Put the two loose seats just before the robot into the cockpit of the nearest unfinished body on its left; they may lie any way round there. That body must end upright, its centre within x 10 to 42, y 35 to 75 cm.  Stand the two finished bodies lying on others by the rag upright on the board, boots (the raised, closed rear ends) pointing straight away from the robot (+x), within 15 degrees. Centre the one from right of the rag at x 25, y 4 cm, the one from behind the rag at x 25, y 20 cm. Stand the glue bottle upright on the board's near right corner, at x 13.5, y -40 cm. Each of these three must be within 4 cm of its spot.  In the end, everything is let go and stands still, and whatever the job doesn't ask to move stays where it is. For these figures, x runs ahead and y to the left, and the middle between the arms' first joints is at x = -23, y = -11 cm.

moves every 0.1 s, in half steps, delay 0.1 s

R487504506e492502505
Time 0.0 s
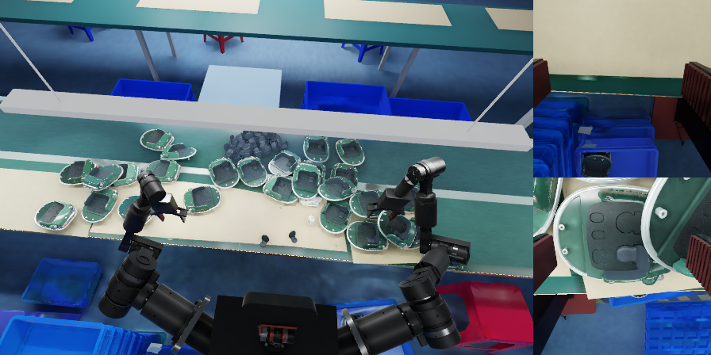C557 R629788378500600501599500488087e659756334 L401801380501600500600499494087e371773342

R452514520499502502500e468506516
R401522539500504506500e436510531
R357524552502500505500e408506544
R328518555506498502500e388498551
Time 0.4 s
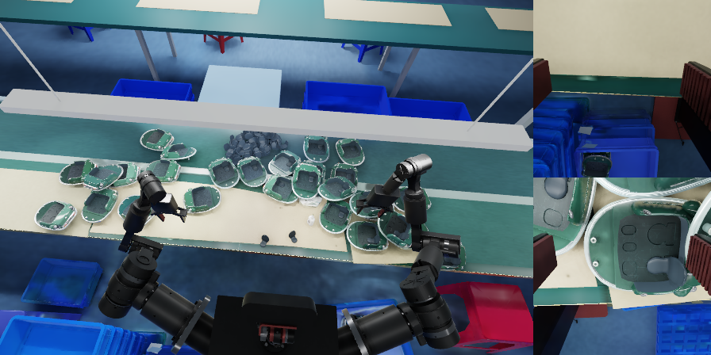C557 R611792386497600503599503485087e647756340 L401801380501600500600499494086e371773342

R313508551511494498500e378486549
R311498544515492495500e376476544
R335488532518490492500e387468536
R371484523516490491500e411470523
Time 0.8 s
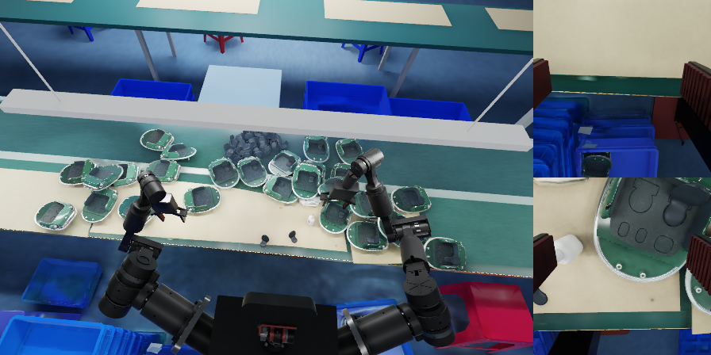C557 R574792396500599513599502488087e626754348 L401801380501600500600499494086e371773342

R420488512511492494500e446478513
R470496501505496498500e479492505
R494500498
R503502497
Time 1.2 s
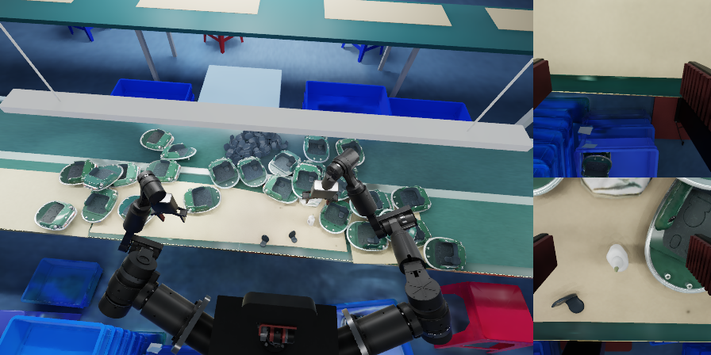C557 R563791398501598518600500491087e616750351 L401801380501600500600499494086e371773342

R503502497
R503502497
R501502496
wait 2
R496508499498490499500e506494502
R486528492493466495500e519484505
R481552482488440491500e534468511
R487568472482430491500e547458512
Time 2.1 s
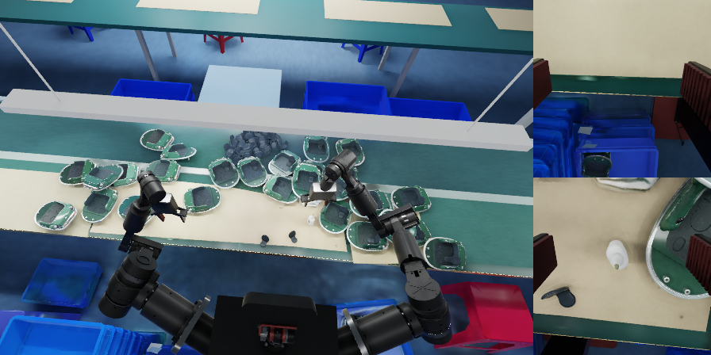C557 R561795396500599515599498510087e619748351 L401801380501600500600499494086e371773342

R500572466479436494500e549454511
R512562470482450497500e545460507
R514542480487472499500e531474503
R509516493494492500500e513488501
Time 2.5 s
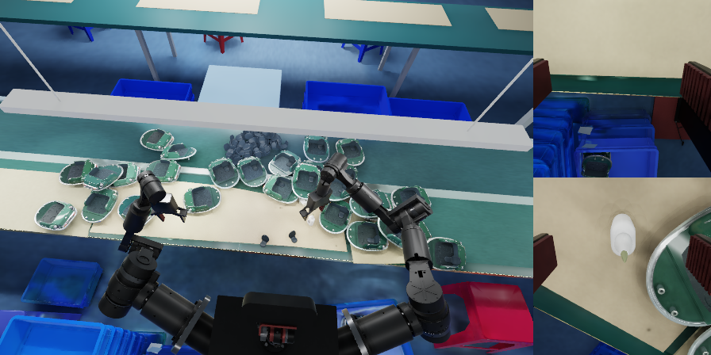C557 R561809389500600501585499553087e628741353 L401801380501600500600499494086e371773342

R503504499
hold
hold
hold
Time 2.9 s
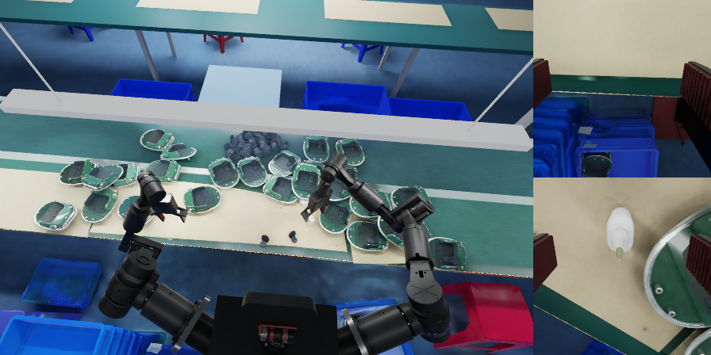C557 R561810390500600501585500553087e629740353 L401801380501600500600499494086e371773342

R498512499500500500465
R497524501500500500465
R497524501500500500473
R500526500500502500492
R500528500500500500505
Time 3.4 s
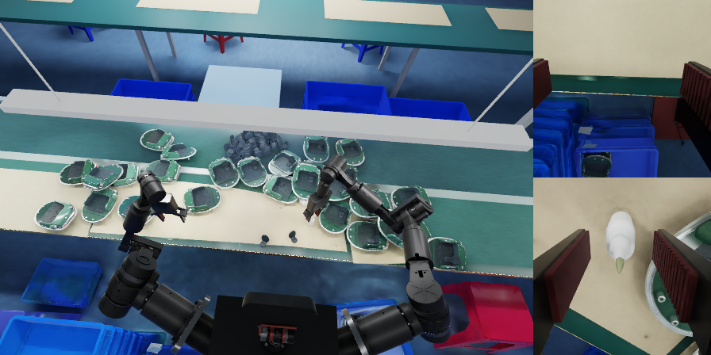C557 R561813390500600501585500553047e629741352 L401801380501600500600499494086e371773342

R501530498
R501530498
R501518498501500498460
R500504500500500500460
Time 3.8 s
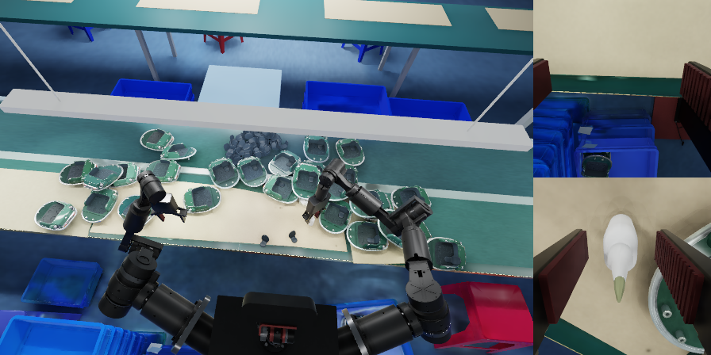C557 R561819390500600501585499553039e629743351 L401801380501600500600499494086e371773342

R500500500500500500461
R500500500500502500480
R500500500500500500485
R502502501500500500486
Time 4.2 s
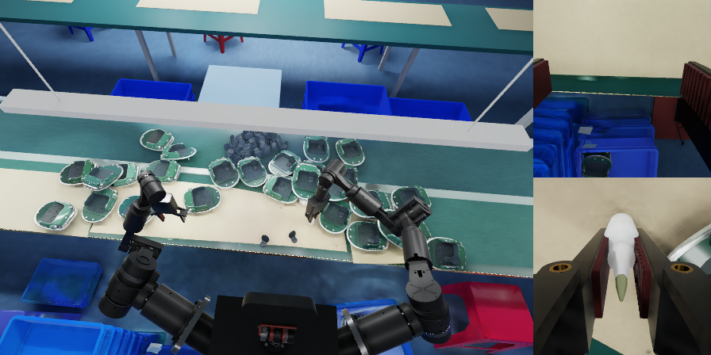C557 R561819390500600501585499553015e629744351 L401801380501600500600499494086e371773342

R500500500500500500486
R499488497500500500481
R500476496500500500480
R500472496500500500479
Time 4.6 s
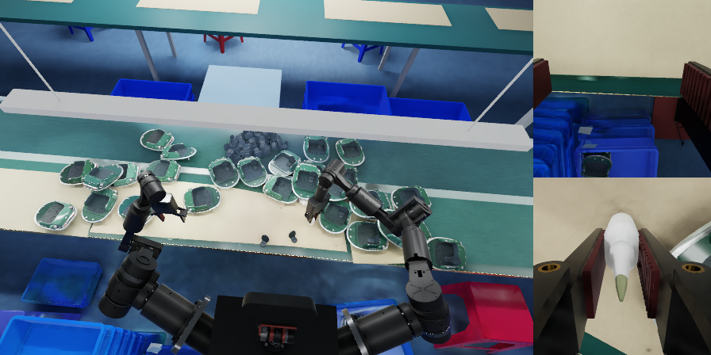C557 R561818389500600501585499553021e629743352 L401801380501600500600499494086e371773342

R501472498500500500479
R501472498
R499472497
R499472497
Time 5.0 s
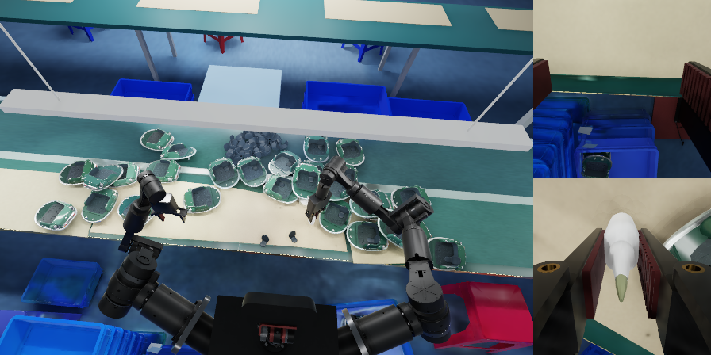C557 R561812388500600501585499553022e629741353 L401801380501600500600499494086e371773342

R499472497
R499470497
R499472497
R498484499
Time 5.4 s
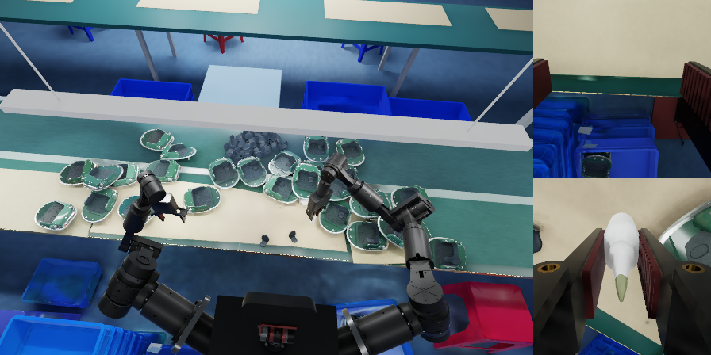C557 R561806388500600501585499553022e629739353 L401801380501600500600499494086e371773342

R500496500
hold
hold
R507500498502502501490e511498498
R527498496506508502490e543488493
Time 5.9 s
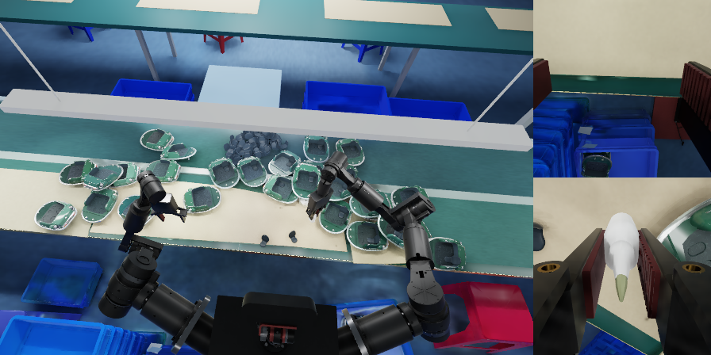C557 R561805388500600502585499552022e632737353 L401801380501600500600499494086e371773342

R555498485507514503490e580474486
R578500464506518502490e608460478
R594504440502520501490e619448465
R599508416498520499490e618440456
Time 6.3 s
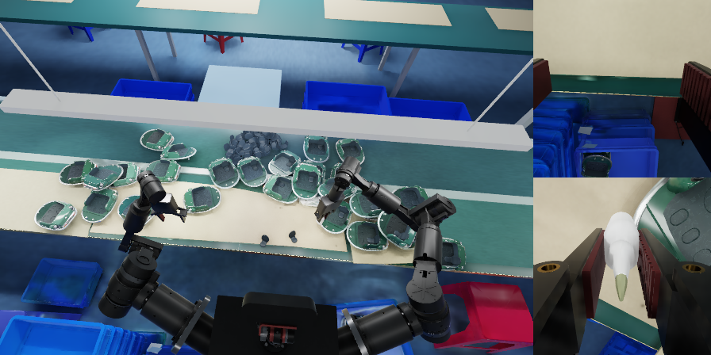C557 R574805381497600506592500540022e649730349 L401801380501600500600499494086e371773342

R593510403494518498490e602440452
R578510410491514495490e577450457
R551506441493510495490e545466472
R522502476e520486486
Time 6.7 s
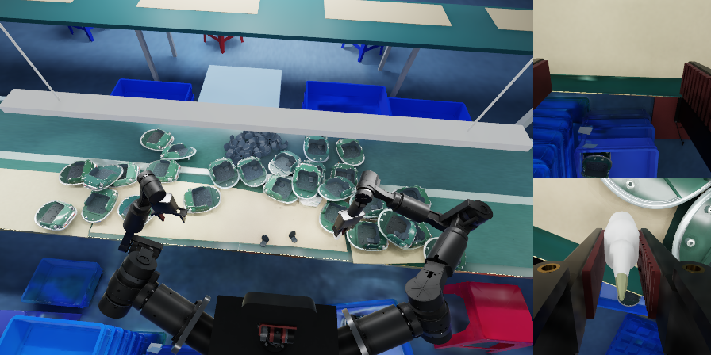C557 R589806364500600501596500529022e665721342 L401801380501600500600499494086e371773342

R507500494
hold
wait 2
R499526502e501512496
R499574502e500536494
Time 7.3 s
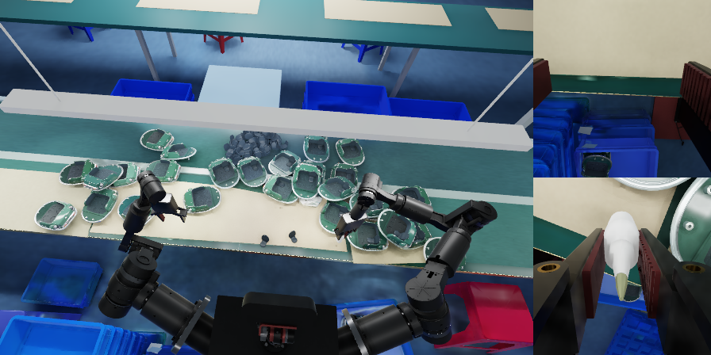C557 R590808363500600501596500528022e666721340 L401801380501600500600499494086e371773342

R501586498e502540490
R502546494e502522494
R501512496
hold
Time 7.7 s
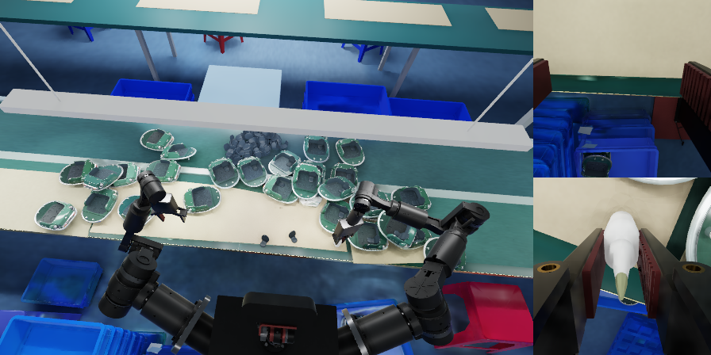C557 R590819362500600500596500528022e667726339 L401801380501600500600499494086e371773342

hold
hold
R500498500500498500539
R500496500500500500539
R500496500500500500535
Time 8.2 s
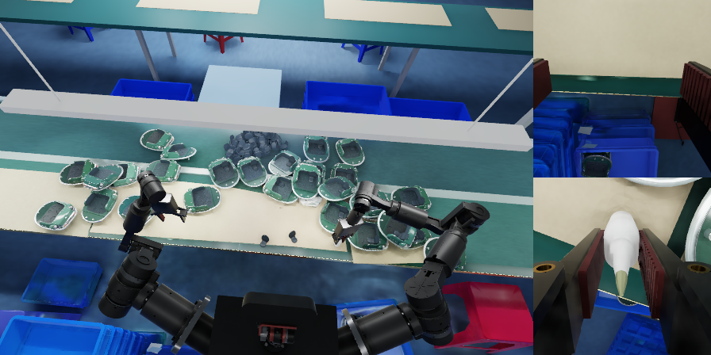C557 R590819362500600500596500529043e666725340 L401801380501600500600499494086e371773342

R500496500500500500516
R500486500500500500529e504476501
R500476500500500500527e504468501
R502470501502500501520
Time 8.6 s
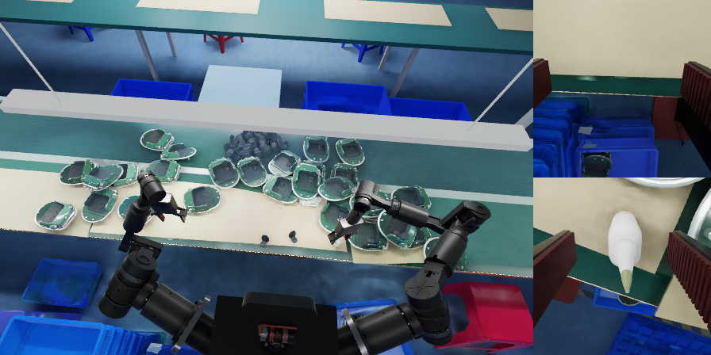C557 R590817362500600500596500529072e666723340 L401801380501600500600499494086e371773342

R502470501502498501506
R500480500
R499492502
hold
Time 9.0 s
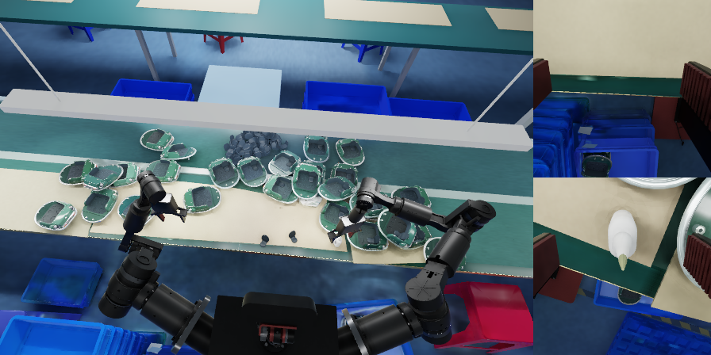C557 R590812362500600501596500529084e666720340 L401801380501600500600499494086e371773342

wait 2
R494490528504502500500e493502506
R478466605519508501500e475504520
R462426691537516504500e452502535
R457384743547524506500e433498545
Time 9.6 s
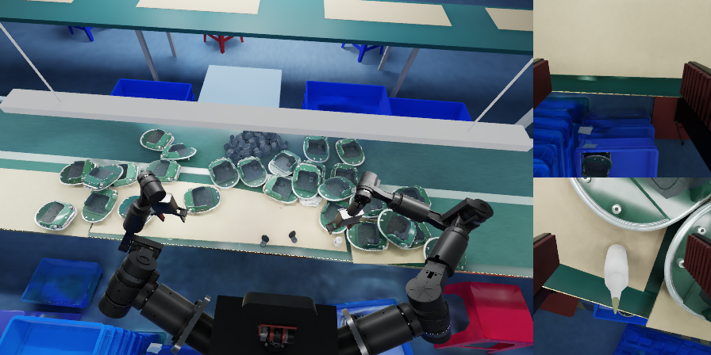C557 R587805384500599515597497522084e661720344 L401801380501600500600499494086e371773342

R461352749546530507500e418492550
R473340719540534507500e411486547
R484350672531534508500e413482541
R490382619521526506500e428482530
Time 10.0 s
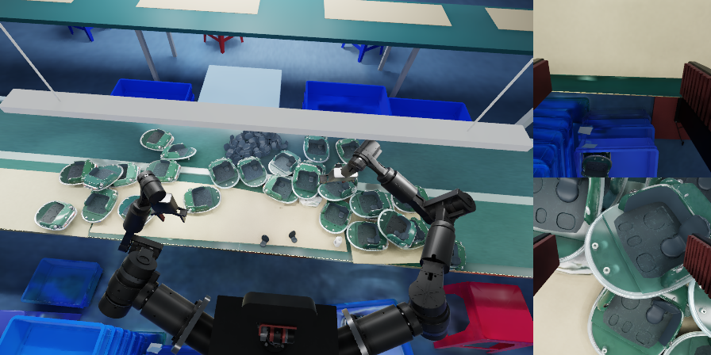C557 R582774430503590543600498498084e647718352 L401801380501600500600499494086e371773342

R496428565511516504500e455486517
R496472522504506501500e483494506
R499494504
hold
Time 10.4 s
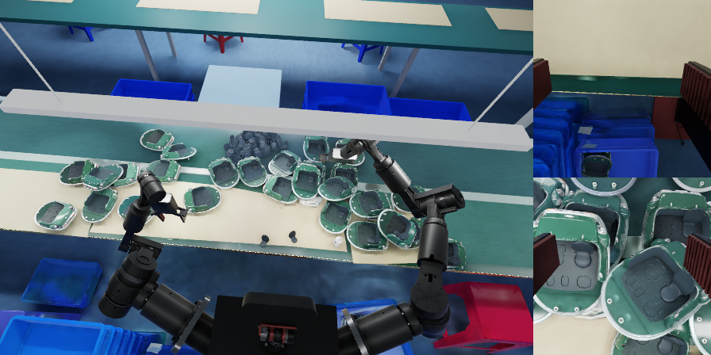C557 R581764438505588547600500491084e639716355 L401801380501600500600499494086e371773342

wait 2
L504500501500504500500e501498503
L516498508500512500500e508494512
L533496519498522499500e517488524
L547492529498534499500e525480535
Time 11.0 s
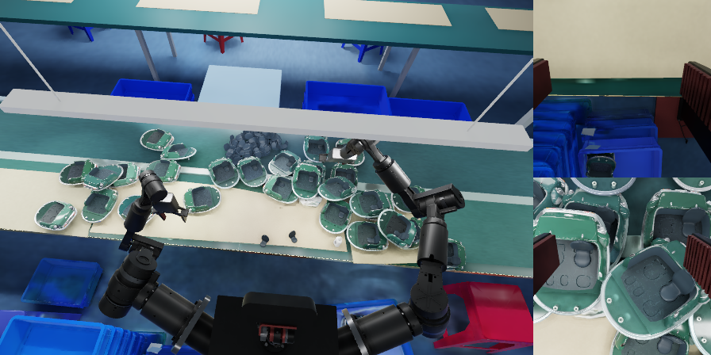C557 R581764438505588547600500491084e639716355 L404801381501600499599499485086e373771345

L559488536497542501500e530474544
L570484540499548502500e538466551
L577480545499554502500e543460555
L579476546499558502500e545452556
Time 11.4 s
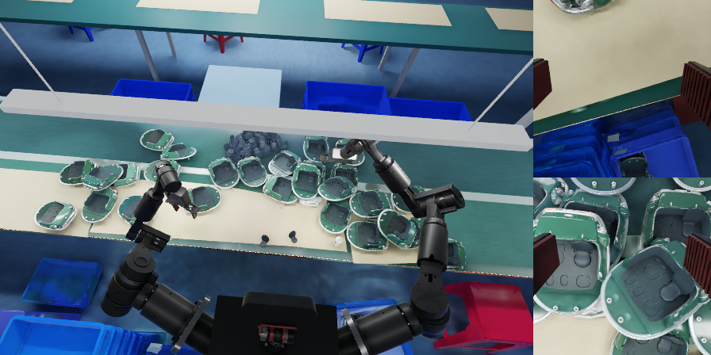C557 R581764438505588547600500491084e639716355 L418798389499600498586499450086e380765355

L580472548499560504500e548444558
L577468549500560506500e551438556
L575462551500558506500e552432553
L569458548500554506500e550428547
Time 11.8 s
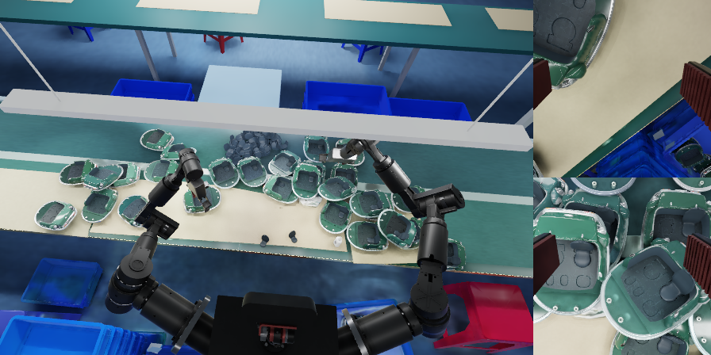C557 R581764438505588547600500491084e639716355 L435792399495600498554501416086e390753366

L561456547502552507500e546426542
L554454549502548507500e544426535
L548454549502542507500e542426529
L540452546504538506500e538428523
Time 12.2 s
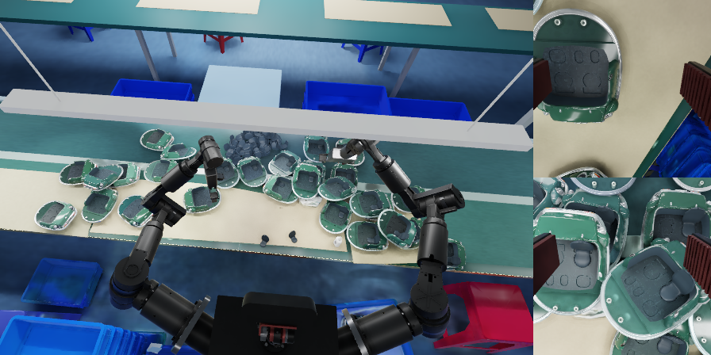C557 R581764438505588547600500491084e639716355 L446783409489599501519503402086e400738373

L532454540502532505500e532436517
L523458535502526505500e527444513
L519466529503520503500e520454508
L513474522503514503500e515466506
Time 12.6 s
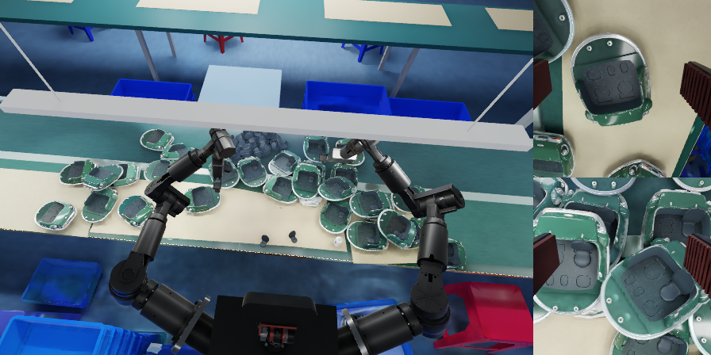C557 R581764438505588547600500491084e639716355 L452775416487599505498505400086e405727376

L506484513501506503500e509478504
L502492505e504492501
hold
hold
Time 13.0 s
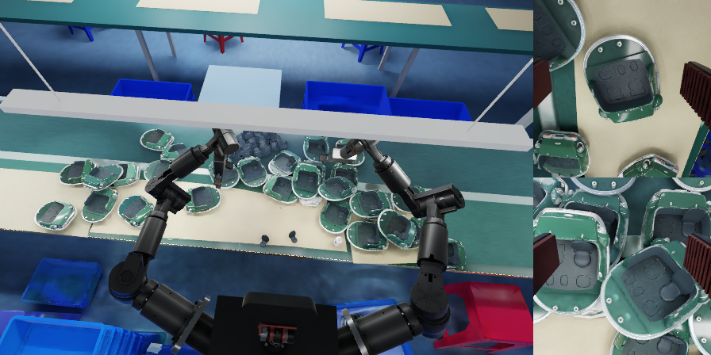C557 R581764438505588547600500491084e639716355 L452773418486599506495505400086e408724377

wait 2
L535530481495506496500e510516497
L623600428481522482500e539556487
L711664350463536468500e568600473
L641610387474524479500e549568478
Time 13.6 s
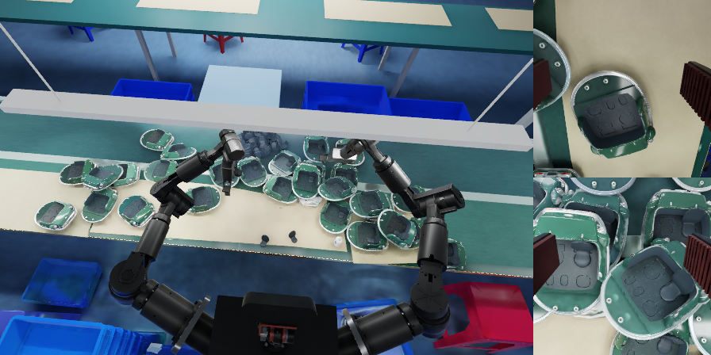C557 R581764438505588547600500491084e639716355 L476791404499600494481494402086e413732374

L644604352468522477500e547574467
L678614301459526467500e557592453
L640586323465520474500e547576456
L555534419485508490500e519534479
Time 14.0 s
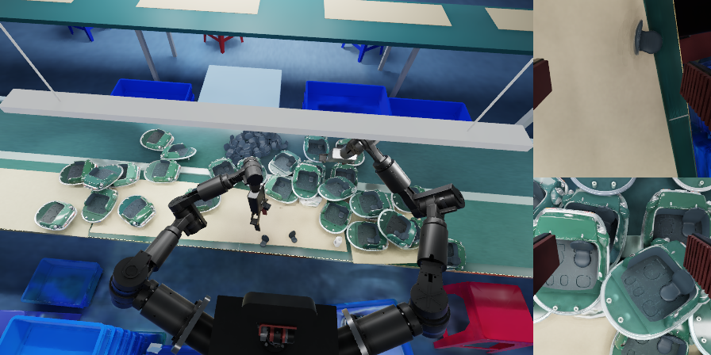C557 R581764438505588547600500491084e639716355 L506811371514594470464477410086e423747368

L511506483
hold
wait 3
L494512500500502500460
L489522500500506500460
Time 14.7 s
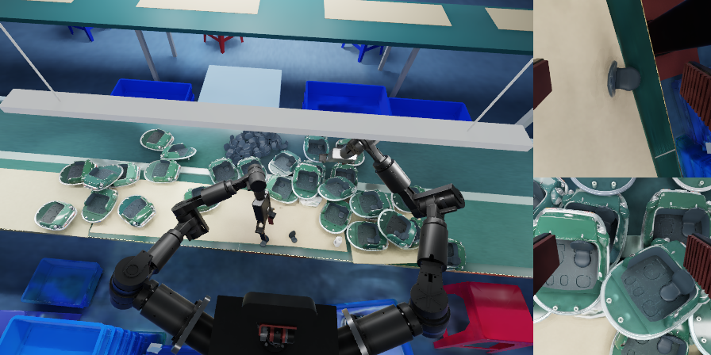C557 R581764438505588547600500491084e639716355 L507812368515594468462476411078e425750366

L487526499499508502460
L489524502499508502473
L494526500500504500492
L500528496
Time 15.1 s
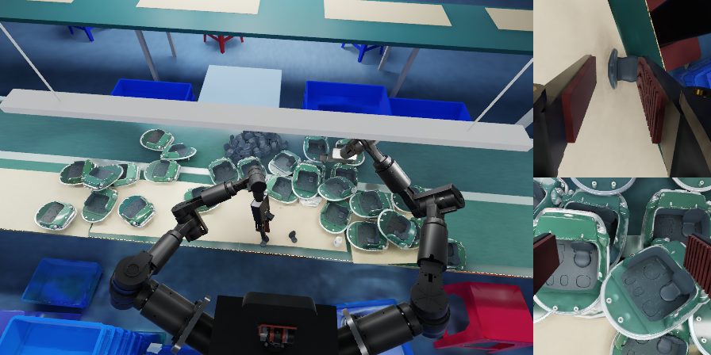C557 R581764438505588547600500491084e639716355 L505817369513594468458476413030e424752366

L502530494
L502528494
L502528494
L501516498
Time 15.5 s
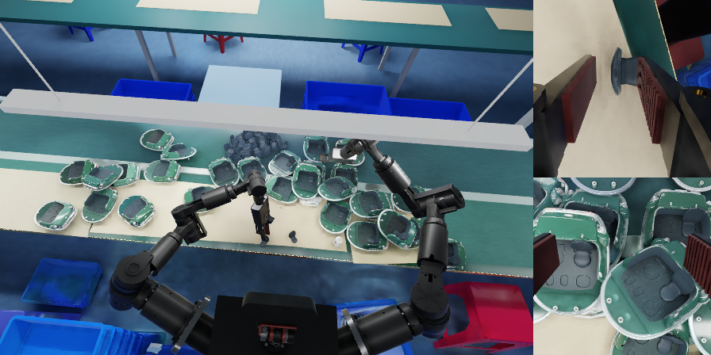C557 R581764438505588547600500491084e639716355 L505823368513594468457476413030e423754364

L499504497500500500469
L500500500500500500469
L500502500500500500482
hold
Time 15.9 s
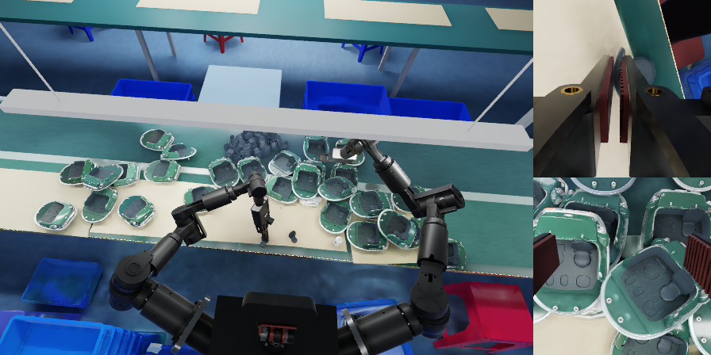C557 R581764438505588547600500491084e639716355 L505824368513594468457476413004e423754364

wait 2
L500488500
L500476500
L499472502
L502470501
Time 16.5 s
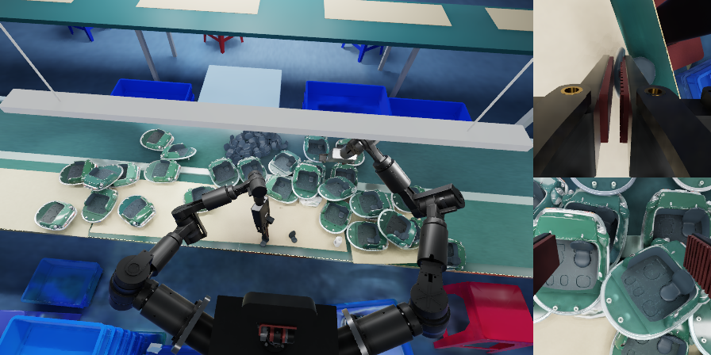C557 R581764438505588547600500491084e639716355 L505821367513594468457476413004e424753365

L502470501
L500470500
L500472500
L500472500
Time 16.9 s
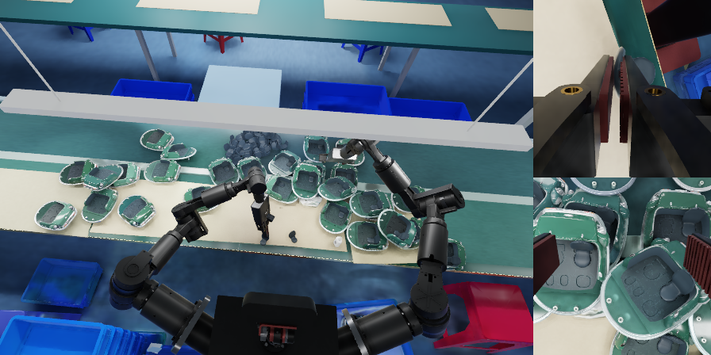C557 R581764438505588547600500491084e639716355 L505814367513594468457476413004e424751366

L500480500
L500492500
hold
hold
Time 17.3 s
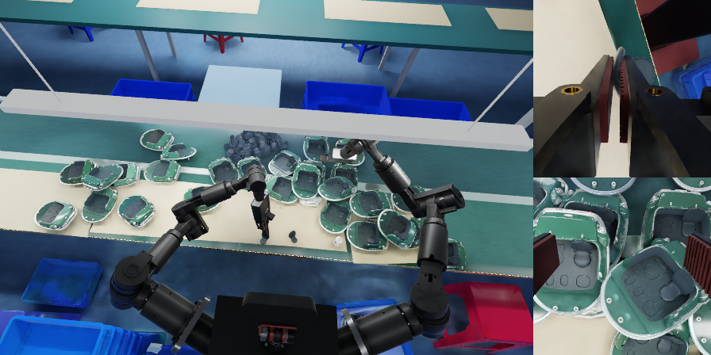C557 R581764438505588547600500491084e639716355 L505812367513594468457476413004e422750367

hold
L484498524500492500496e488498504
L438496587500476500496e451498511
L371492656498458499496e407496518
L301488697497444501496e369492516
L245480703499434502496e349486508
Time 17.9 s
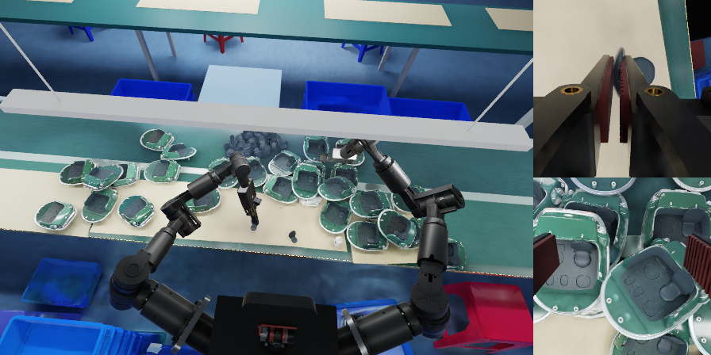C557 R581764438505588547600500491084e639716355 L481810395521593471481475405004e407749368

L217474671501434503496e344482493
L223470626502440501496e356478483
L272470579500454500496e386478479
L356478538500472500496e431482484
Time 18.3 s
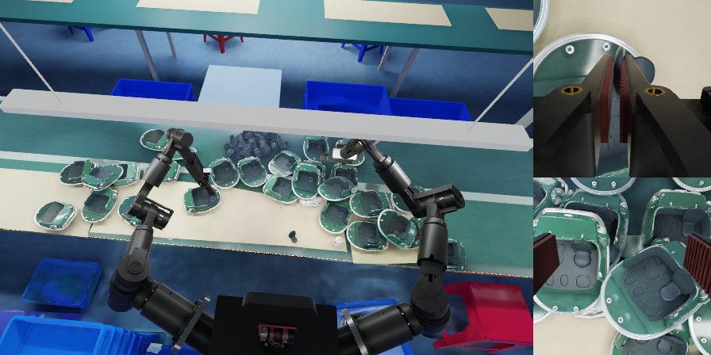C557 R581764438505588547600500491084e639716355 L426804423530594483522476405004e382746367

L441490514500488500496e471494493
L488498504
hold
hold
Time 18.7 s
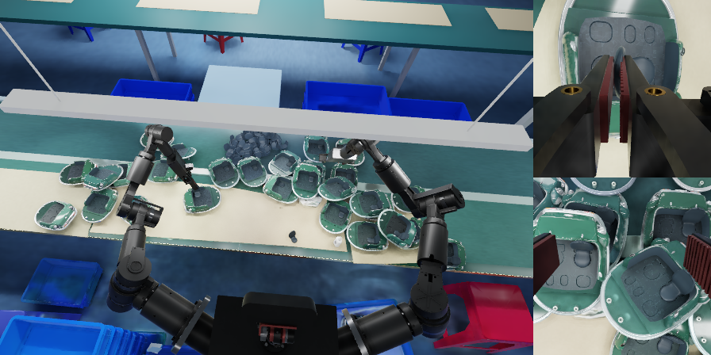C557 R581764438505588547600500491084e639716355 L419803425531594484527476407004e375744366

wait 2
L502524501e500514494
L504568500e506536485
L504578495500502500496e508540484
L502544494e504522491
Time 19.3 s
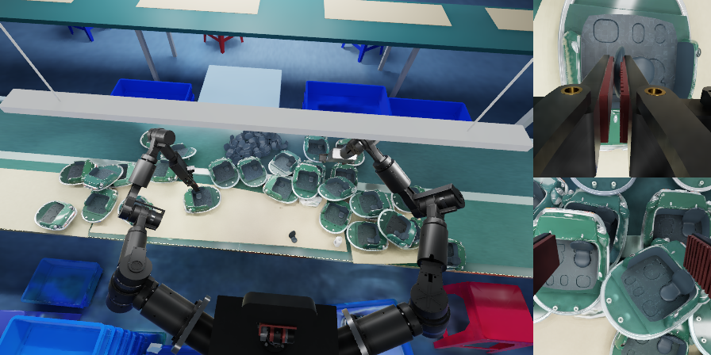C557 R581764438505588547600500491084e639716355 L420813425531594484526476406004e376747365

L499512497
hold
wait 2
L500498500500500500515
L500496500500500500515
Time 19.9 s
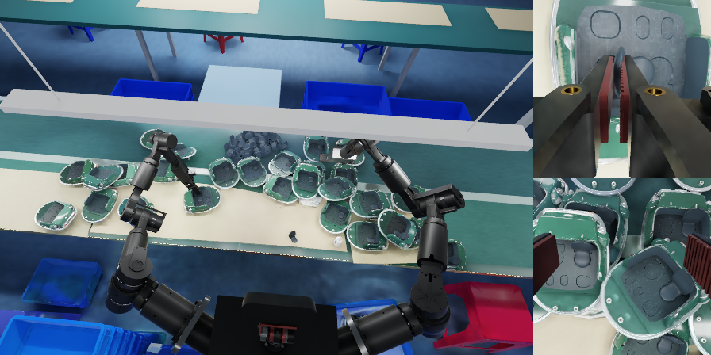C557 R581764438505588547600500491084e639716355 L420814424531594484526476406005e376749364

L497486501500500500519
L494476504500500500510
L492474505500500500505
L494482504
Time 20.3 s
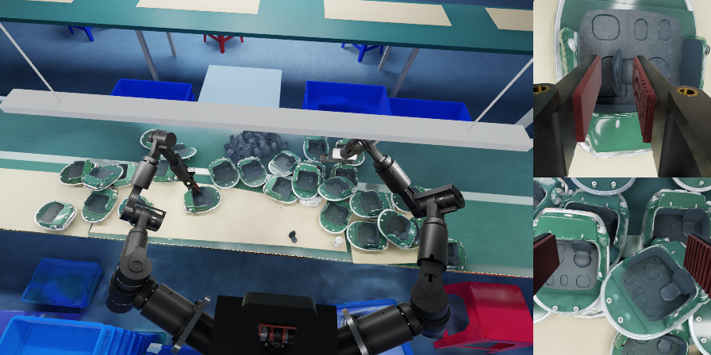C557 R581764438505588547600500491084e639716355 L419811425531594484525476406024e376748365

L494480504500500500540
L492474503500500500540
L490472505500500500540
L490472505500500500531
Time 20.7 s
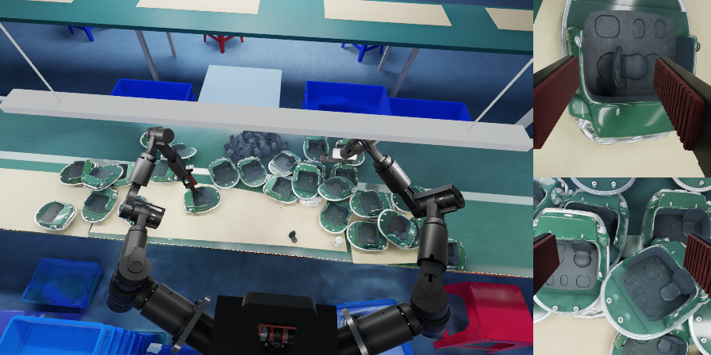C557 R581764438505588547600500491084e639716355 L418806426531594484525476406066e376745366

L494480504500500500519
L497492503500500500509
hold
hold
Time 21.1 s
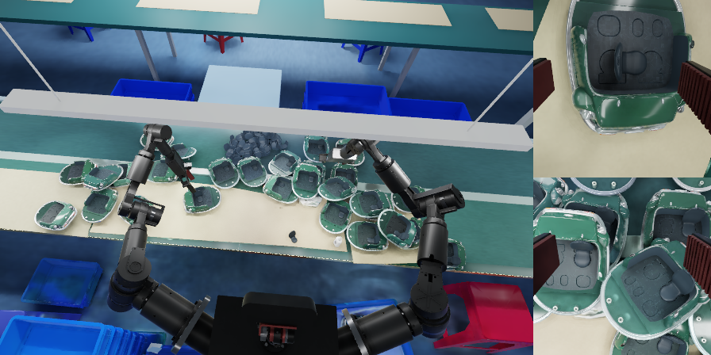C557 R581764438505588547600500491084e639716355 L417804426531594484525476406084e376743367

hold
L509502499e503502499
L532508500499496502500e514506501
L564516501499494504500e532512506
L595522498500496506500e548516508
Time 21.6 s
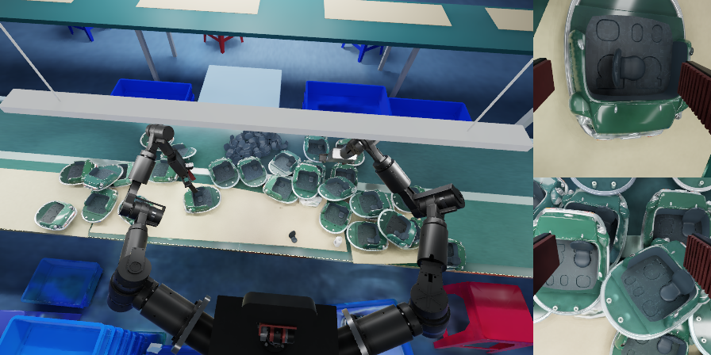C557 R581764438505588547600500491084e639716355 L422805426530594484529475408084e380745367

L624526490500494506500e561520509
L651528482500494504500e574524508
L672528471502494505500e586524506
L688526458502494505500e594522500
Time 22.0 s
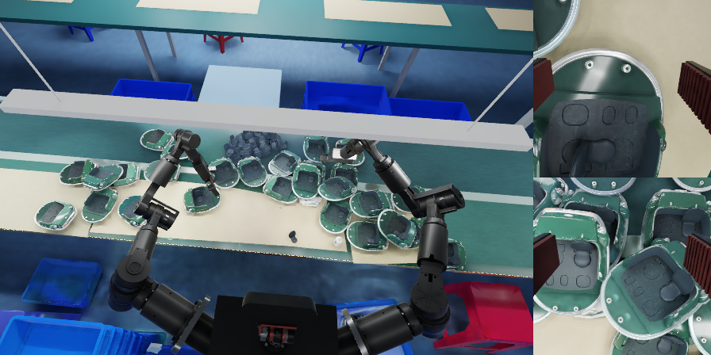C557 R581764438505588547600500491084e639716355 L452811424526596486537477410084e394749369

L699520440504496501500e598520495
L702514422503496499500e599518489
L702508405503498497500e600516485
L691502394503498497500e596512479
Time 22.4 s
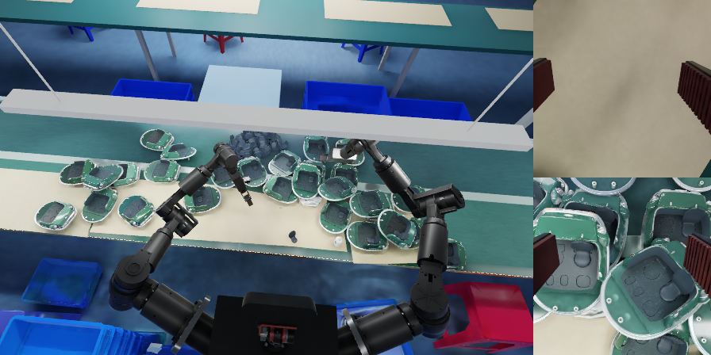C557 R581764438505588547600500491084e639716355 L494814409527596490543479412084e413752367

L677496387502498494500e589510477
L660492382501500492500e581508474
L634490387498500493500e570506474
L605490401498500493500e556502477
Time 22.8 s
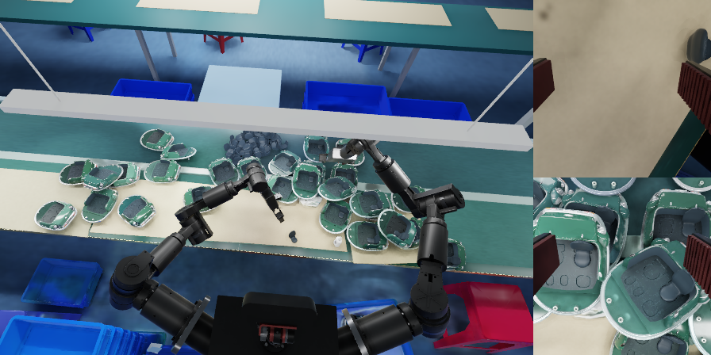C557 R581764438505588547600500491084e639716355 L527813386531595491545477414084e430754363

L577490425e540502481
L543494455e526500489
L515498482e510500495
L504500495
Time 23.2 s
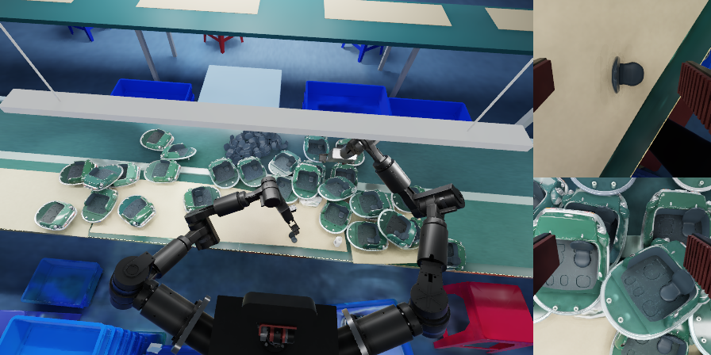C557 R581764438505588547600500491084e639716355 L537812375533594490544476413084e437754360

hold
hold
hold
L499510497500500500460
L496522494501498498460
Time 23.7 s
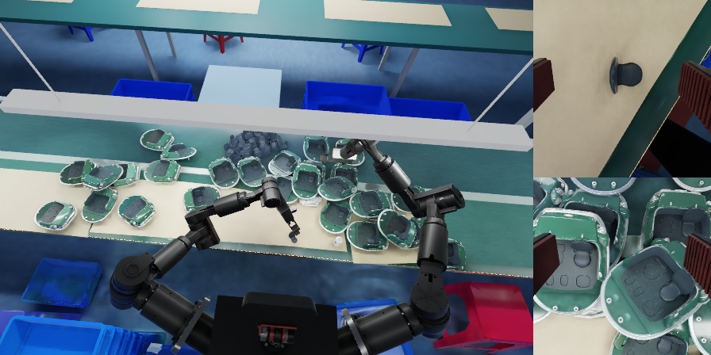C557 R581764438505588547600500491084e639716355 L538812375533594491544476413075e436755359

L495528492500498500460
L495524490500500500476
L500524494500500500495e487500506
L503528497e489496506
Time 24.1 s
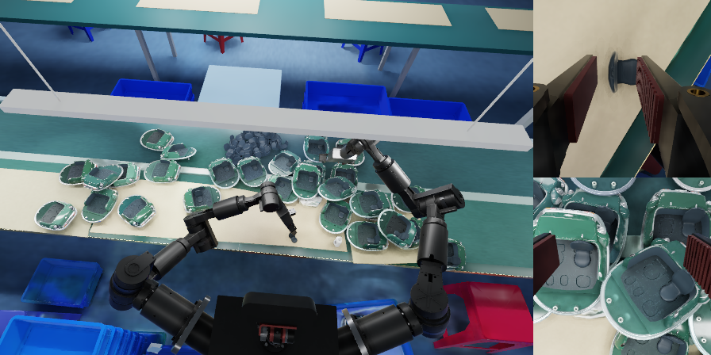C557 R581764438505588547600500491084e639716355 L537818373534594491544476414029e435758358

L502530501
L504526500
L503526499
L503516499498500499470
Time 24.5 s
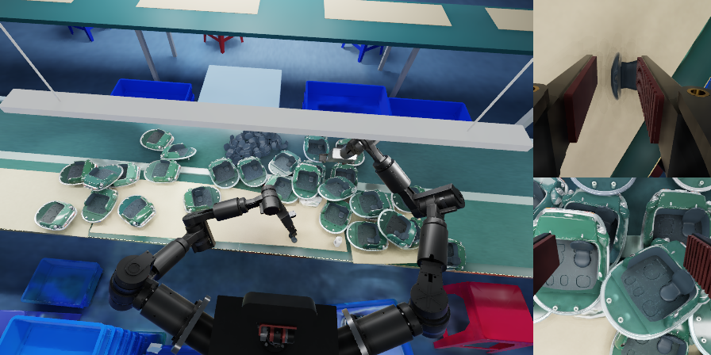C557 R581764438505588547600500491084e639716355 L538823374534594491545476414029e433758358

L501506498498500499470
L500500500500500500482
hold
hold
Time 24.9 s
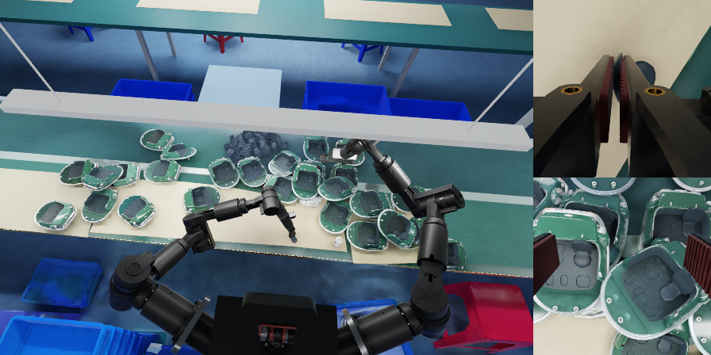C557 R581764438505588547600500491084e639716355 L538824374534594491545476414004e433758358

hold
L501488498
L500476500
L500472500e497476518
L500470500e497474518
L498470506
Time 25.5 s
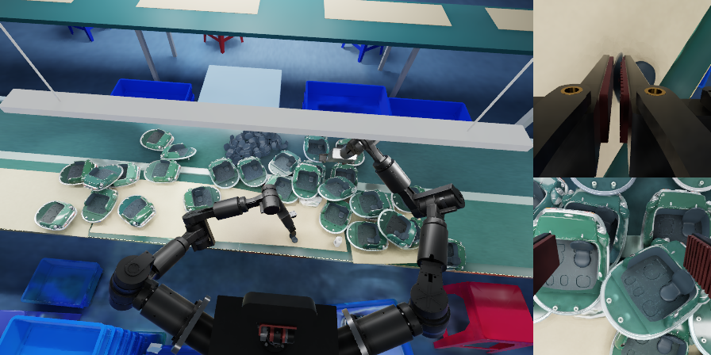C557 R581764438505588547600500491084e639716355 L538819373534594491544475414004e434755360

L501470503
L502470501
L500470500
L499480502
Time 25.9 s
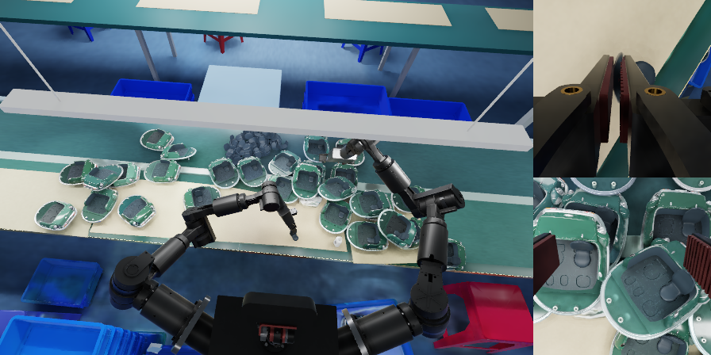C557 R581764438505588547600500491084e639716355 L538813373534594491544476414004e434753362

L499492502
Le498492506
Le498492506
hold
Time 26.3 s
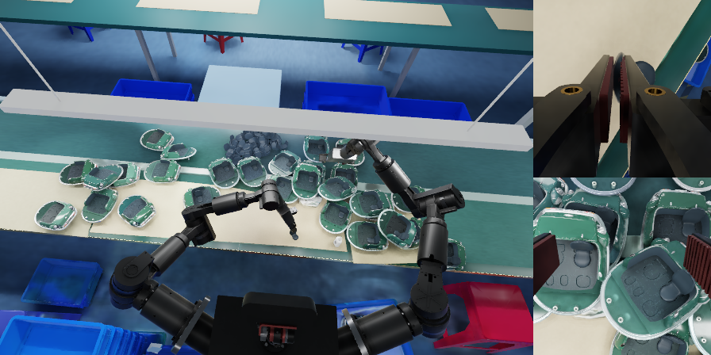C557 R581764438505588547600500491084e639716355 L538812373534594491544476414004e434751362

hold
hold
L493502508e495498502
L467506530499502502496e480498507
L433508562500502504496e459498516
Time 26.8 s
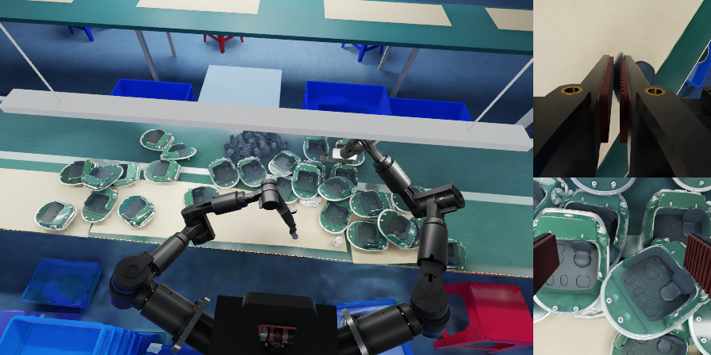C557 R581764438505588547600500491084e639716355 L536812376534594490543476413004e430751364

L398510587500502506496e438498521
L366510602498504506496e420496523
L341508610498504506496e405494523
L320502610498502506496e394490519
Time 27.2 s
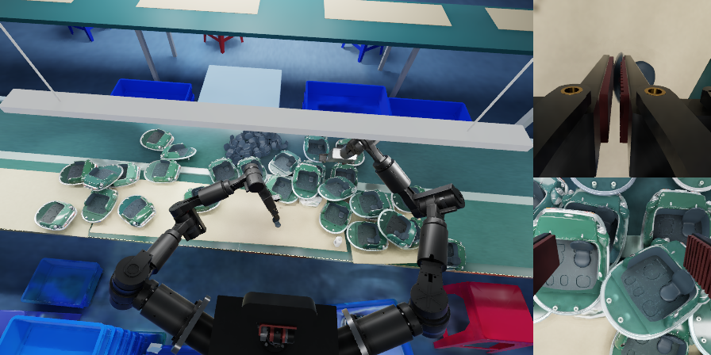C557 R581764438505588547600500491084e639716355 L510814395529595489539477411004e416750367

L306494600497504503496e387488514
L298488589496506499496e384484506
L297480575498506499496e382480499
L306474557499506497496e391476494
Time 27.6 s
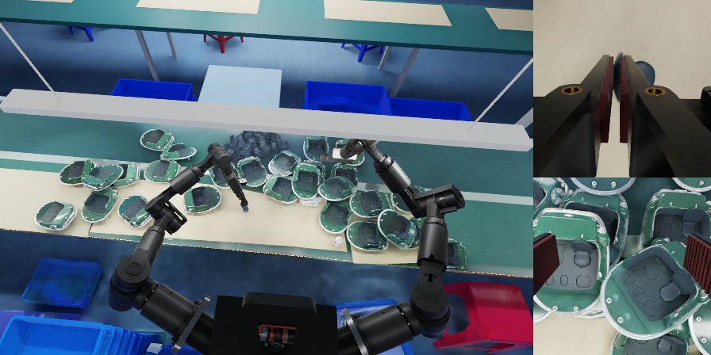C557 R581764438505588547600500491084e639716355 L469812413528595485533476409004e394747369

L322468544501506496496e400474487
L345466530501504496496e411474485
L374468520501504496496e429476485
L408474511501502496496e449482487
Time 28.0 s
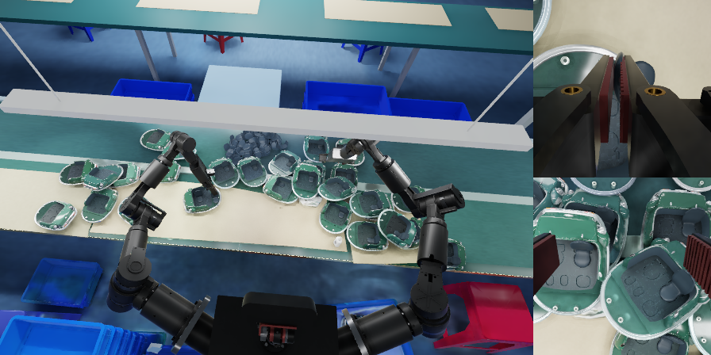C557 R581764438505588547600500491084e639716355 L437805420530594484526476407004e377743367

L445484504e469490490
L478494502e488496498
L495498502
hold
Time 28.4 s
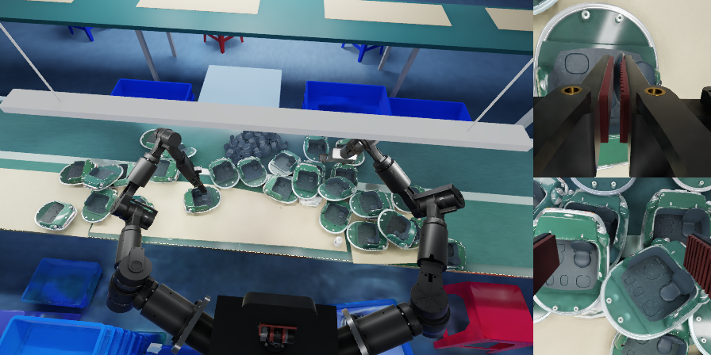C557 R581764438505588547600500491084e639716355 L429803421531594485526476407004e372741365

hold
hold
L500524500e498510495
L500568500500498500496e495530485
L499578497e495534481
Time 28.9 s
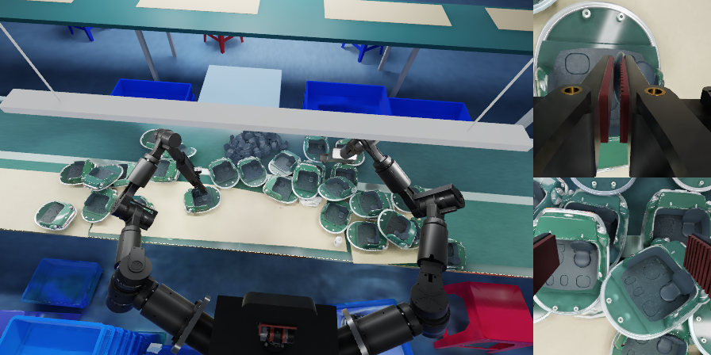C557 R581764438505588547600500491084e639716355 L429808421531594485527476407004e371742364

L498544495e495518490
L499512497
hold
hold
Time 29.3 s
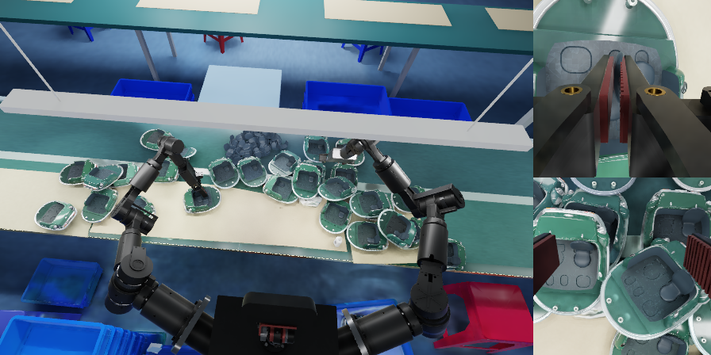C557 R581764438505588547600500491084e639716355 L429814420531594485527476407004e371745363

hold
L500498500500498500515
L500496500500498500515
L497488503500500500519
L494476504500500500510
L492472503500500500505
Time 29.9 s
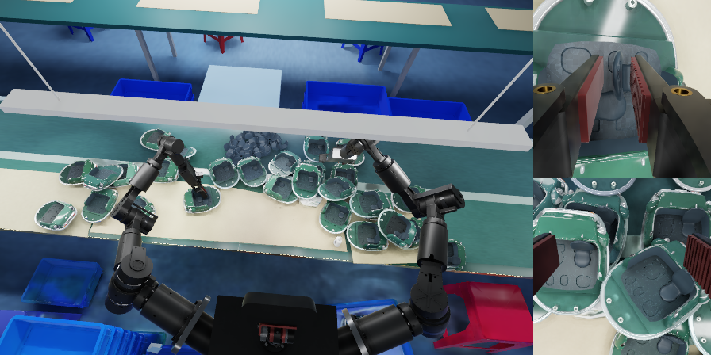C557 R581764438505588547600500491084e639716355 L429812421531594485527476407023e371745363

L492480503
L494480504500498500540
L492474503500498500540
L492472505500500500540
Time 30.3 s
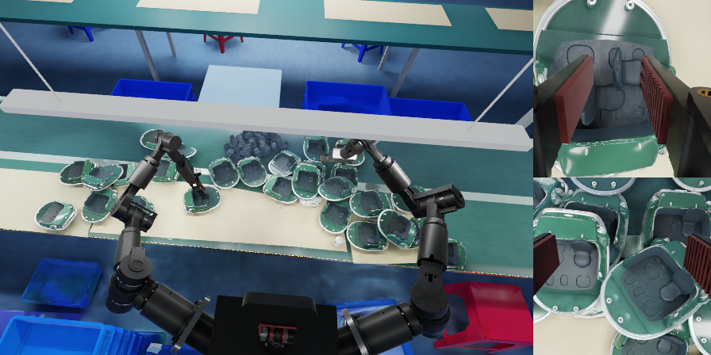C557 R581764438505588547600500491084e639716355 L427808421531594485527476407054e371742364

L492472505500500500531
L494480504500500500519
L497490501500500500509
hold
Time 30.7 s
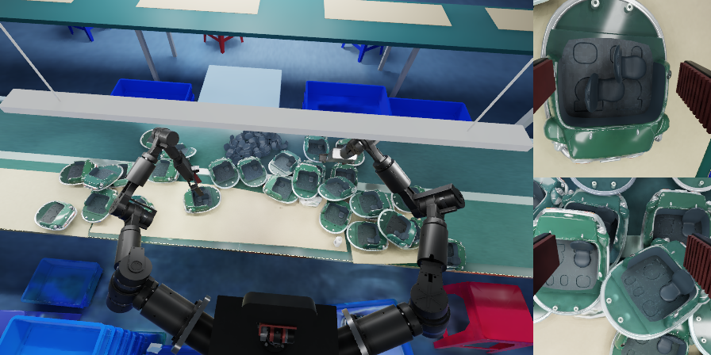C557 R581764438505588547600500491084e639716355 L426804422531594484527476407084e371740365

hold
hold
L500502496501500503500e497506497
L502510479503504508500e498518493
L504518461505508515500e503534486
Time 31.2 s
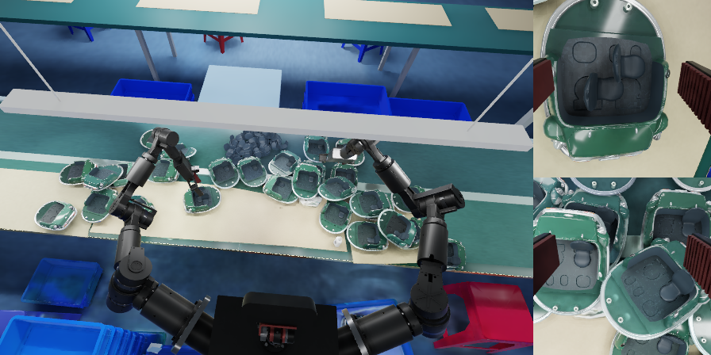C557 R581764438505588547600500491084e639716355 L426804421528595485527477407084e371742364

L507522449506508517500e507546483
L506518446510508519500e507552477
L503512448514506518500e508556473
L503506454518502515500e505556470
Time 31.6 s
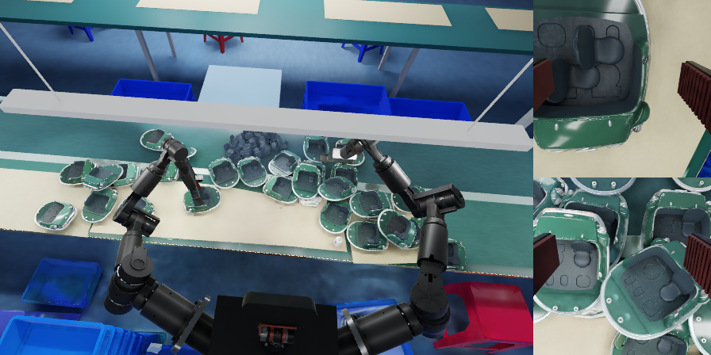C557 R581764438505588547600500491084e639716355 L426807410514599491526488404084e372751360

L502500462517498511500e505550470
L501496470515496506500e504540474
L500496483510498502500e500524483
L500498494e500510494
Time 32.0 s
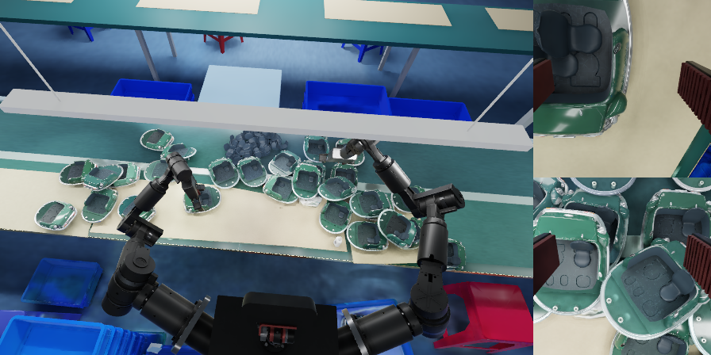C557 R581764438505588547600500491084e639716355 L427807404509600502528500404084e373759356

L501500498
hold
hold
hold
L498512499499500502460
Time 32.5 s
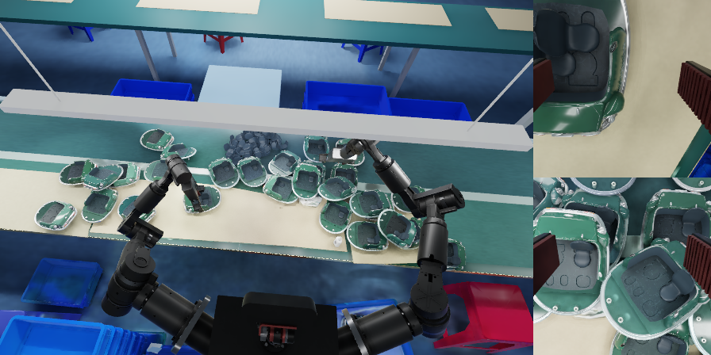C557 R581764438505588547600500491084e639716355 L426807404508600502528500404084e372760355

L497524501499500502460
L497528501500500500460
L497520501500500500477
L498520499
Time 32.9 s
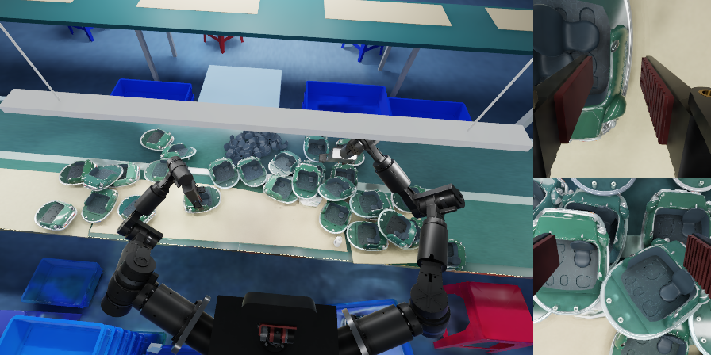C557 R581764438505588547600500491084e639716355 L426811404508600502528500404029e372762353

L500524500
L500526500
L500522500
L501520498
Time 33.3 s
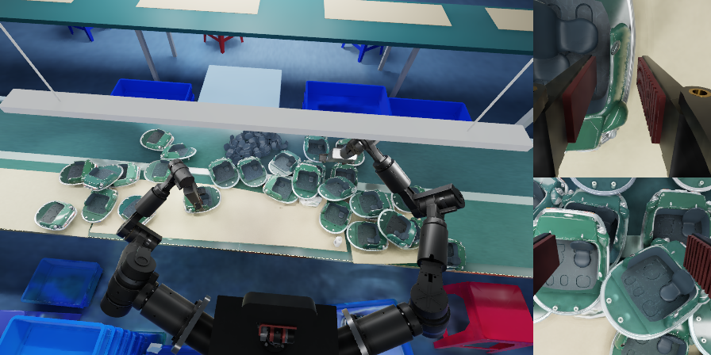C557 R581764438505588547600500491084e639716355 L426816404508600502528500404030e371763351

L501518498
L500516500
L500510500
L500504500500502500469
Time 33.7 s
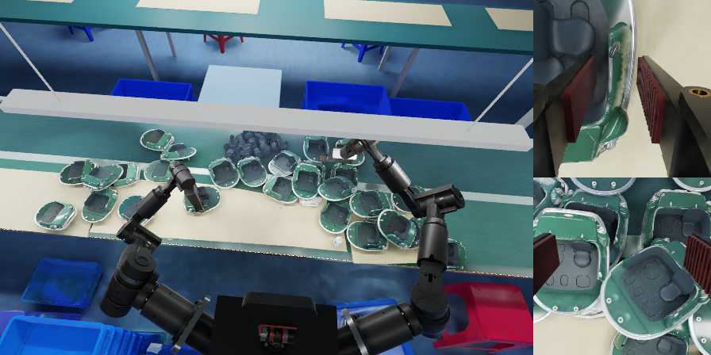C557 R581764438505588547600500491084e639716355 L426819404508600502528500404030e371764350

L500502500500502500469
L500500500500500500481
L500500500500500500485
L498502499500500500485
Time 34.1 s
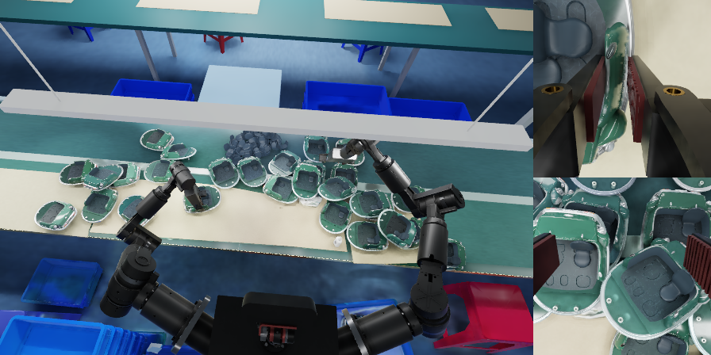C557 R581764438505588547600500491084e639716355 L426819404508600502527500404015e371764351

L498500499500500500485
L500488500
L500476500
L502470501
L501470503
L501476503
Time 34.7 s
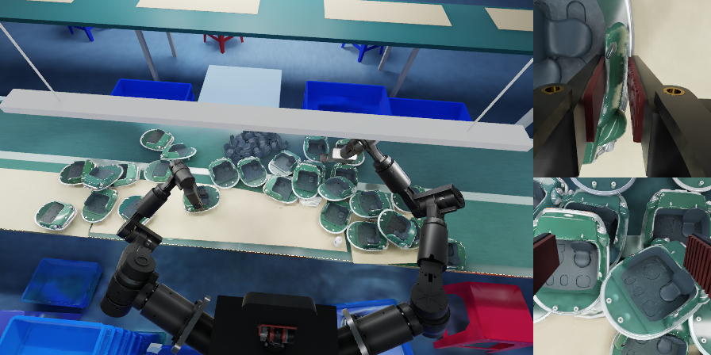C557 R581764438505588547600500491084e639716355 L426815404508600501527499404015e372763352

L502488501
L502496501
hold
hold
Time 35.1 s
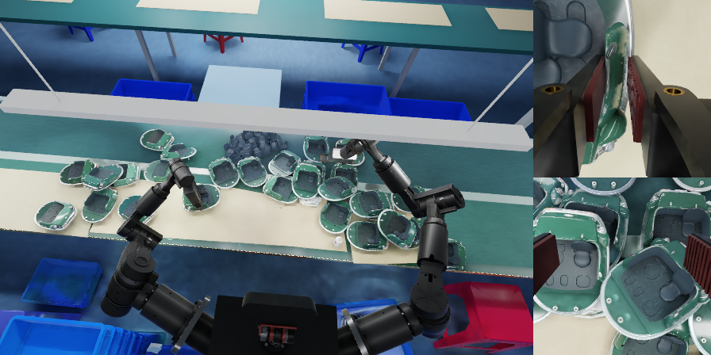C557 R581764438505588547600500491084e639716355 L426813404508600501527499404015e369761351

hold
L466504506e473492492
L389512521498502499490e418472468
L329512530500502500490e383450452
L349502525e403452456
L423498511e456474481
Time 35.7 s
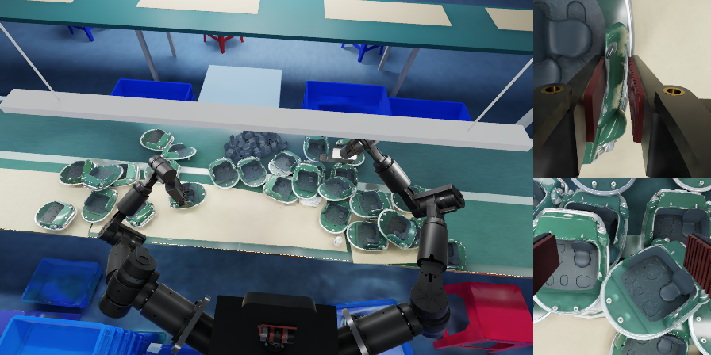C557 R581764438505588547600500491084e639716355 L400815409508600502526500403015e357756347

L482498502
L500500500
hold
hold
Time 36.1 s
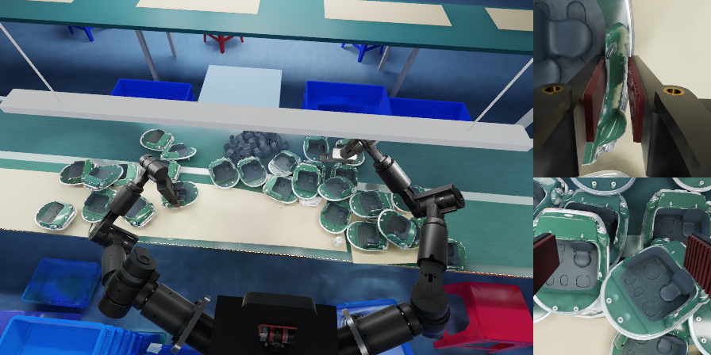C557 R581764438505588547600500491084e639716355 L398815409508600501526499403015e352754344

hold
L500510500e501504498
L500526500e501510492
L500530500e499510491
L501518498e500506496
L501504498
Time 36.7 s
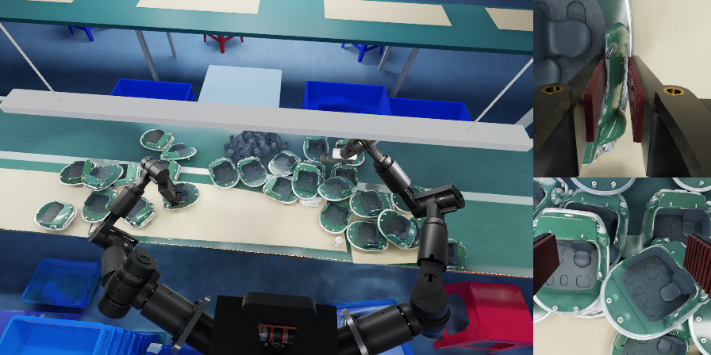C557 R581764438505588547600500491084e639716355 L398819409508600502526499403015e352755343

hold
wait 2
L500500500500500500514
L500498500500500500512
L500486500500500500519
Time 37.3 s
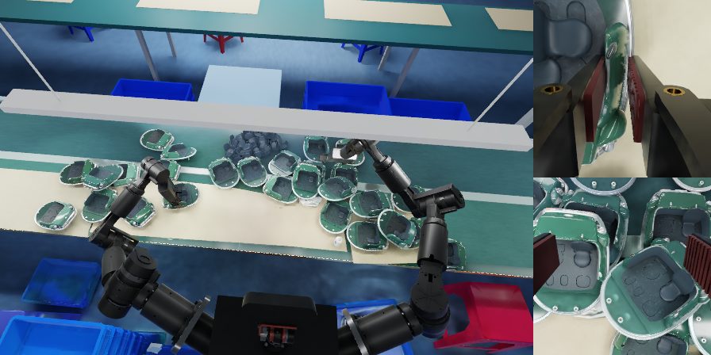C557 R581764438505588547600500491084e639716355 L398819409508600502526500403019e352755343

L498476499500500500511
L499472502500500500506
L499470502500500500540
L499470502500500500540
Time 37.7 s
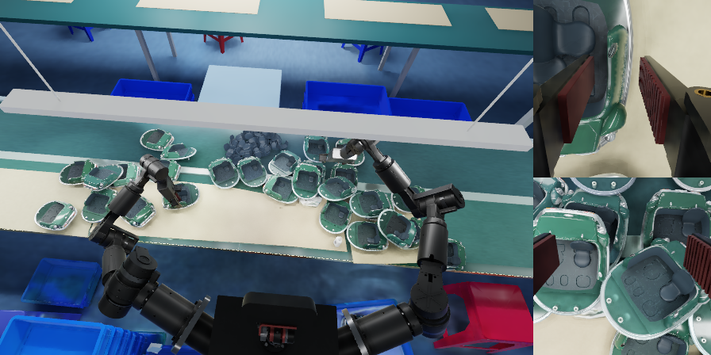C557 R581764438505588547600500491084e639716355 L398814409508600502526500403044e353754345

L500470500500500500540
L500470500500500500522
L499470502500500500510
L501472503
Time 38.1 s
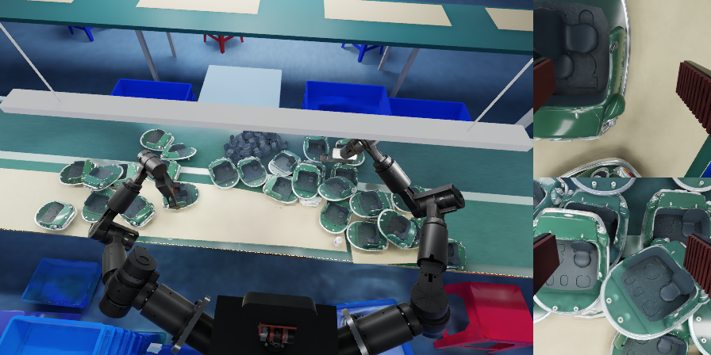C557 R581764438505588547600500491084e639716355 L398808409508600502526499403083e353752347

L502480501
L500490500
hold
hold
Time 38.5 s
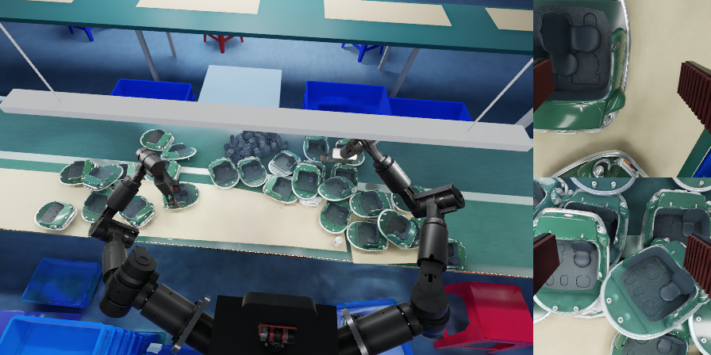C557 R581764438505588547600500491084e639716356 L398805409508600502526500403084e353750348

hold
R504502506499504502500e497502501
R512504518499516502500e481506505
R526510527497532501500e460510510
R535522526493544502500e438512515
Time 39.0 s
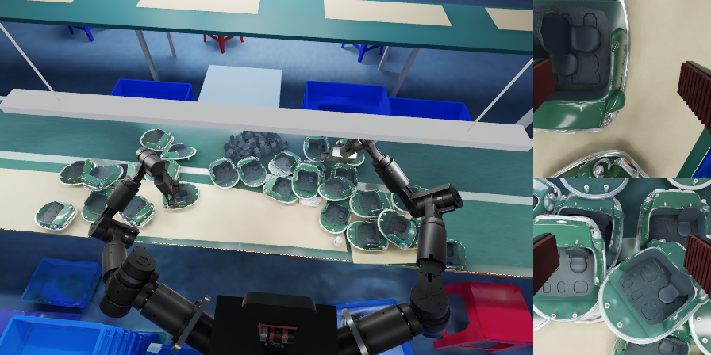C557 R585766441510588546598500478084e634717357 L398805409508600502526499403084e353750348

R541534516489554500500e424514513
R546550497484560496500e411514513
R540562468480560490500e403512507
R533568442477558487500e400510502
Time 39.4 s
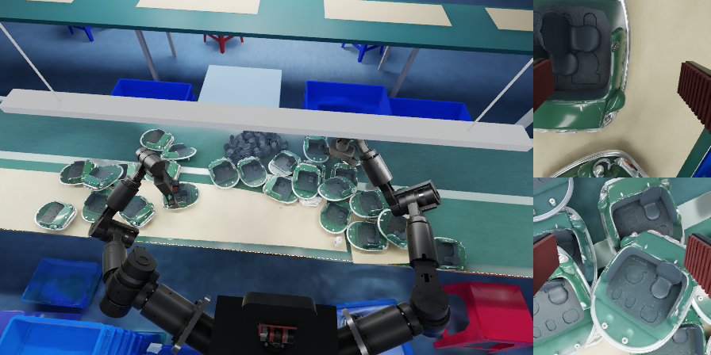C557 R595775441529592528579493439084e618720358 L398805409508600502526499403084e353750348

R527566420475552482500e405508497
R520556409476544480500e413504492
R511542410478536479500e426504491
R506528425483524483500e443500491
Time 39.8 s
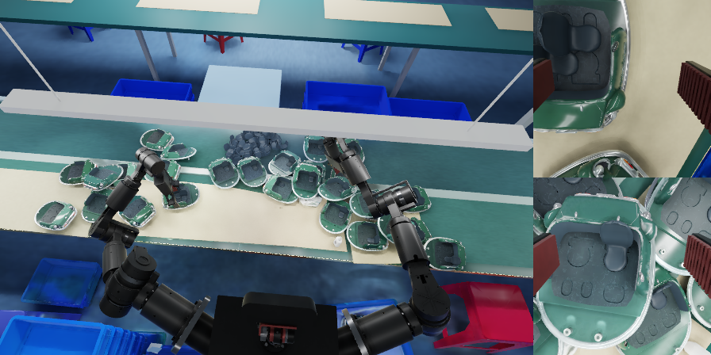C557 R601787423547588499551472419084e602721358 L398805409508600502526499403084e353750348

R499516452489512489500e468500494
R500506483496504494500e484500496
hold
hold
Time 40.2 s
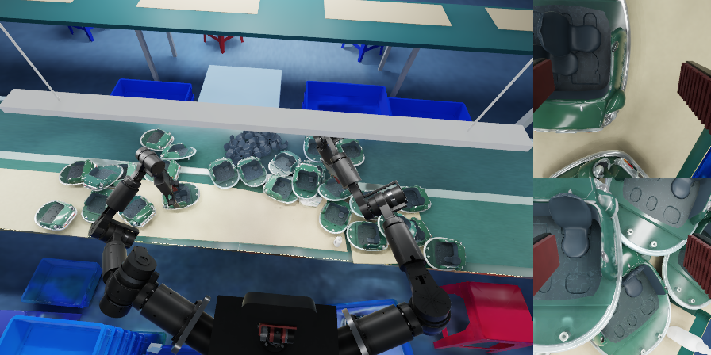C557 R601789417552585492545465418084e596721357 L398805409508600502526499403084e353750348

hold
hold
R499512502502500501460
R500524504501500503460
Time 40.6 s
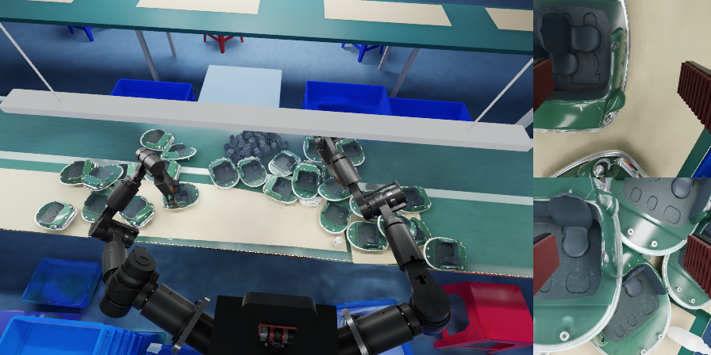C557 R601789417552585493545466417076e596722357 L398805409508600502526499403084e353750348

R500528504499500502460
R500524504500500500476
R504524500500500500495
R508526497
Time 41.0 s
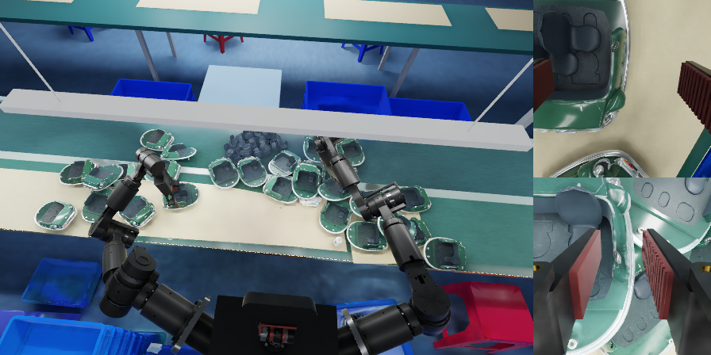C557 R601795418551586493545466417030e596724357 L398805409508600502526499403084e353750348

R510528495
R510528495
R508526497
R505514498500500500469
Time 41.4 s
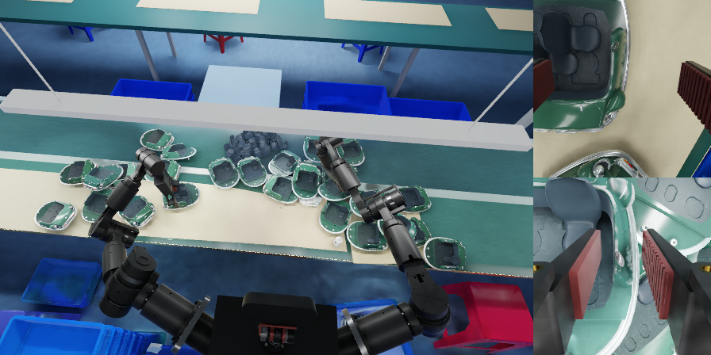C557 R603800417551586493545466417030e598728356 L398805409508600502526499403084e353750348

R501504498500500500469
R502502501500500500480
R500502500500500500486
R500500500500500500486
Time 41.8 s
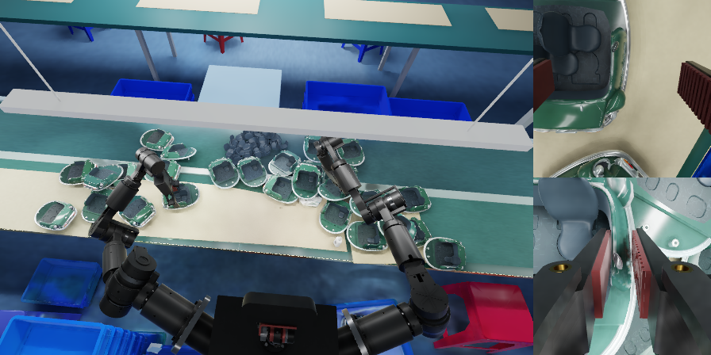C557 R603801417551586493545466417015e599729356 L398805409508600502526499403084e353750348

R499500502500500500486
R500488500
R500476500
R499472497
R501470498
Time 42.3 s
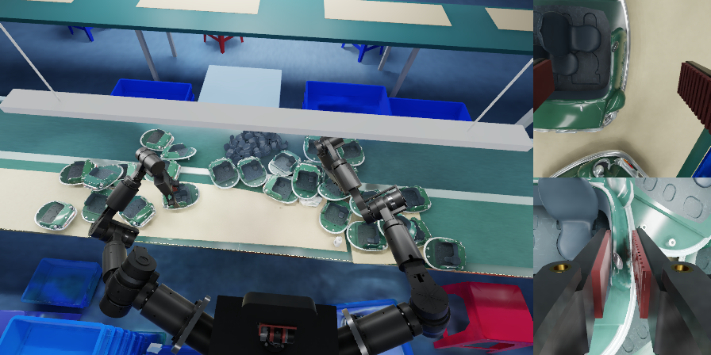C557 R603798417550586492545466418015e599728357 L398805409508600502526499403084e353750348

R501470498
R500470500
R500474500
R500472496
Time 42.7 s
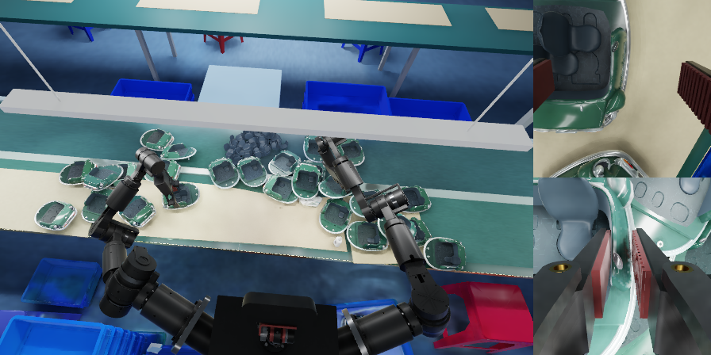C557 R603793417550586492545466418015e600726357 L398805409508600502526499403084e353750348

R500470494
R500470494
R500472494
R500472494
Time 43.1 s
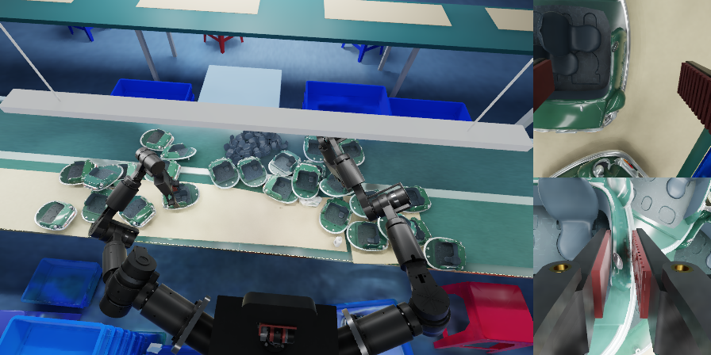C557 R603787415550586492545466418015e601724357 L398805409508600502526499403084e353750348

R500472494
R500472494
R498472493
R498470493
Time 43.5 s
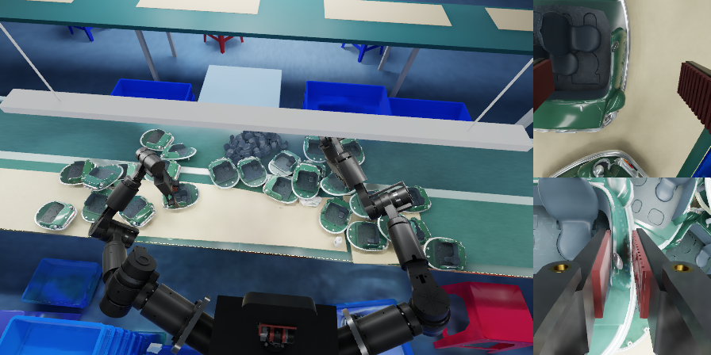C557 R602781414550586492545466418015e602722358 L398805409508600502526499403084e353750348

R501470492
R501470492
R500472494
R499484497
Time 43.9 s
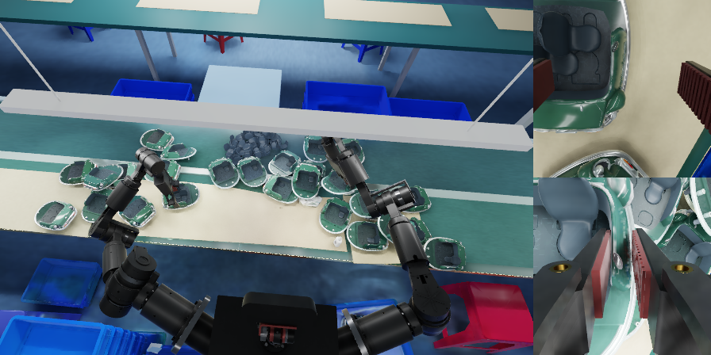C557 R602775412550586492545466418015e602720358 L398805409508600502526499403084e353750348

R498496499
hold
hold
R466502515506488500490e490506498
R367514543523458501490e457518490
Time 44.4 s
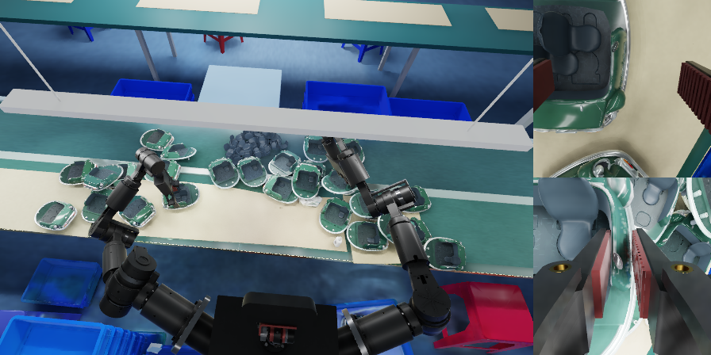C557 R601775413551586495547468418015e599721357 L398805409508600502526499403084e353750348

R234528544538420506490e423530477
R126538491539394515490e401534463
R258524470520432510490e437520475
R262528411513432511490e442518473
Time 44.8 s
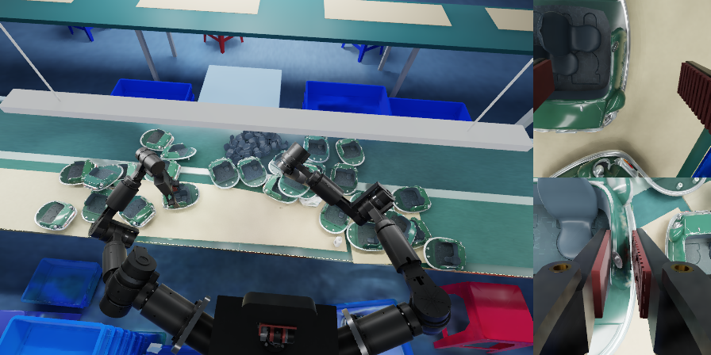C557 R542781415532585541588489454015e586726353 L398805409508600502526499403084e353750348

R220536359516420519490e436520466
R316526388506444511490e456514476
R415512431502472505490e475506486
R461506468501488503490e490502494
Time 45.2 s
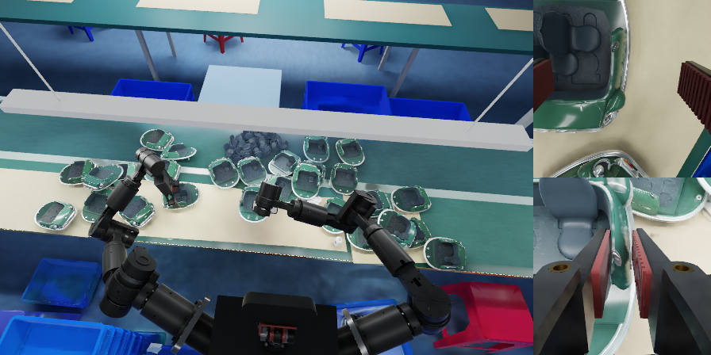C557 R507786396507584555599499488015e577728348 L398805409508600502526499403084e353750348

R484502485
hold
hold
hold
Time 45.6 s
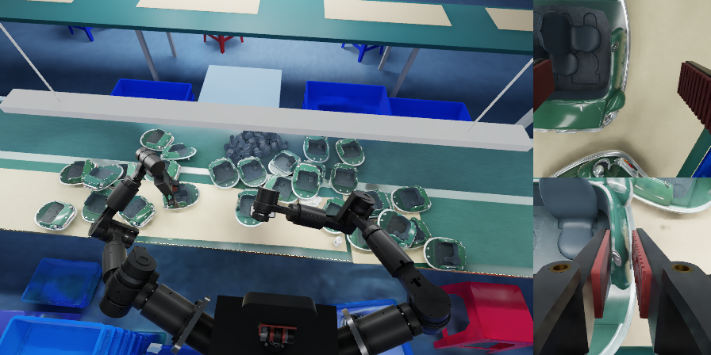C557 R503787393505584554600499492015e576730347 L398805409508600502526499403084e353750348

hold
R490536513e497522492
R480620535499502502490e493574474
R486686542e495608457
R498664523499500497490e496592460
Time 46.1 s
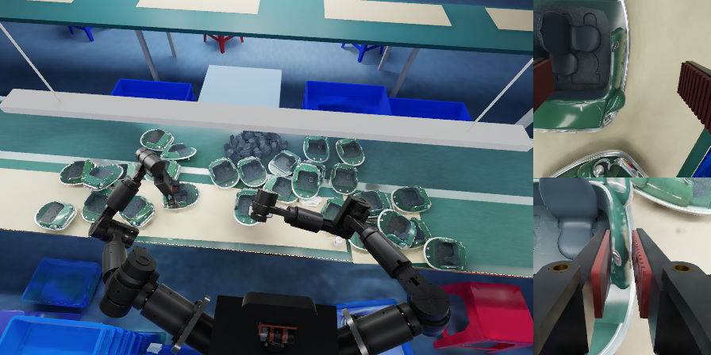C557 R501807400505584555600501491015e576738344 L398805409508600502526499403084e353750348

R505580504e498542478
R499518497
hold
hold
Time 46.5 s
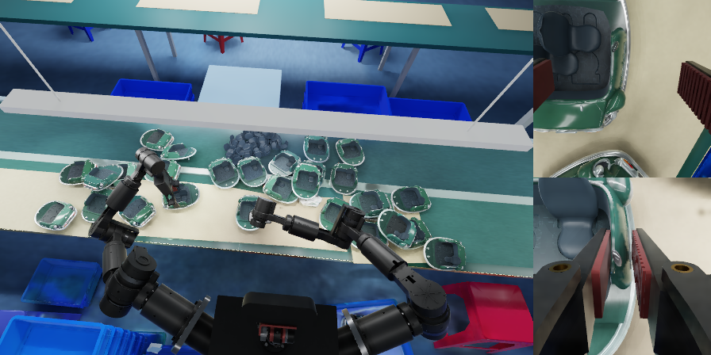C557 R501817401506584555600499491015e576746341 L398805409508600502526499403084e353750348

hold
R500500500500500500516
R500498500500500500516
R501486498500500500523
R501474498500500500515
R498470499500500500508
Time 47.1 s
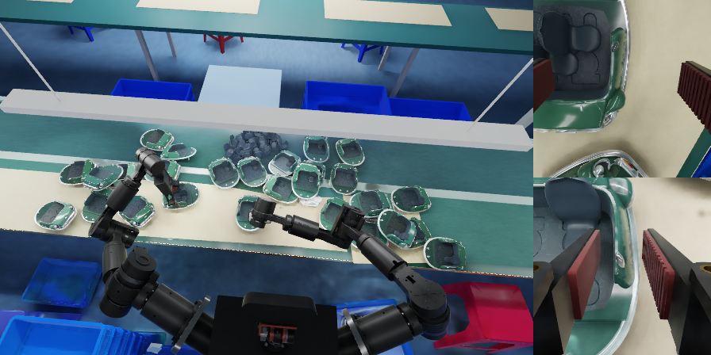C557 R500814400505583555600500491036e575745341 L398805409508600502526499403084e353750348

R499482502
R500482500500500500540e502478511
R502476501500500500540e501474513
R503470503501500498537
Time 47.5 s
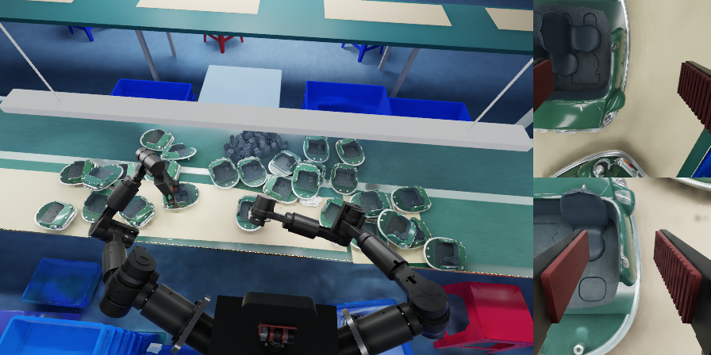C557 R500810400505584555600500491066e575742342 L398805409508600502526499403084e353750348

R502470501500500500519
R500470500500500500508
R500470500
R500478500
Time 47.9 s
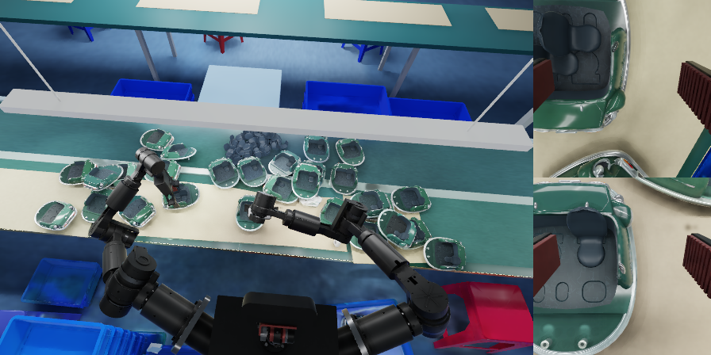C557 R500804400505583555600500490084e575739343 L398805409508600502526499403084e353750348

R500490500
hold
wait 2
R513500516497500501500e516504508
R551500561493502508500e553514523
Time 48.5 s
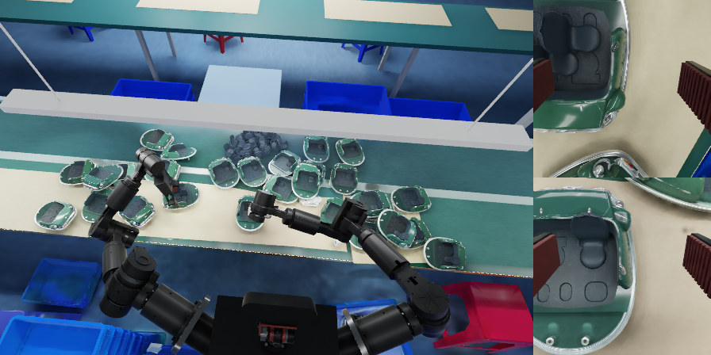C557 R501802401505584554600500491084e579739345 L398805409508600502526499403084e353750348

R602494613490506513500e599522539
R651480651494510515500e628524539
R678466660501512515500e636520531
R675458641505512510500e621512519
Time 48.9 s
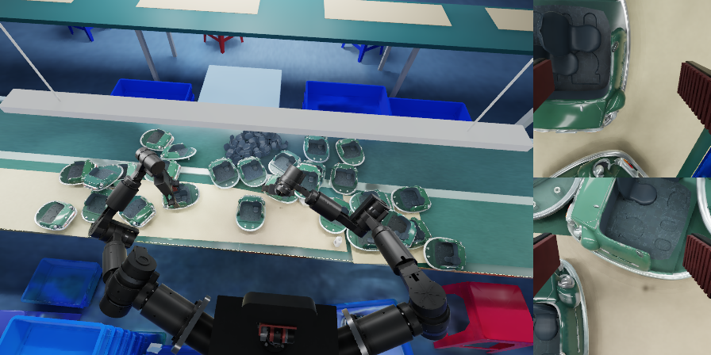C557 R528798429499586551599509488084e597742351 L398805409508600502526499403084e353750348

R625468592506510507500e580504510
R556488537503506503500e535502503
R512498507
hold
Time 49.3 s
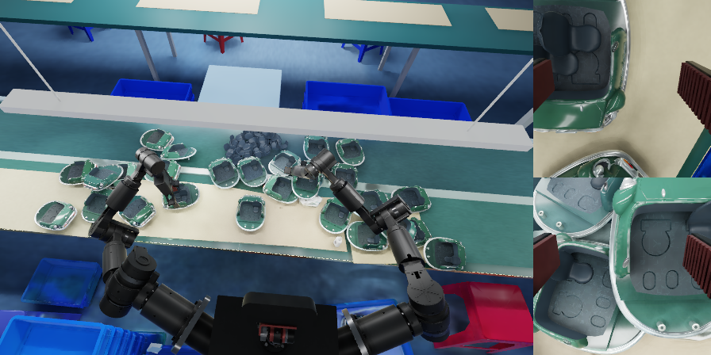C557 R544794441499585553598512484084e610743353 L398805409508600502526499403084e353750348

hold
hold
R499514502500500500460
R499524504500500500460
R501530503498500499460
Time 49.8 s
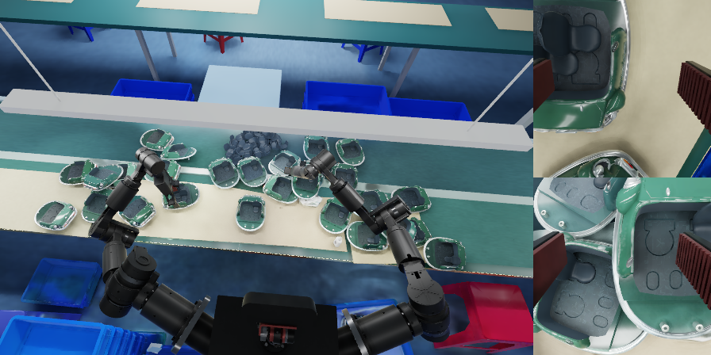C557 R543796441498585553598513484057e610744353 L398805409508600502526499403084e353750348

R501520503498500499476
R500518504500500500495
R500524506
R500530506
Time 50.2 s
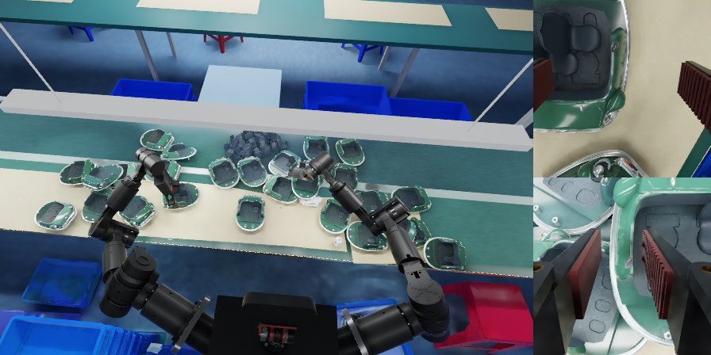C557 R543800442498585553598512484030e610746352 L398805409508600502526499403084e353750348

R500528506
R500526506
R501514503500500500470
R502504501500500500470
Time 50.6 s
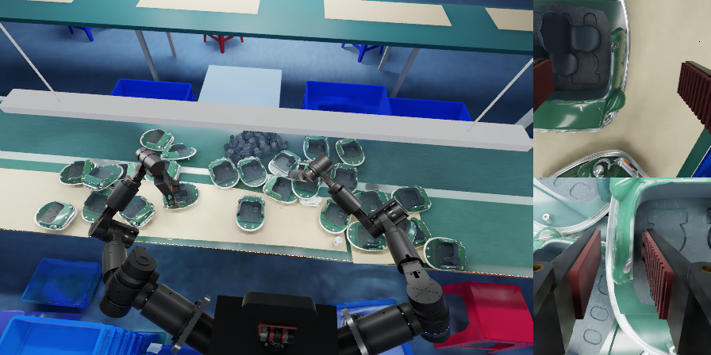C557 R543805443498585553598512484020e609747351 L398805409508600502526499403084e353750348

R500500500500500500480
R500500500500500500486
R500500500500500500486
R500500500500500500486
R500488500
R500476500
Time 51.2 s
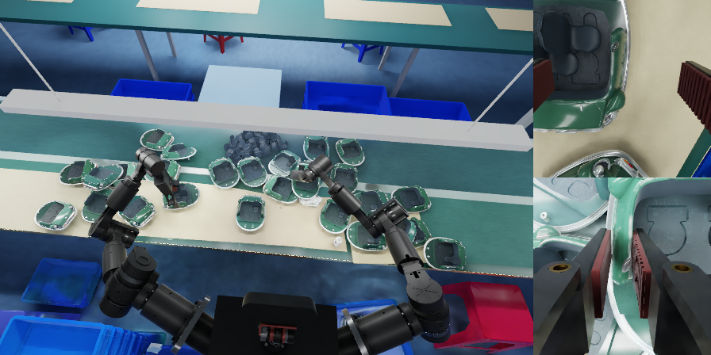C557 R543805442498585552598512484015e609747351 L398805409508600502526499403084e353750348

R501474498
R498468499
R498468499
R498468499
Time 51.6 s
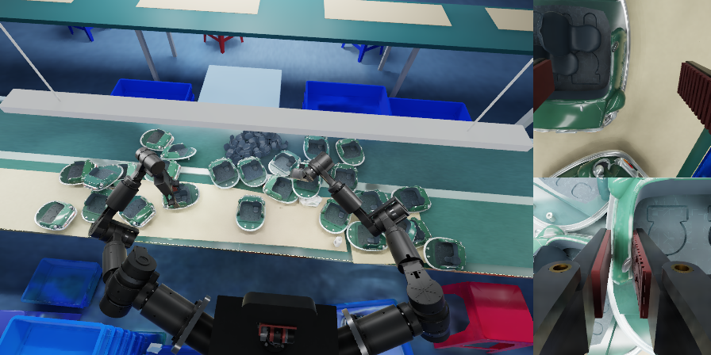C557 R543800441498585552598512484015e609745352 L398805409508600502526499403084e353750348

R499468502
R499468502
R500480500
R497492501
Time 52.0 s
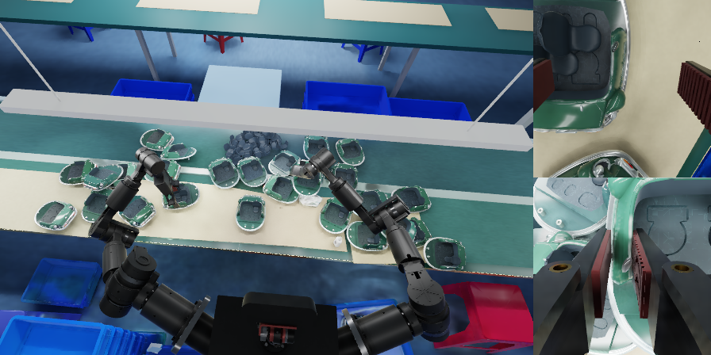C557 R543795441498585552598512484015e609743353 L398805409508600502526499403084e353750348

hold
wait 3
R474504468496498500490e487498499
R414516385485494501490e455496495
R365522297474490494490e420490490
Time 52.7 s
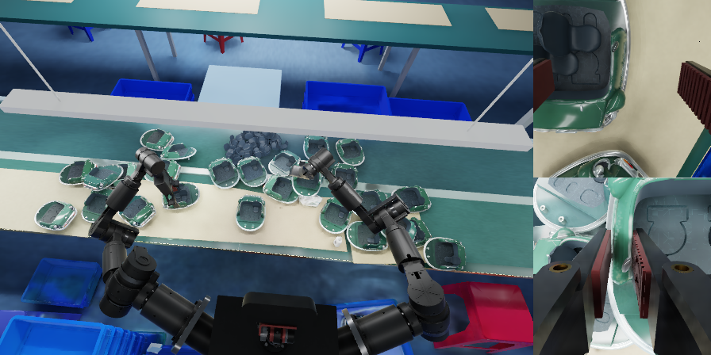C557 R537796432498588548598512483015e604742352 L398805409508600502526499403084e353750348

R364518249473486487490e399484484
R402508266481486484490e409486480
R450502347491488486490e440490483
R483500440497494492490e475494492
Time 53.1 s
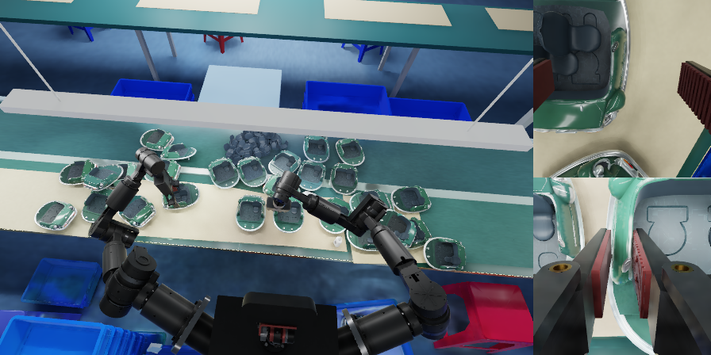C557 R515798387503594534600501491015e589740350 L398805409508600502526499403084e353750348

R496498488
hold
hold
hold
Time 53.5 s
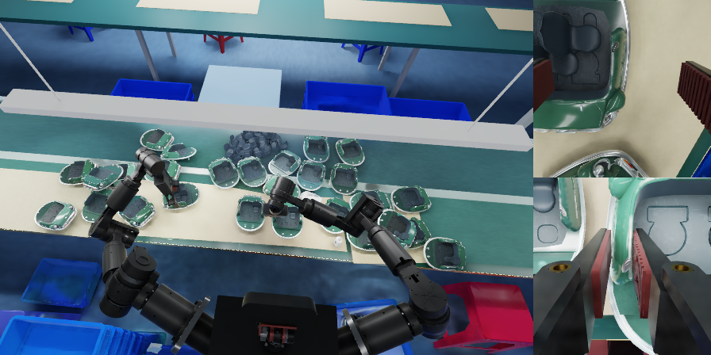C557 R515798386504594534600500490015e587742348 L398805409508600502526499403084e353750348

R497542501e505524491
R493616502e510566474
R497634497e512576468
R501576492e509542482
R500518496
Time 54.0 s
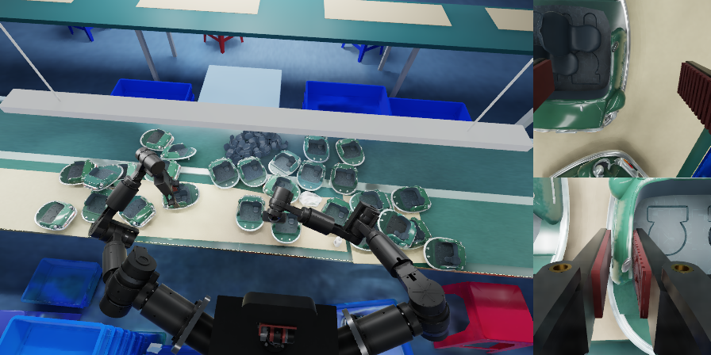C557 R515818386504594534599499490015e588749345 L398805409508600502526499403084e353750348

hold
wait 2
R500498500500500500514
R500496500500500500512
R500486500500500500519
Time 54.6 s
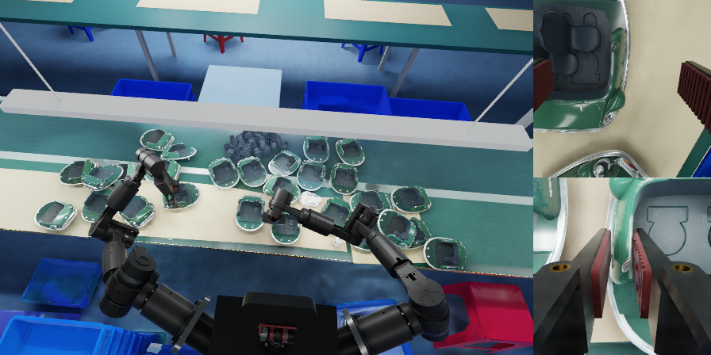C557 R514817386504594534600499490022e588749345 L398805409508600502526499403084e353750348

R502476501500500500512
R501472503500500500508
R498482499
R500482500499500502540
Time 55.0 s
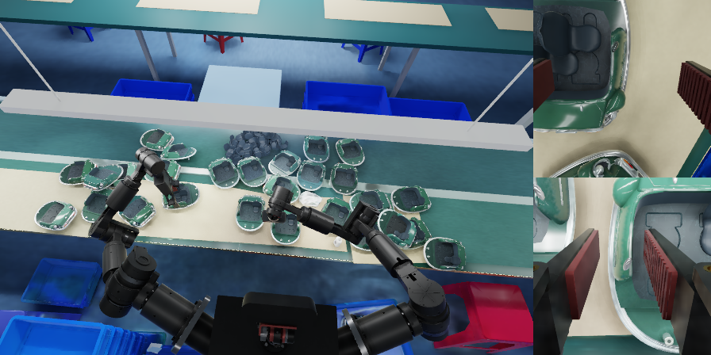C557 R514813387504594535600499491033e587748346 L398805409508600502526499403084e353750348

R501476498499500502540
R500472500500500500540
R500472500500500500523
R500470500500500500511
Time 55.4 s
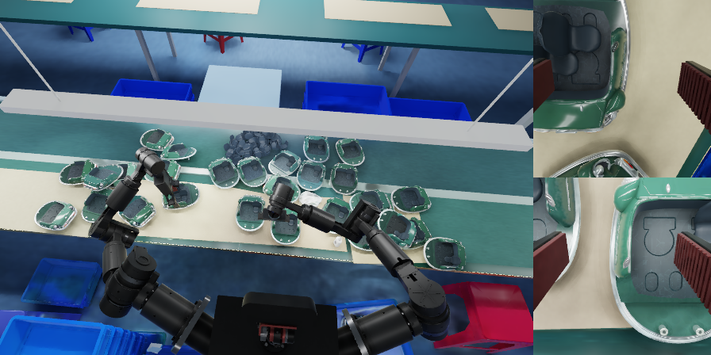C557 R514807386503594534600500491081e587745347 L398805409508600502526499403084e353750348

R500470500
R500480500
R500492500
hold
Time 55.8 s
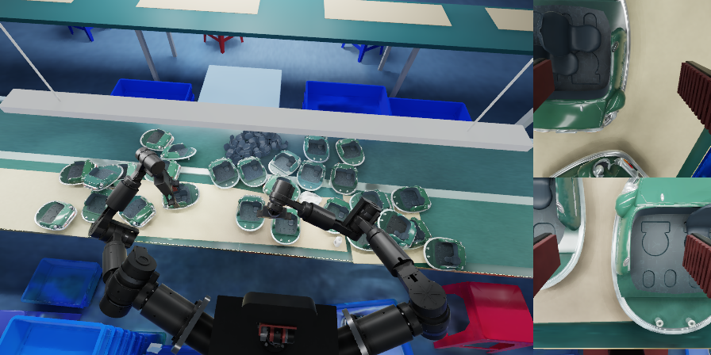C557 R514803386503594535600500491083e587744348 L398805409508600502526499403084e353750348

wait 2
R514496501497502501500e514502503
R555484507490502505500e547510512
R607468516484504507500e589518520
R657452522484506509500e625520521
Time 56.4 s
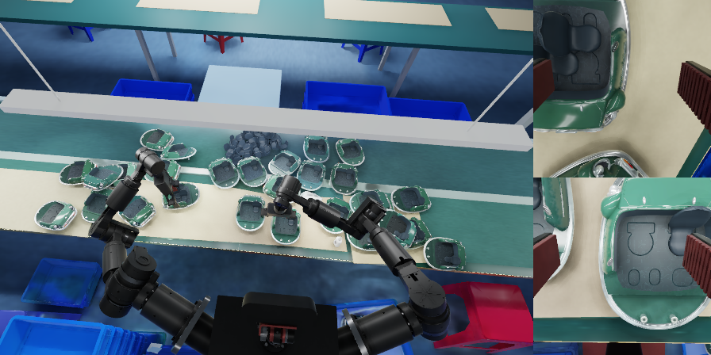C557 R525799387501596528599502490083e597745349 L398805409508600502526499403084e353750348

R689442522489504506500e647516514
R707436519497502501500e653508504
R698440509504500495500e640498494
R667450501507500492500e613492490
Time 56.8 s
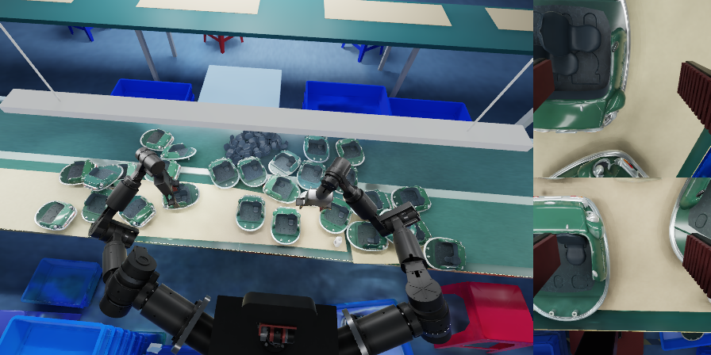C557 R565786390500597524600503490083e622747351 L398805409508600502526499403084e353750348

R604470498505500493500e570492491
R543488500e527496496
R509498499
hold
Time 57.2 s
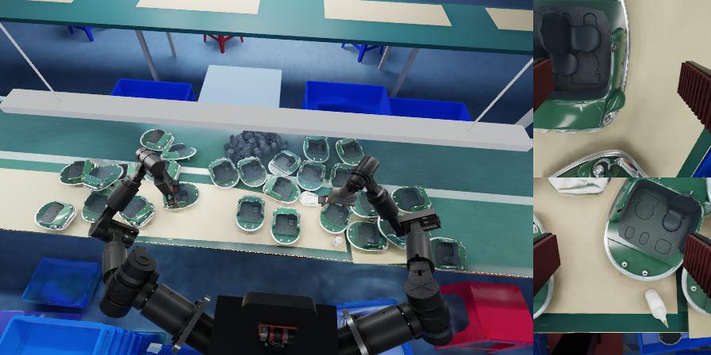C557 R578782390503596527600500490083e634746350 L398805409508600502526499403084e354750349

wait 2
L530508505500502496500e512506507
L612524516498508489500e550516532
L717536520495514479500e603520561
L806530514494522472500e650514582
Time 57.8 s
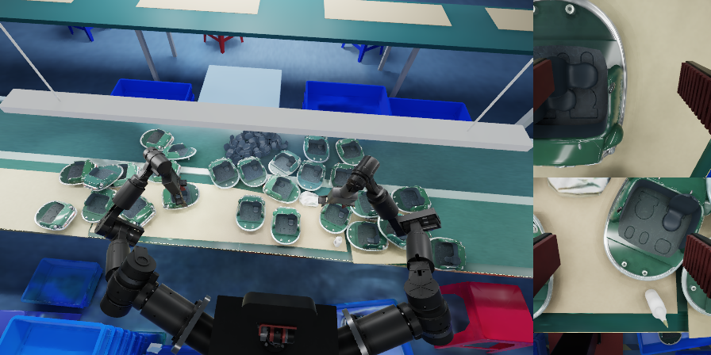C557 R578782390503596527600500490083e634746350 L420809412516599500521496402084e365751354

L858508496496530473500e689494587
L721496490499520487500e622490552
L719482474502518490500e628474539
L783468456507522488500e673452542
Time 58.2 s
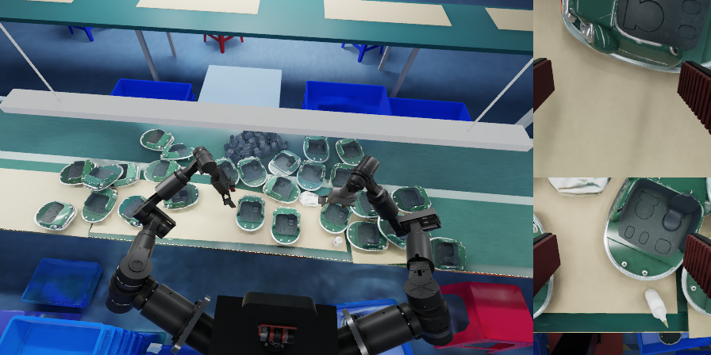C557 R578782390503596527600500490083e634746350 L475810412528596495507492401084e395749367

L796454435511528489500e685436527
L726456438511522494500e652436512
L633470462510512497500e590458501
L550486483504506500500e537482499
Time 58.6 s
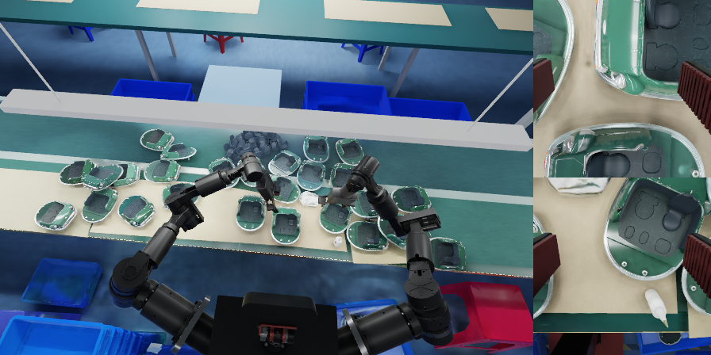C557 R578782390503596527600500490083e634746350 L525802400534594496491500400084e421740371

L510496495
hold
hold
hold
L502512501500500500486
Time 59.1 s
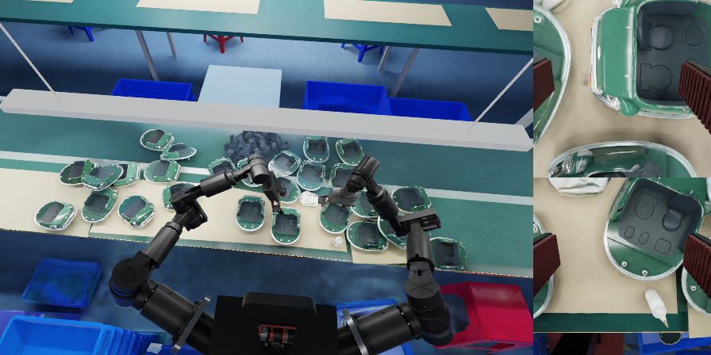C557 R578782390503596527600500490083e634746350 L526801399534594497491500400084e425739371

L504524500500500500486
L504530500500500500489
L505530498
L504528500
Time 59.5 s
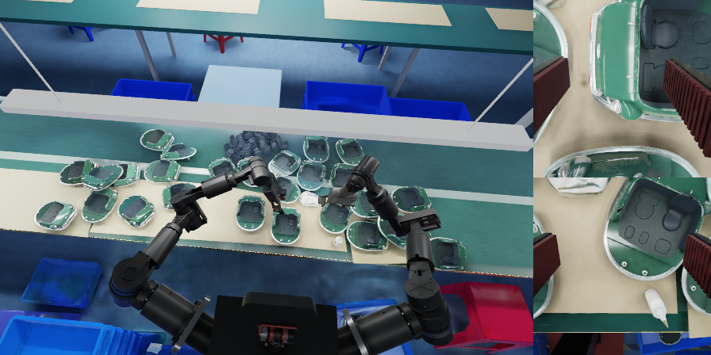C557 R578782390503596527600500490083e634746350 L526806400534594497491500400068e425741370

L504524500
L505524498
L505528498
L504530500
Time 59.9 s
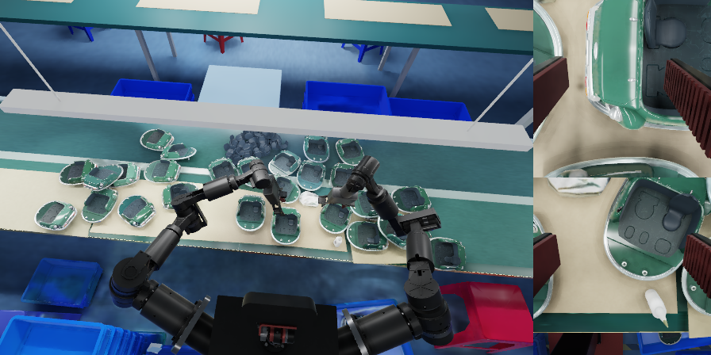C557 R578782390503596527600500490083e634746350 L527812400534594497491500400068e425743369

L504530500
L505528498
L503516497500500500460
L501506498500500500460
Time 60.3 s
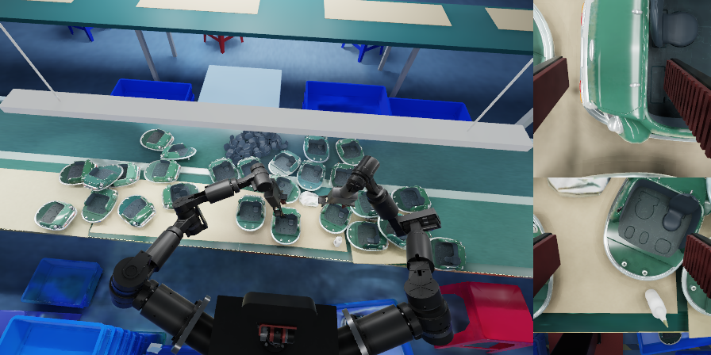C557 R578782390503596527600500490083e634746350 L528817399534594497491500400058e426745368

L500500500500500500460
L499500502502500501462
L501500498500500500463
L500500500500500500463
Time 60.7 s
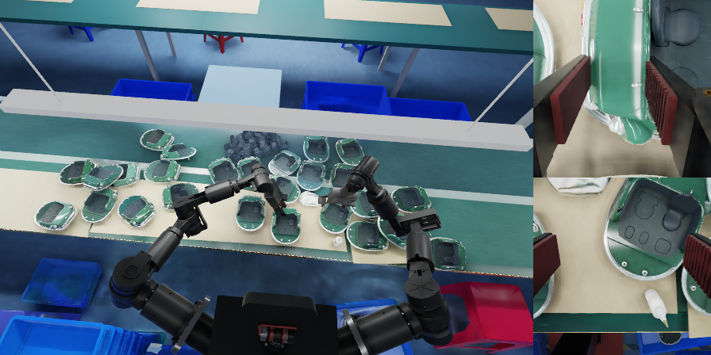C557 R578782390503596527600500490083e634746350 L528817400534594497491501400038e426745368

L500488500
L500476500
L500472500
L504468501
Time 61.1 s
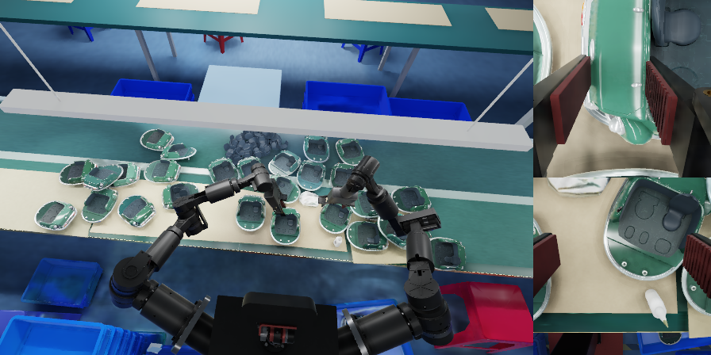C557 R578782390503596527600500490083e634746350 L527814399533594497490500400038e426744368

L502468501
L502470501
L502472501
L502470501
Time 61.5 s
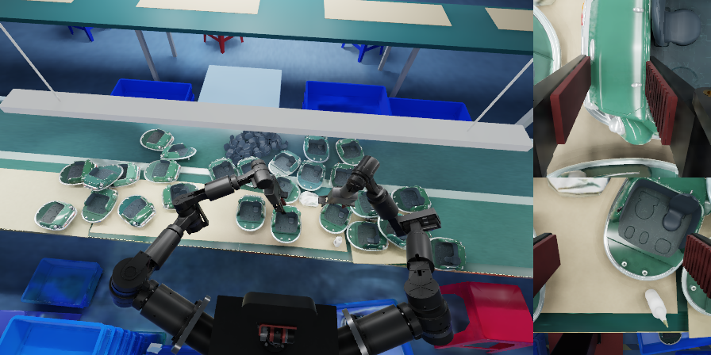C557 R578782390503596527600500490083e634746350 L527809399533594497490500400038e427741369

L502468501
L501468503
L501468503
L502470501
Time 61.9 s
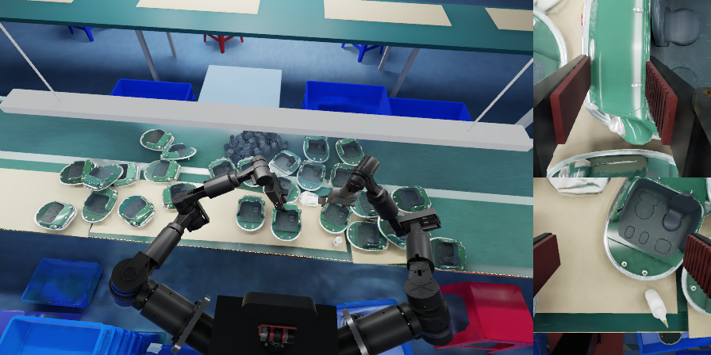C557 R578782390503596527600500490083e634746350 L527803399533594497490500400038e427738370

L502472501
L502470501
L502468501
L502468501
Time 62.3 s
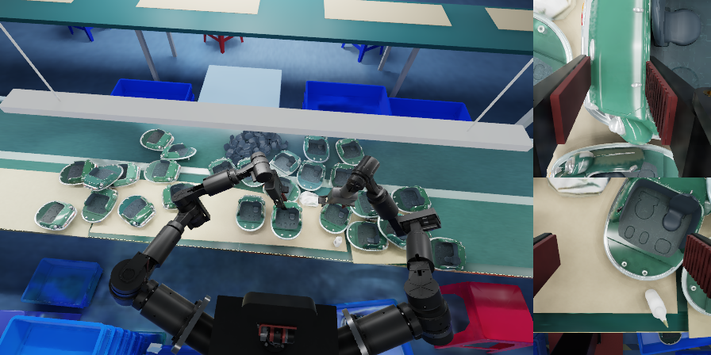C557 R578782390503596527600500490083e634746350 L528797399533594497490500400038e428735371

L501470503
L501472503
L502482501
L502494501
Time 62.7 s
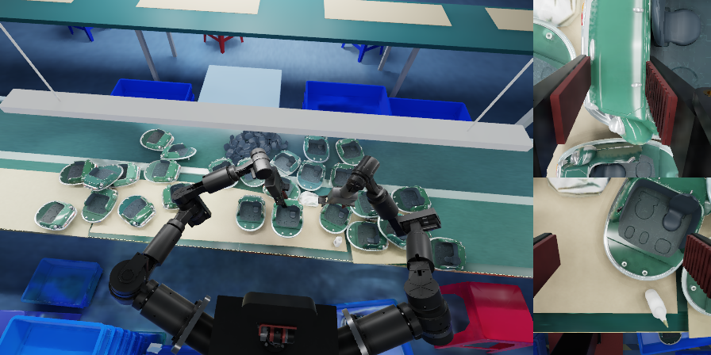C557 R578782390503596527600500490083e634746350 L528792399533594497490500400038e428733372

hold
hold
L481500510e486504503
L424504535496500499490e445520509
L351510564493498497490e393536510
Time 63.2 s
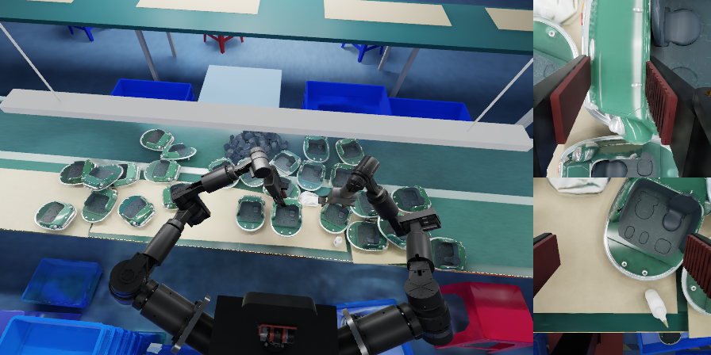C557 R578782390503596527600500490083e634746350 L522791401534594495489499401038e421735372

L286514582493496497490e350544504
L239512581496496499490e326542488
L223502566e322532471
L235494547504494501490e337518460
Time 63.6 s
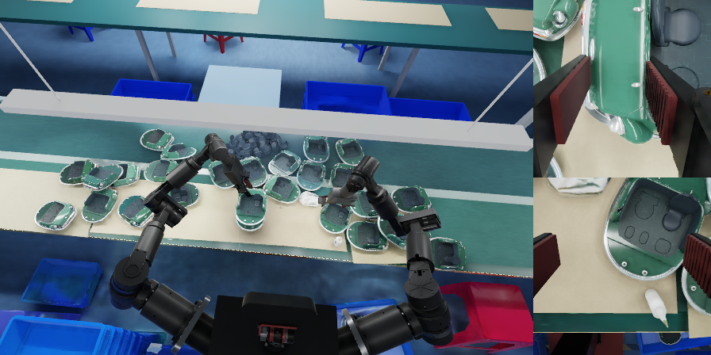C557 R578782390503596527600500490083e634746350 L479794415535593493489496401038e397742372

L281488528507494505490e369508457
L360490512505496504490e419500471
L445494504e466498487
L489498500
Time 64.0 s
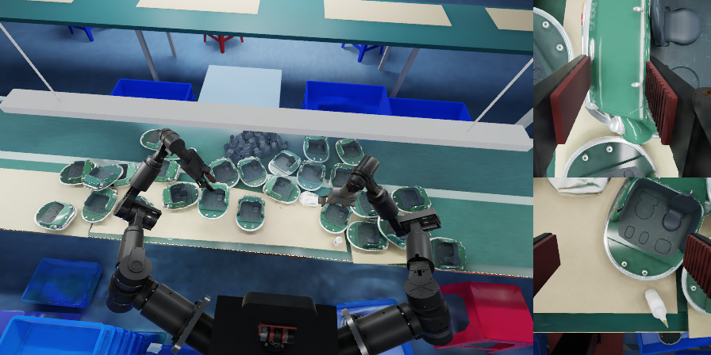C557 R578782390503596527600500490083e634746350 L441791420533594497491500400038e373743365

hold
hold
hold
L503554503e501526487
L502654505e498574461
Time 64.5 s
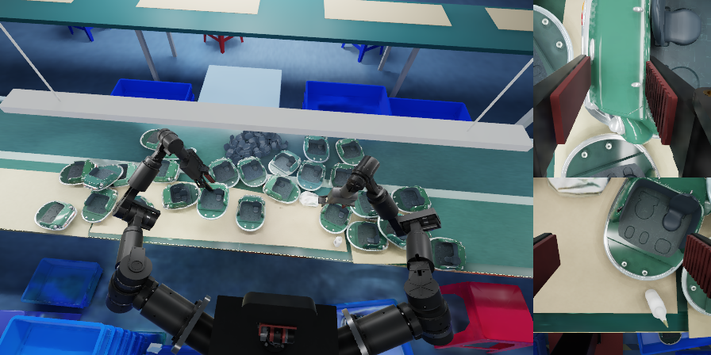C557 R578782390503596527600500490083e634746350 L442794421534594498491501400038e372746363

L497678497e497582452
L495600485e498546471
L498522493
hold
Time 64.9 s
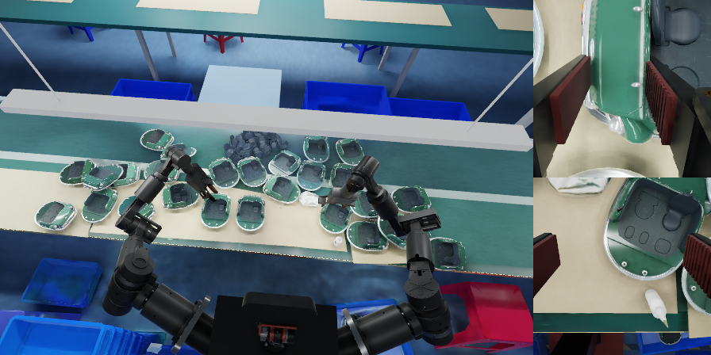C557 R578782390503596527600500490083e634746350 L441817420534594497491500400038e372756358

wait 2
L500500500500500500527
L500498500500500500527
L500496500500500500525
L500496500500500500508
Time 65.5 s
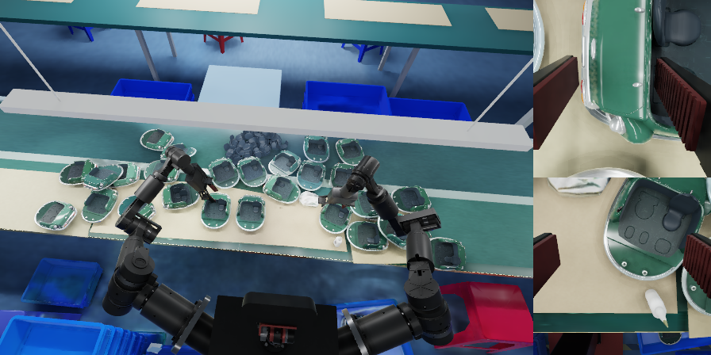C557 R578782390503596527600500490083e634746350 L441817420534594497491500400063e372755358

L500486500500500500509
L500476500500500500509
L502478501500500500507
L500476500500500500515
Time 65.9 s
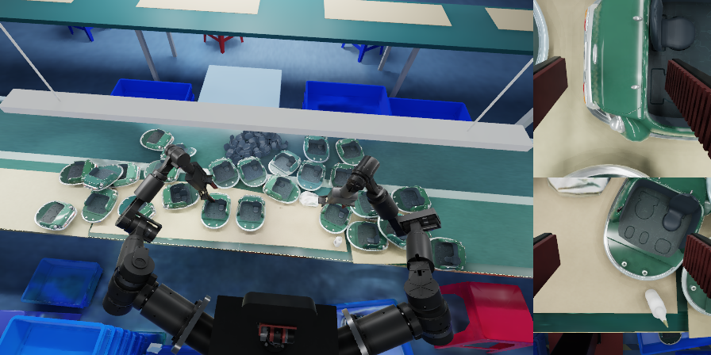C557 R578782390503596527600500490083e634746350 L441813420534594497491500400071e372754359

L500472500500500500514
L500470500502500501511
L500470500
L500470500
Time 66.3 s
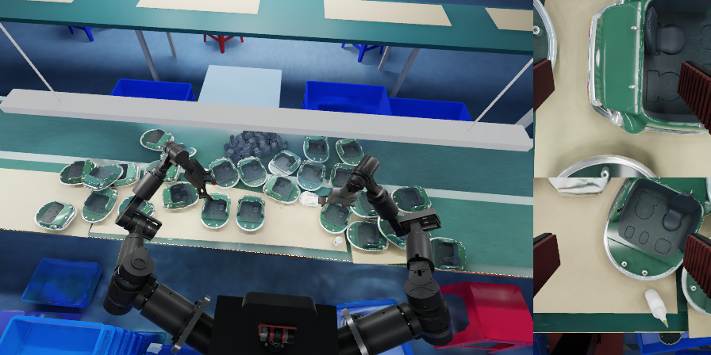C557 R578782390503596527600500490083e634746350 L441808420534594497491500400084e372752360

L500470500
L502478501
L501492503
hold
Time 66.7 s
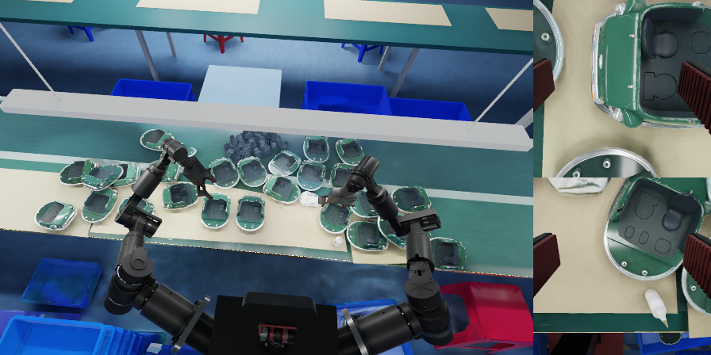C557 R578782390503596527600500490083e634746350 L442803420534594497491500400084e373751361

hold
hold
hold
hold
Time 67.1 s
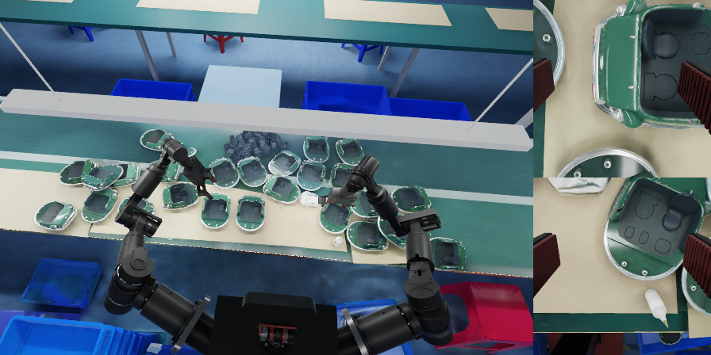C557 R578782390503596527600500490083e634746350 L442803420534594497491500400084e373751361

hold
hold
hold
hold
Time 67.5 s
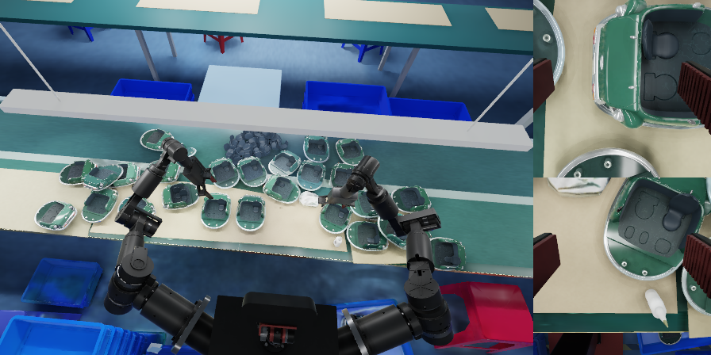C557 R578782390503596527600500490083e634746350 L442803420534594497491500400084e373750361

hold
hold
hold
hold
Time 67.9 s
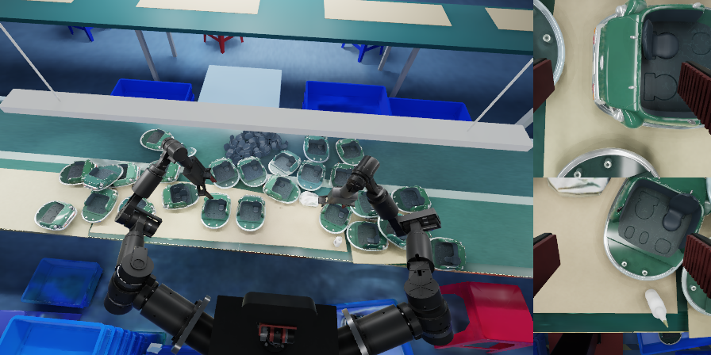C557 R578782390503596527600500490083e634746350 L442803420534594497491500400084e373750361

done
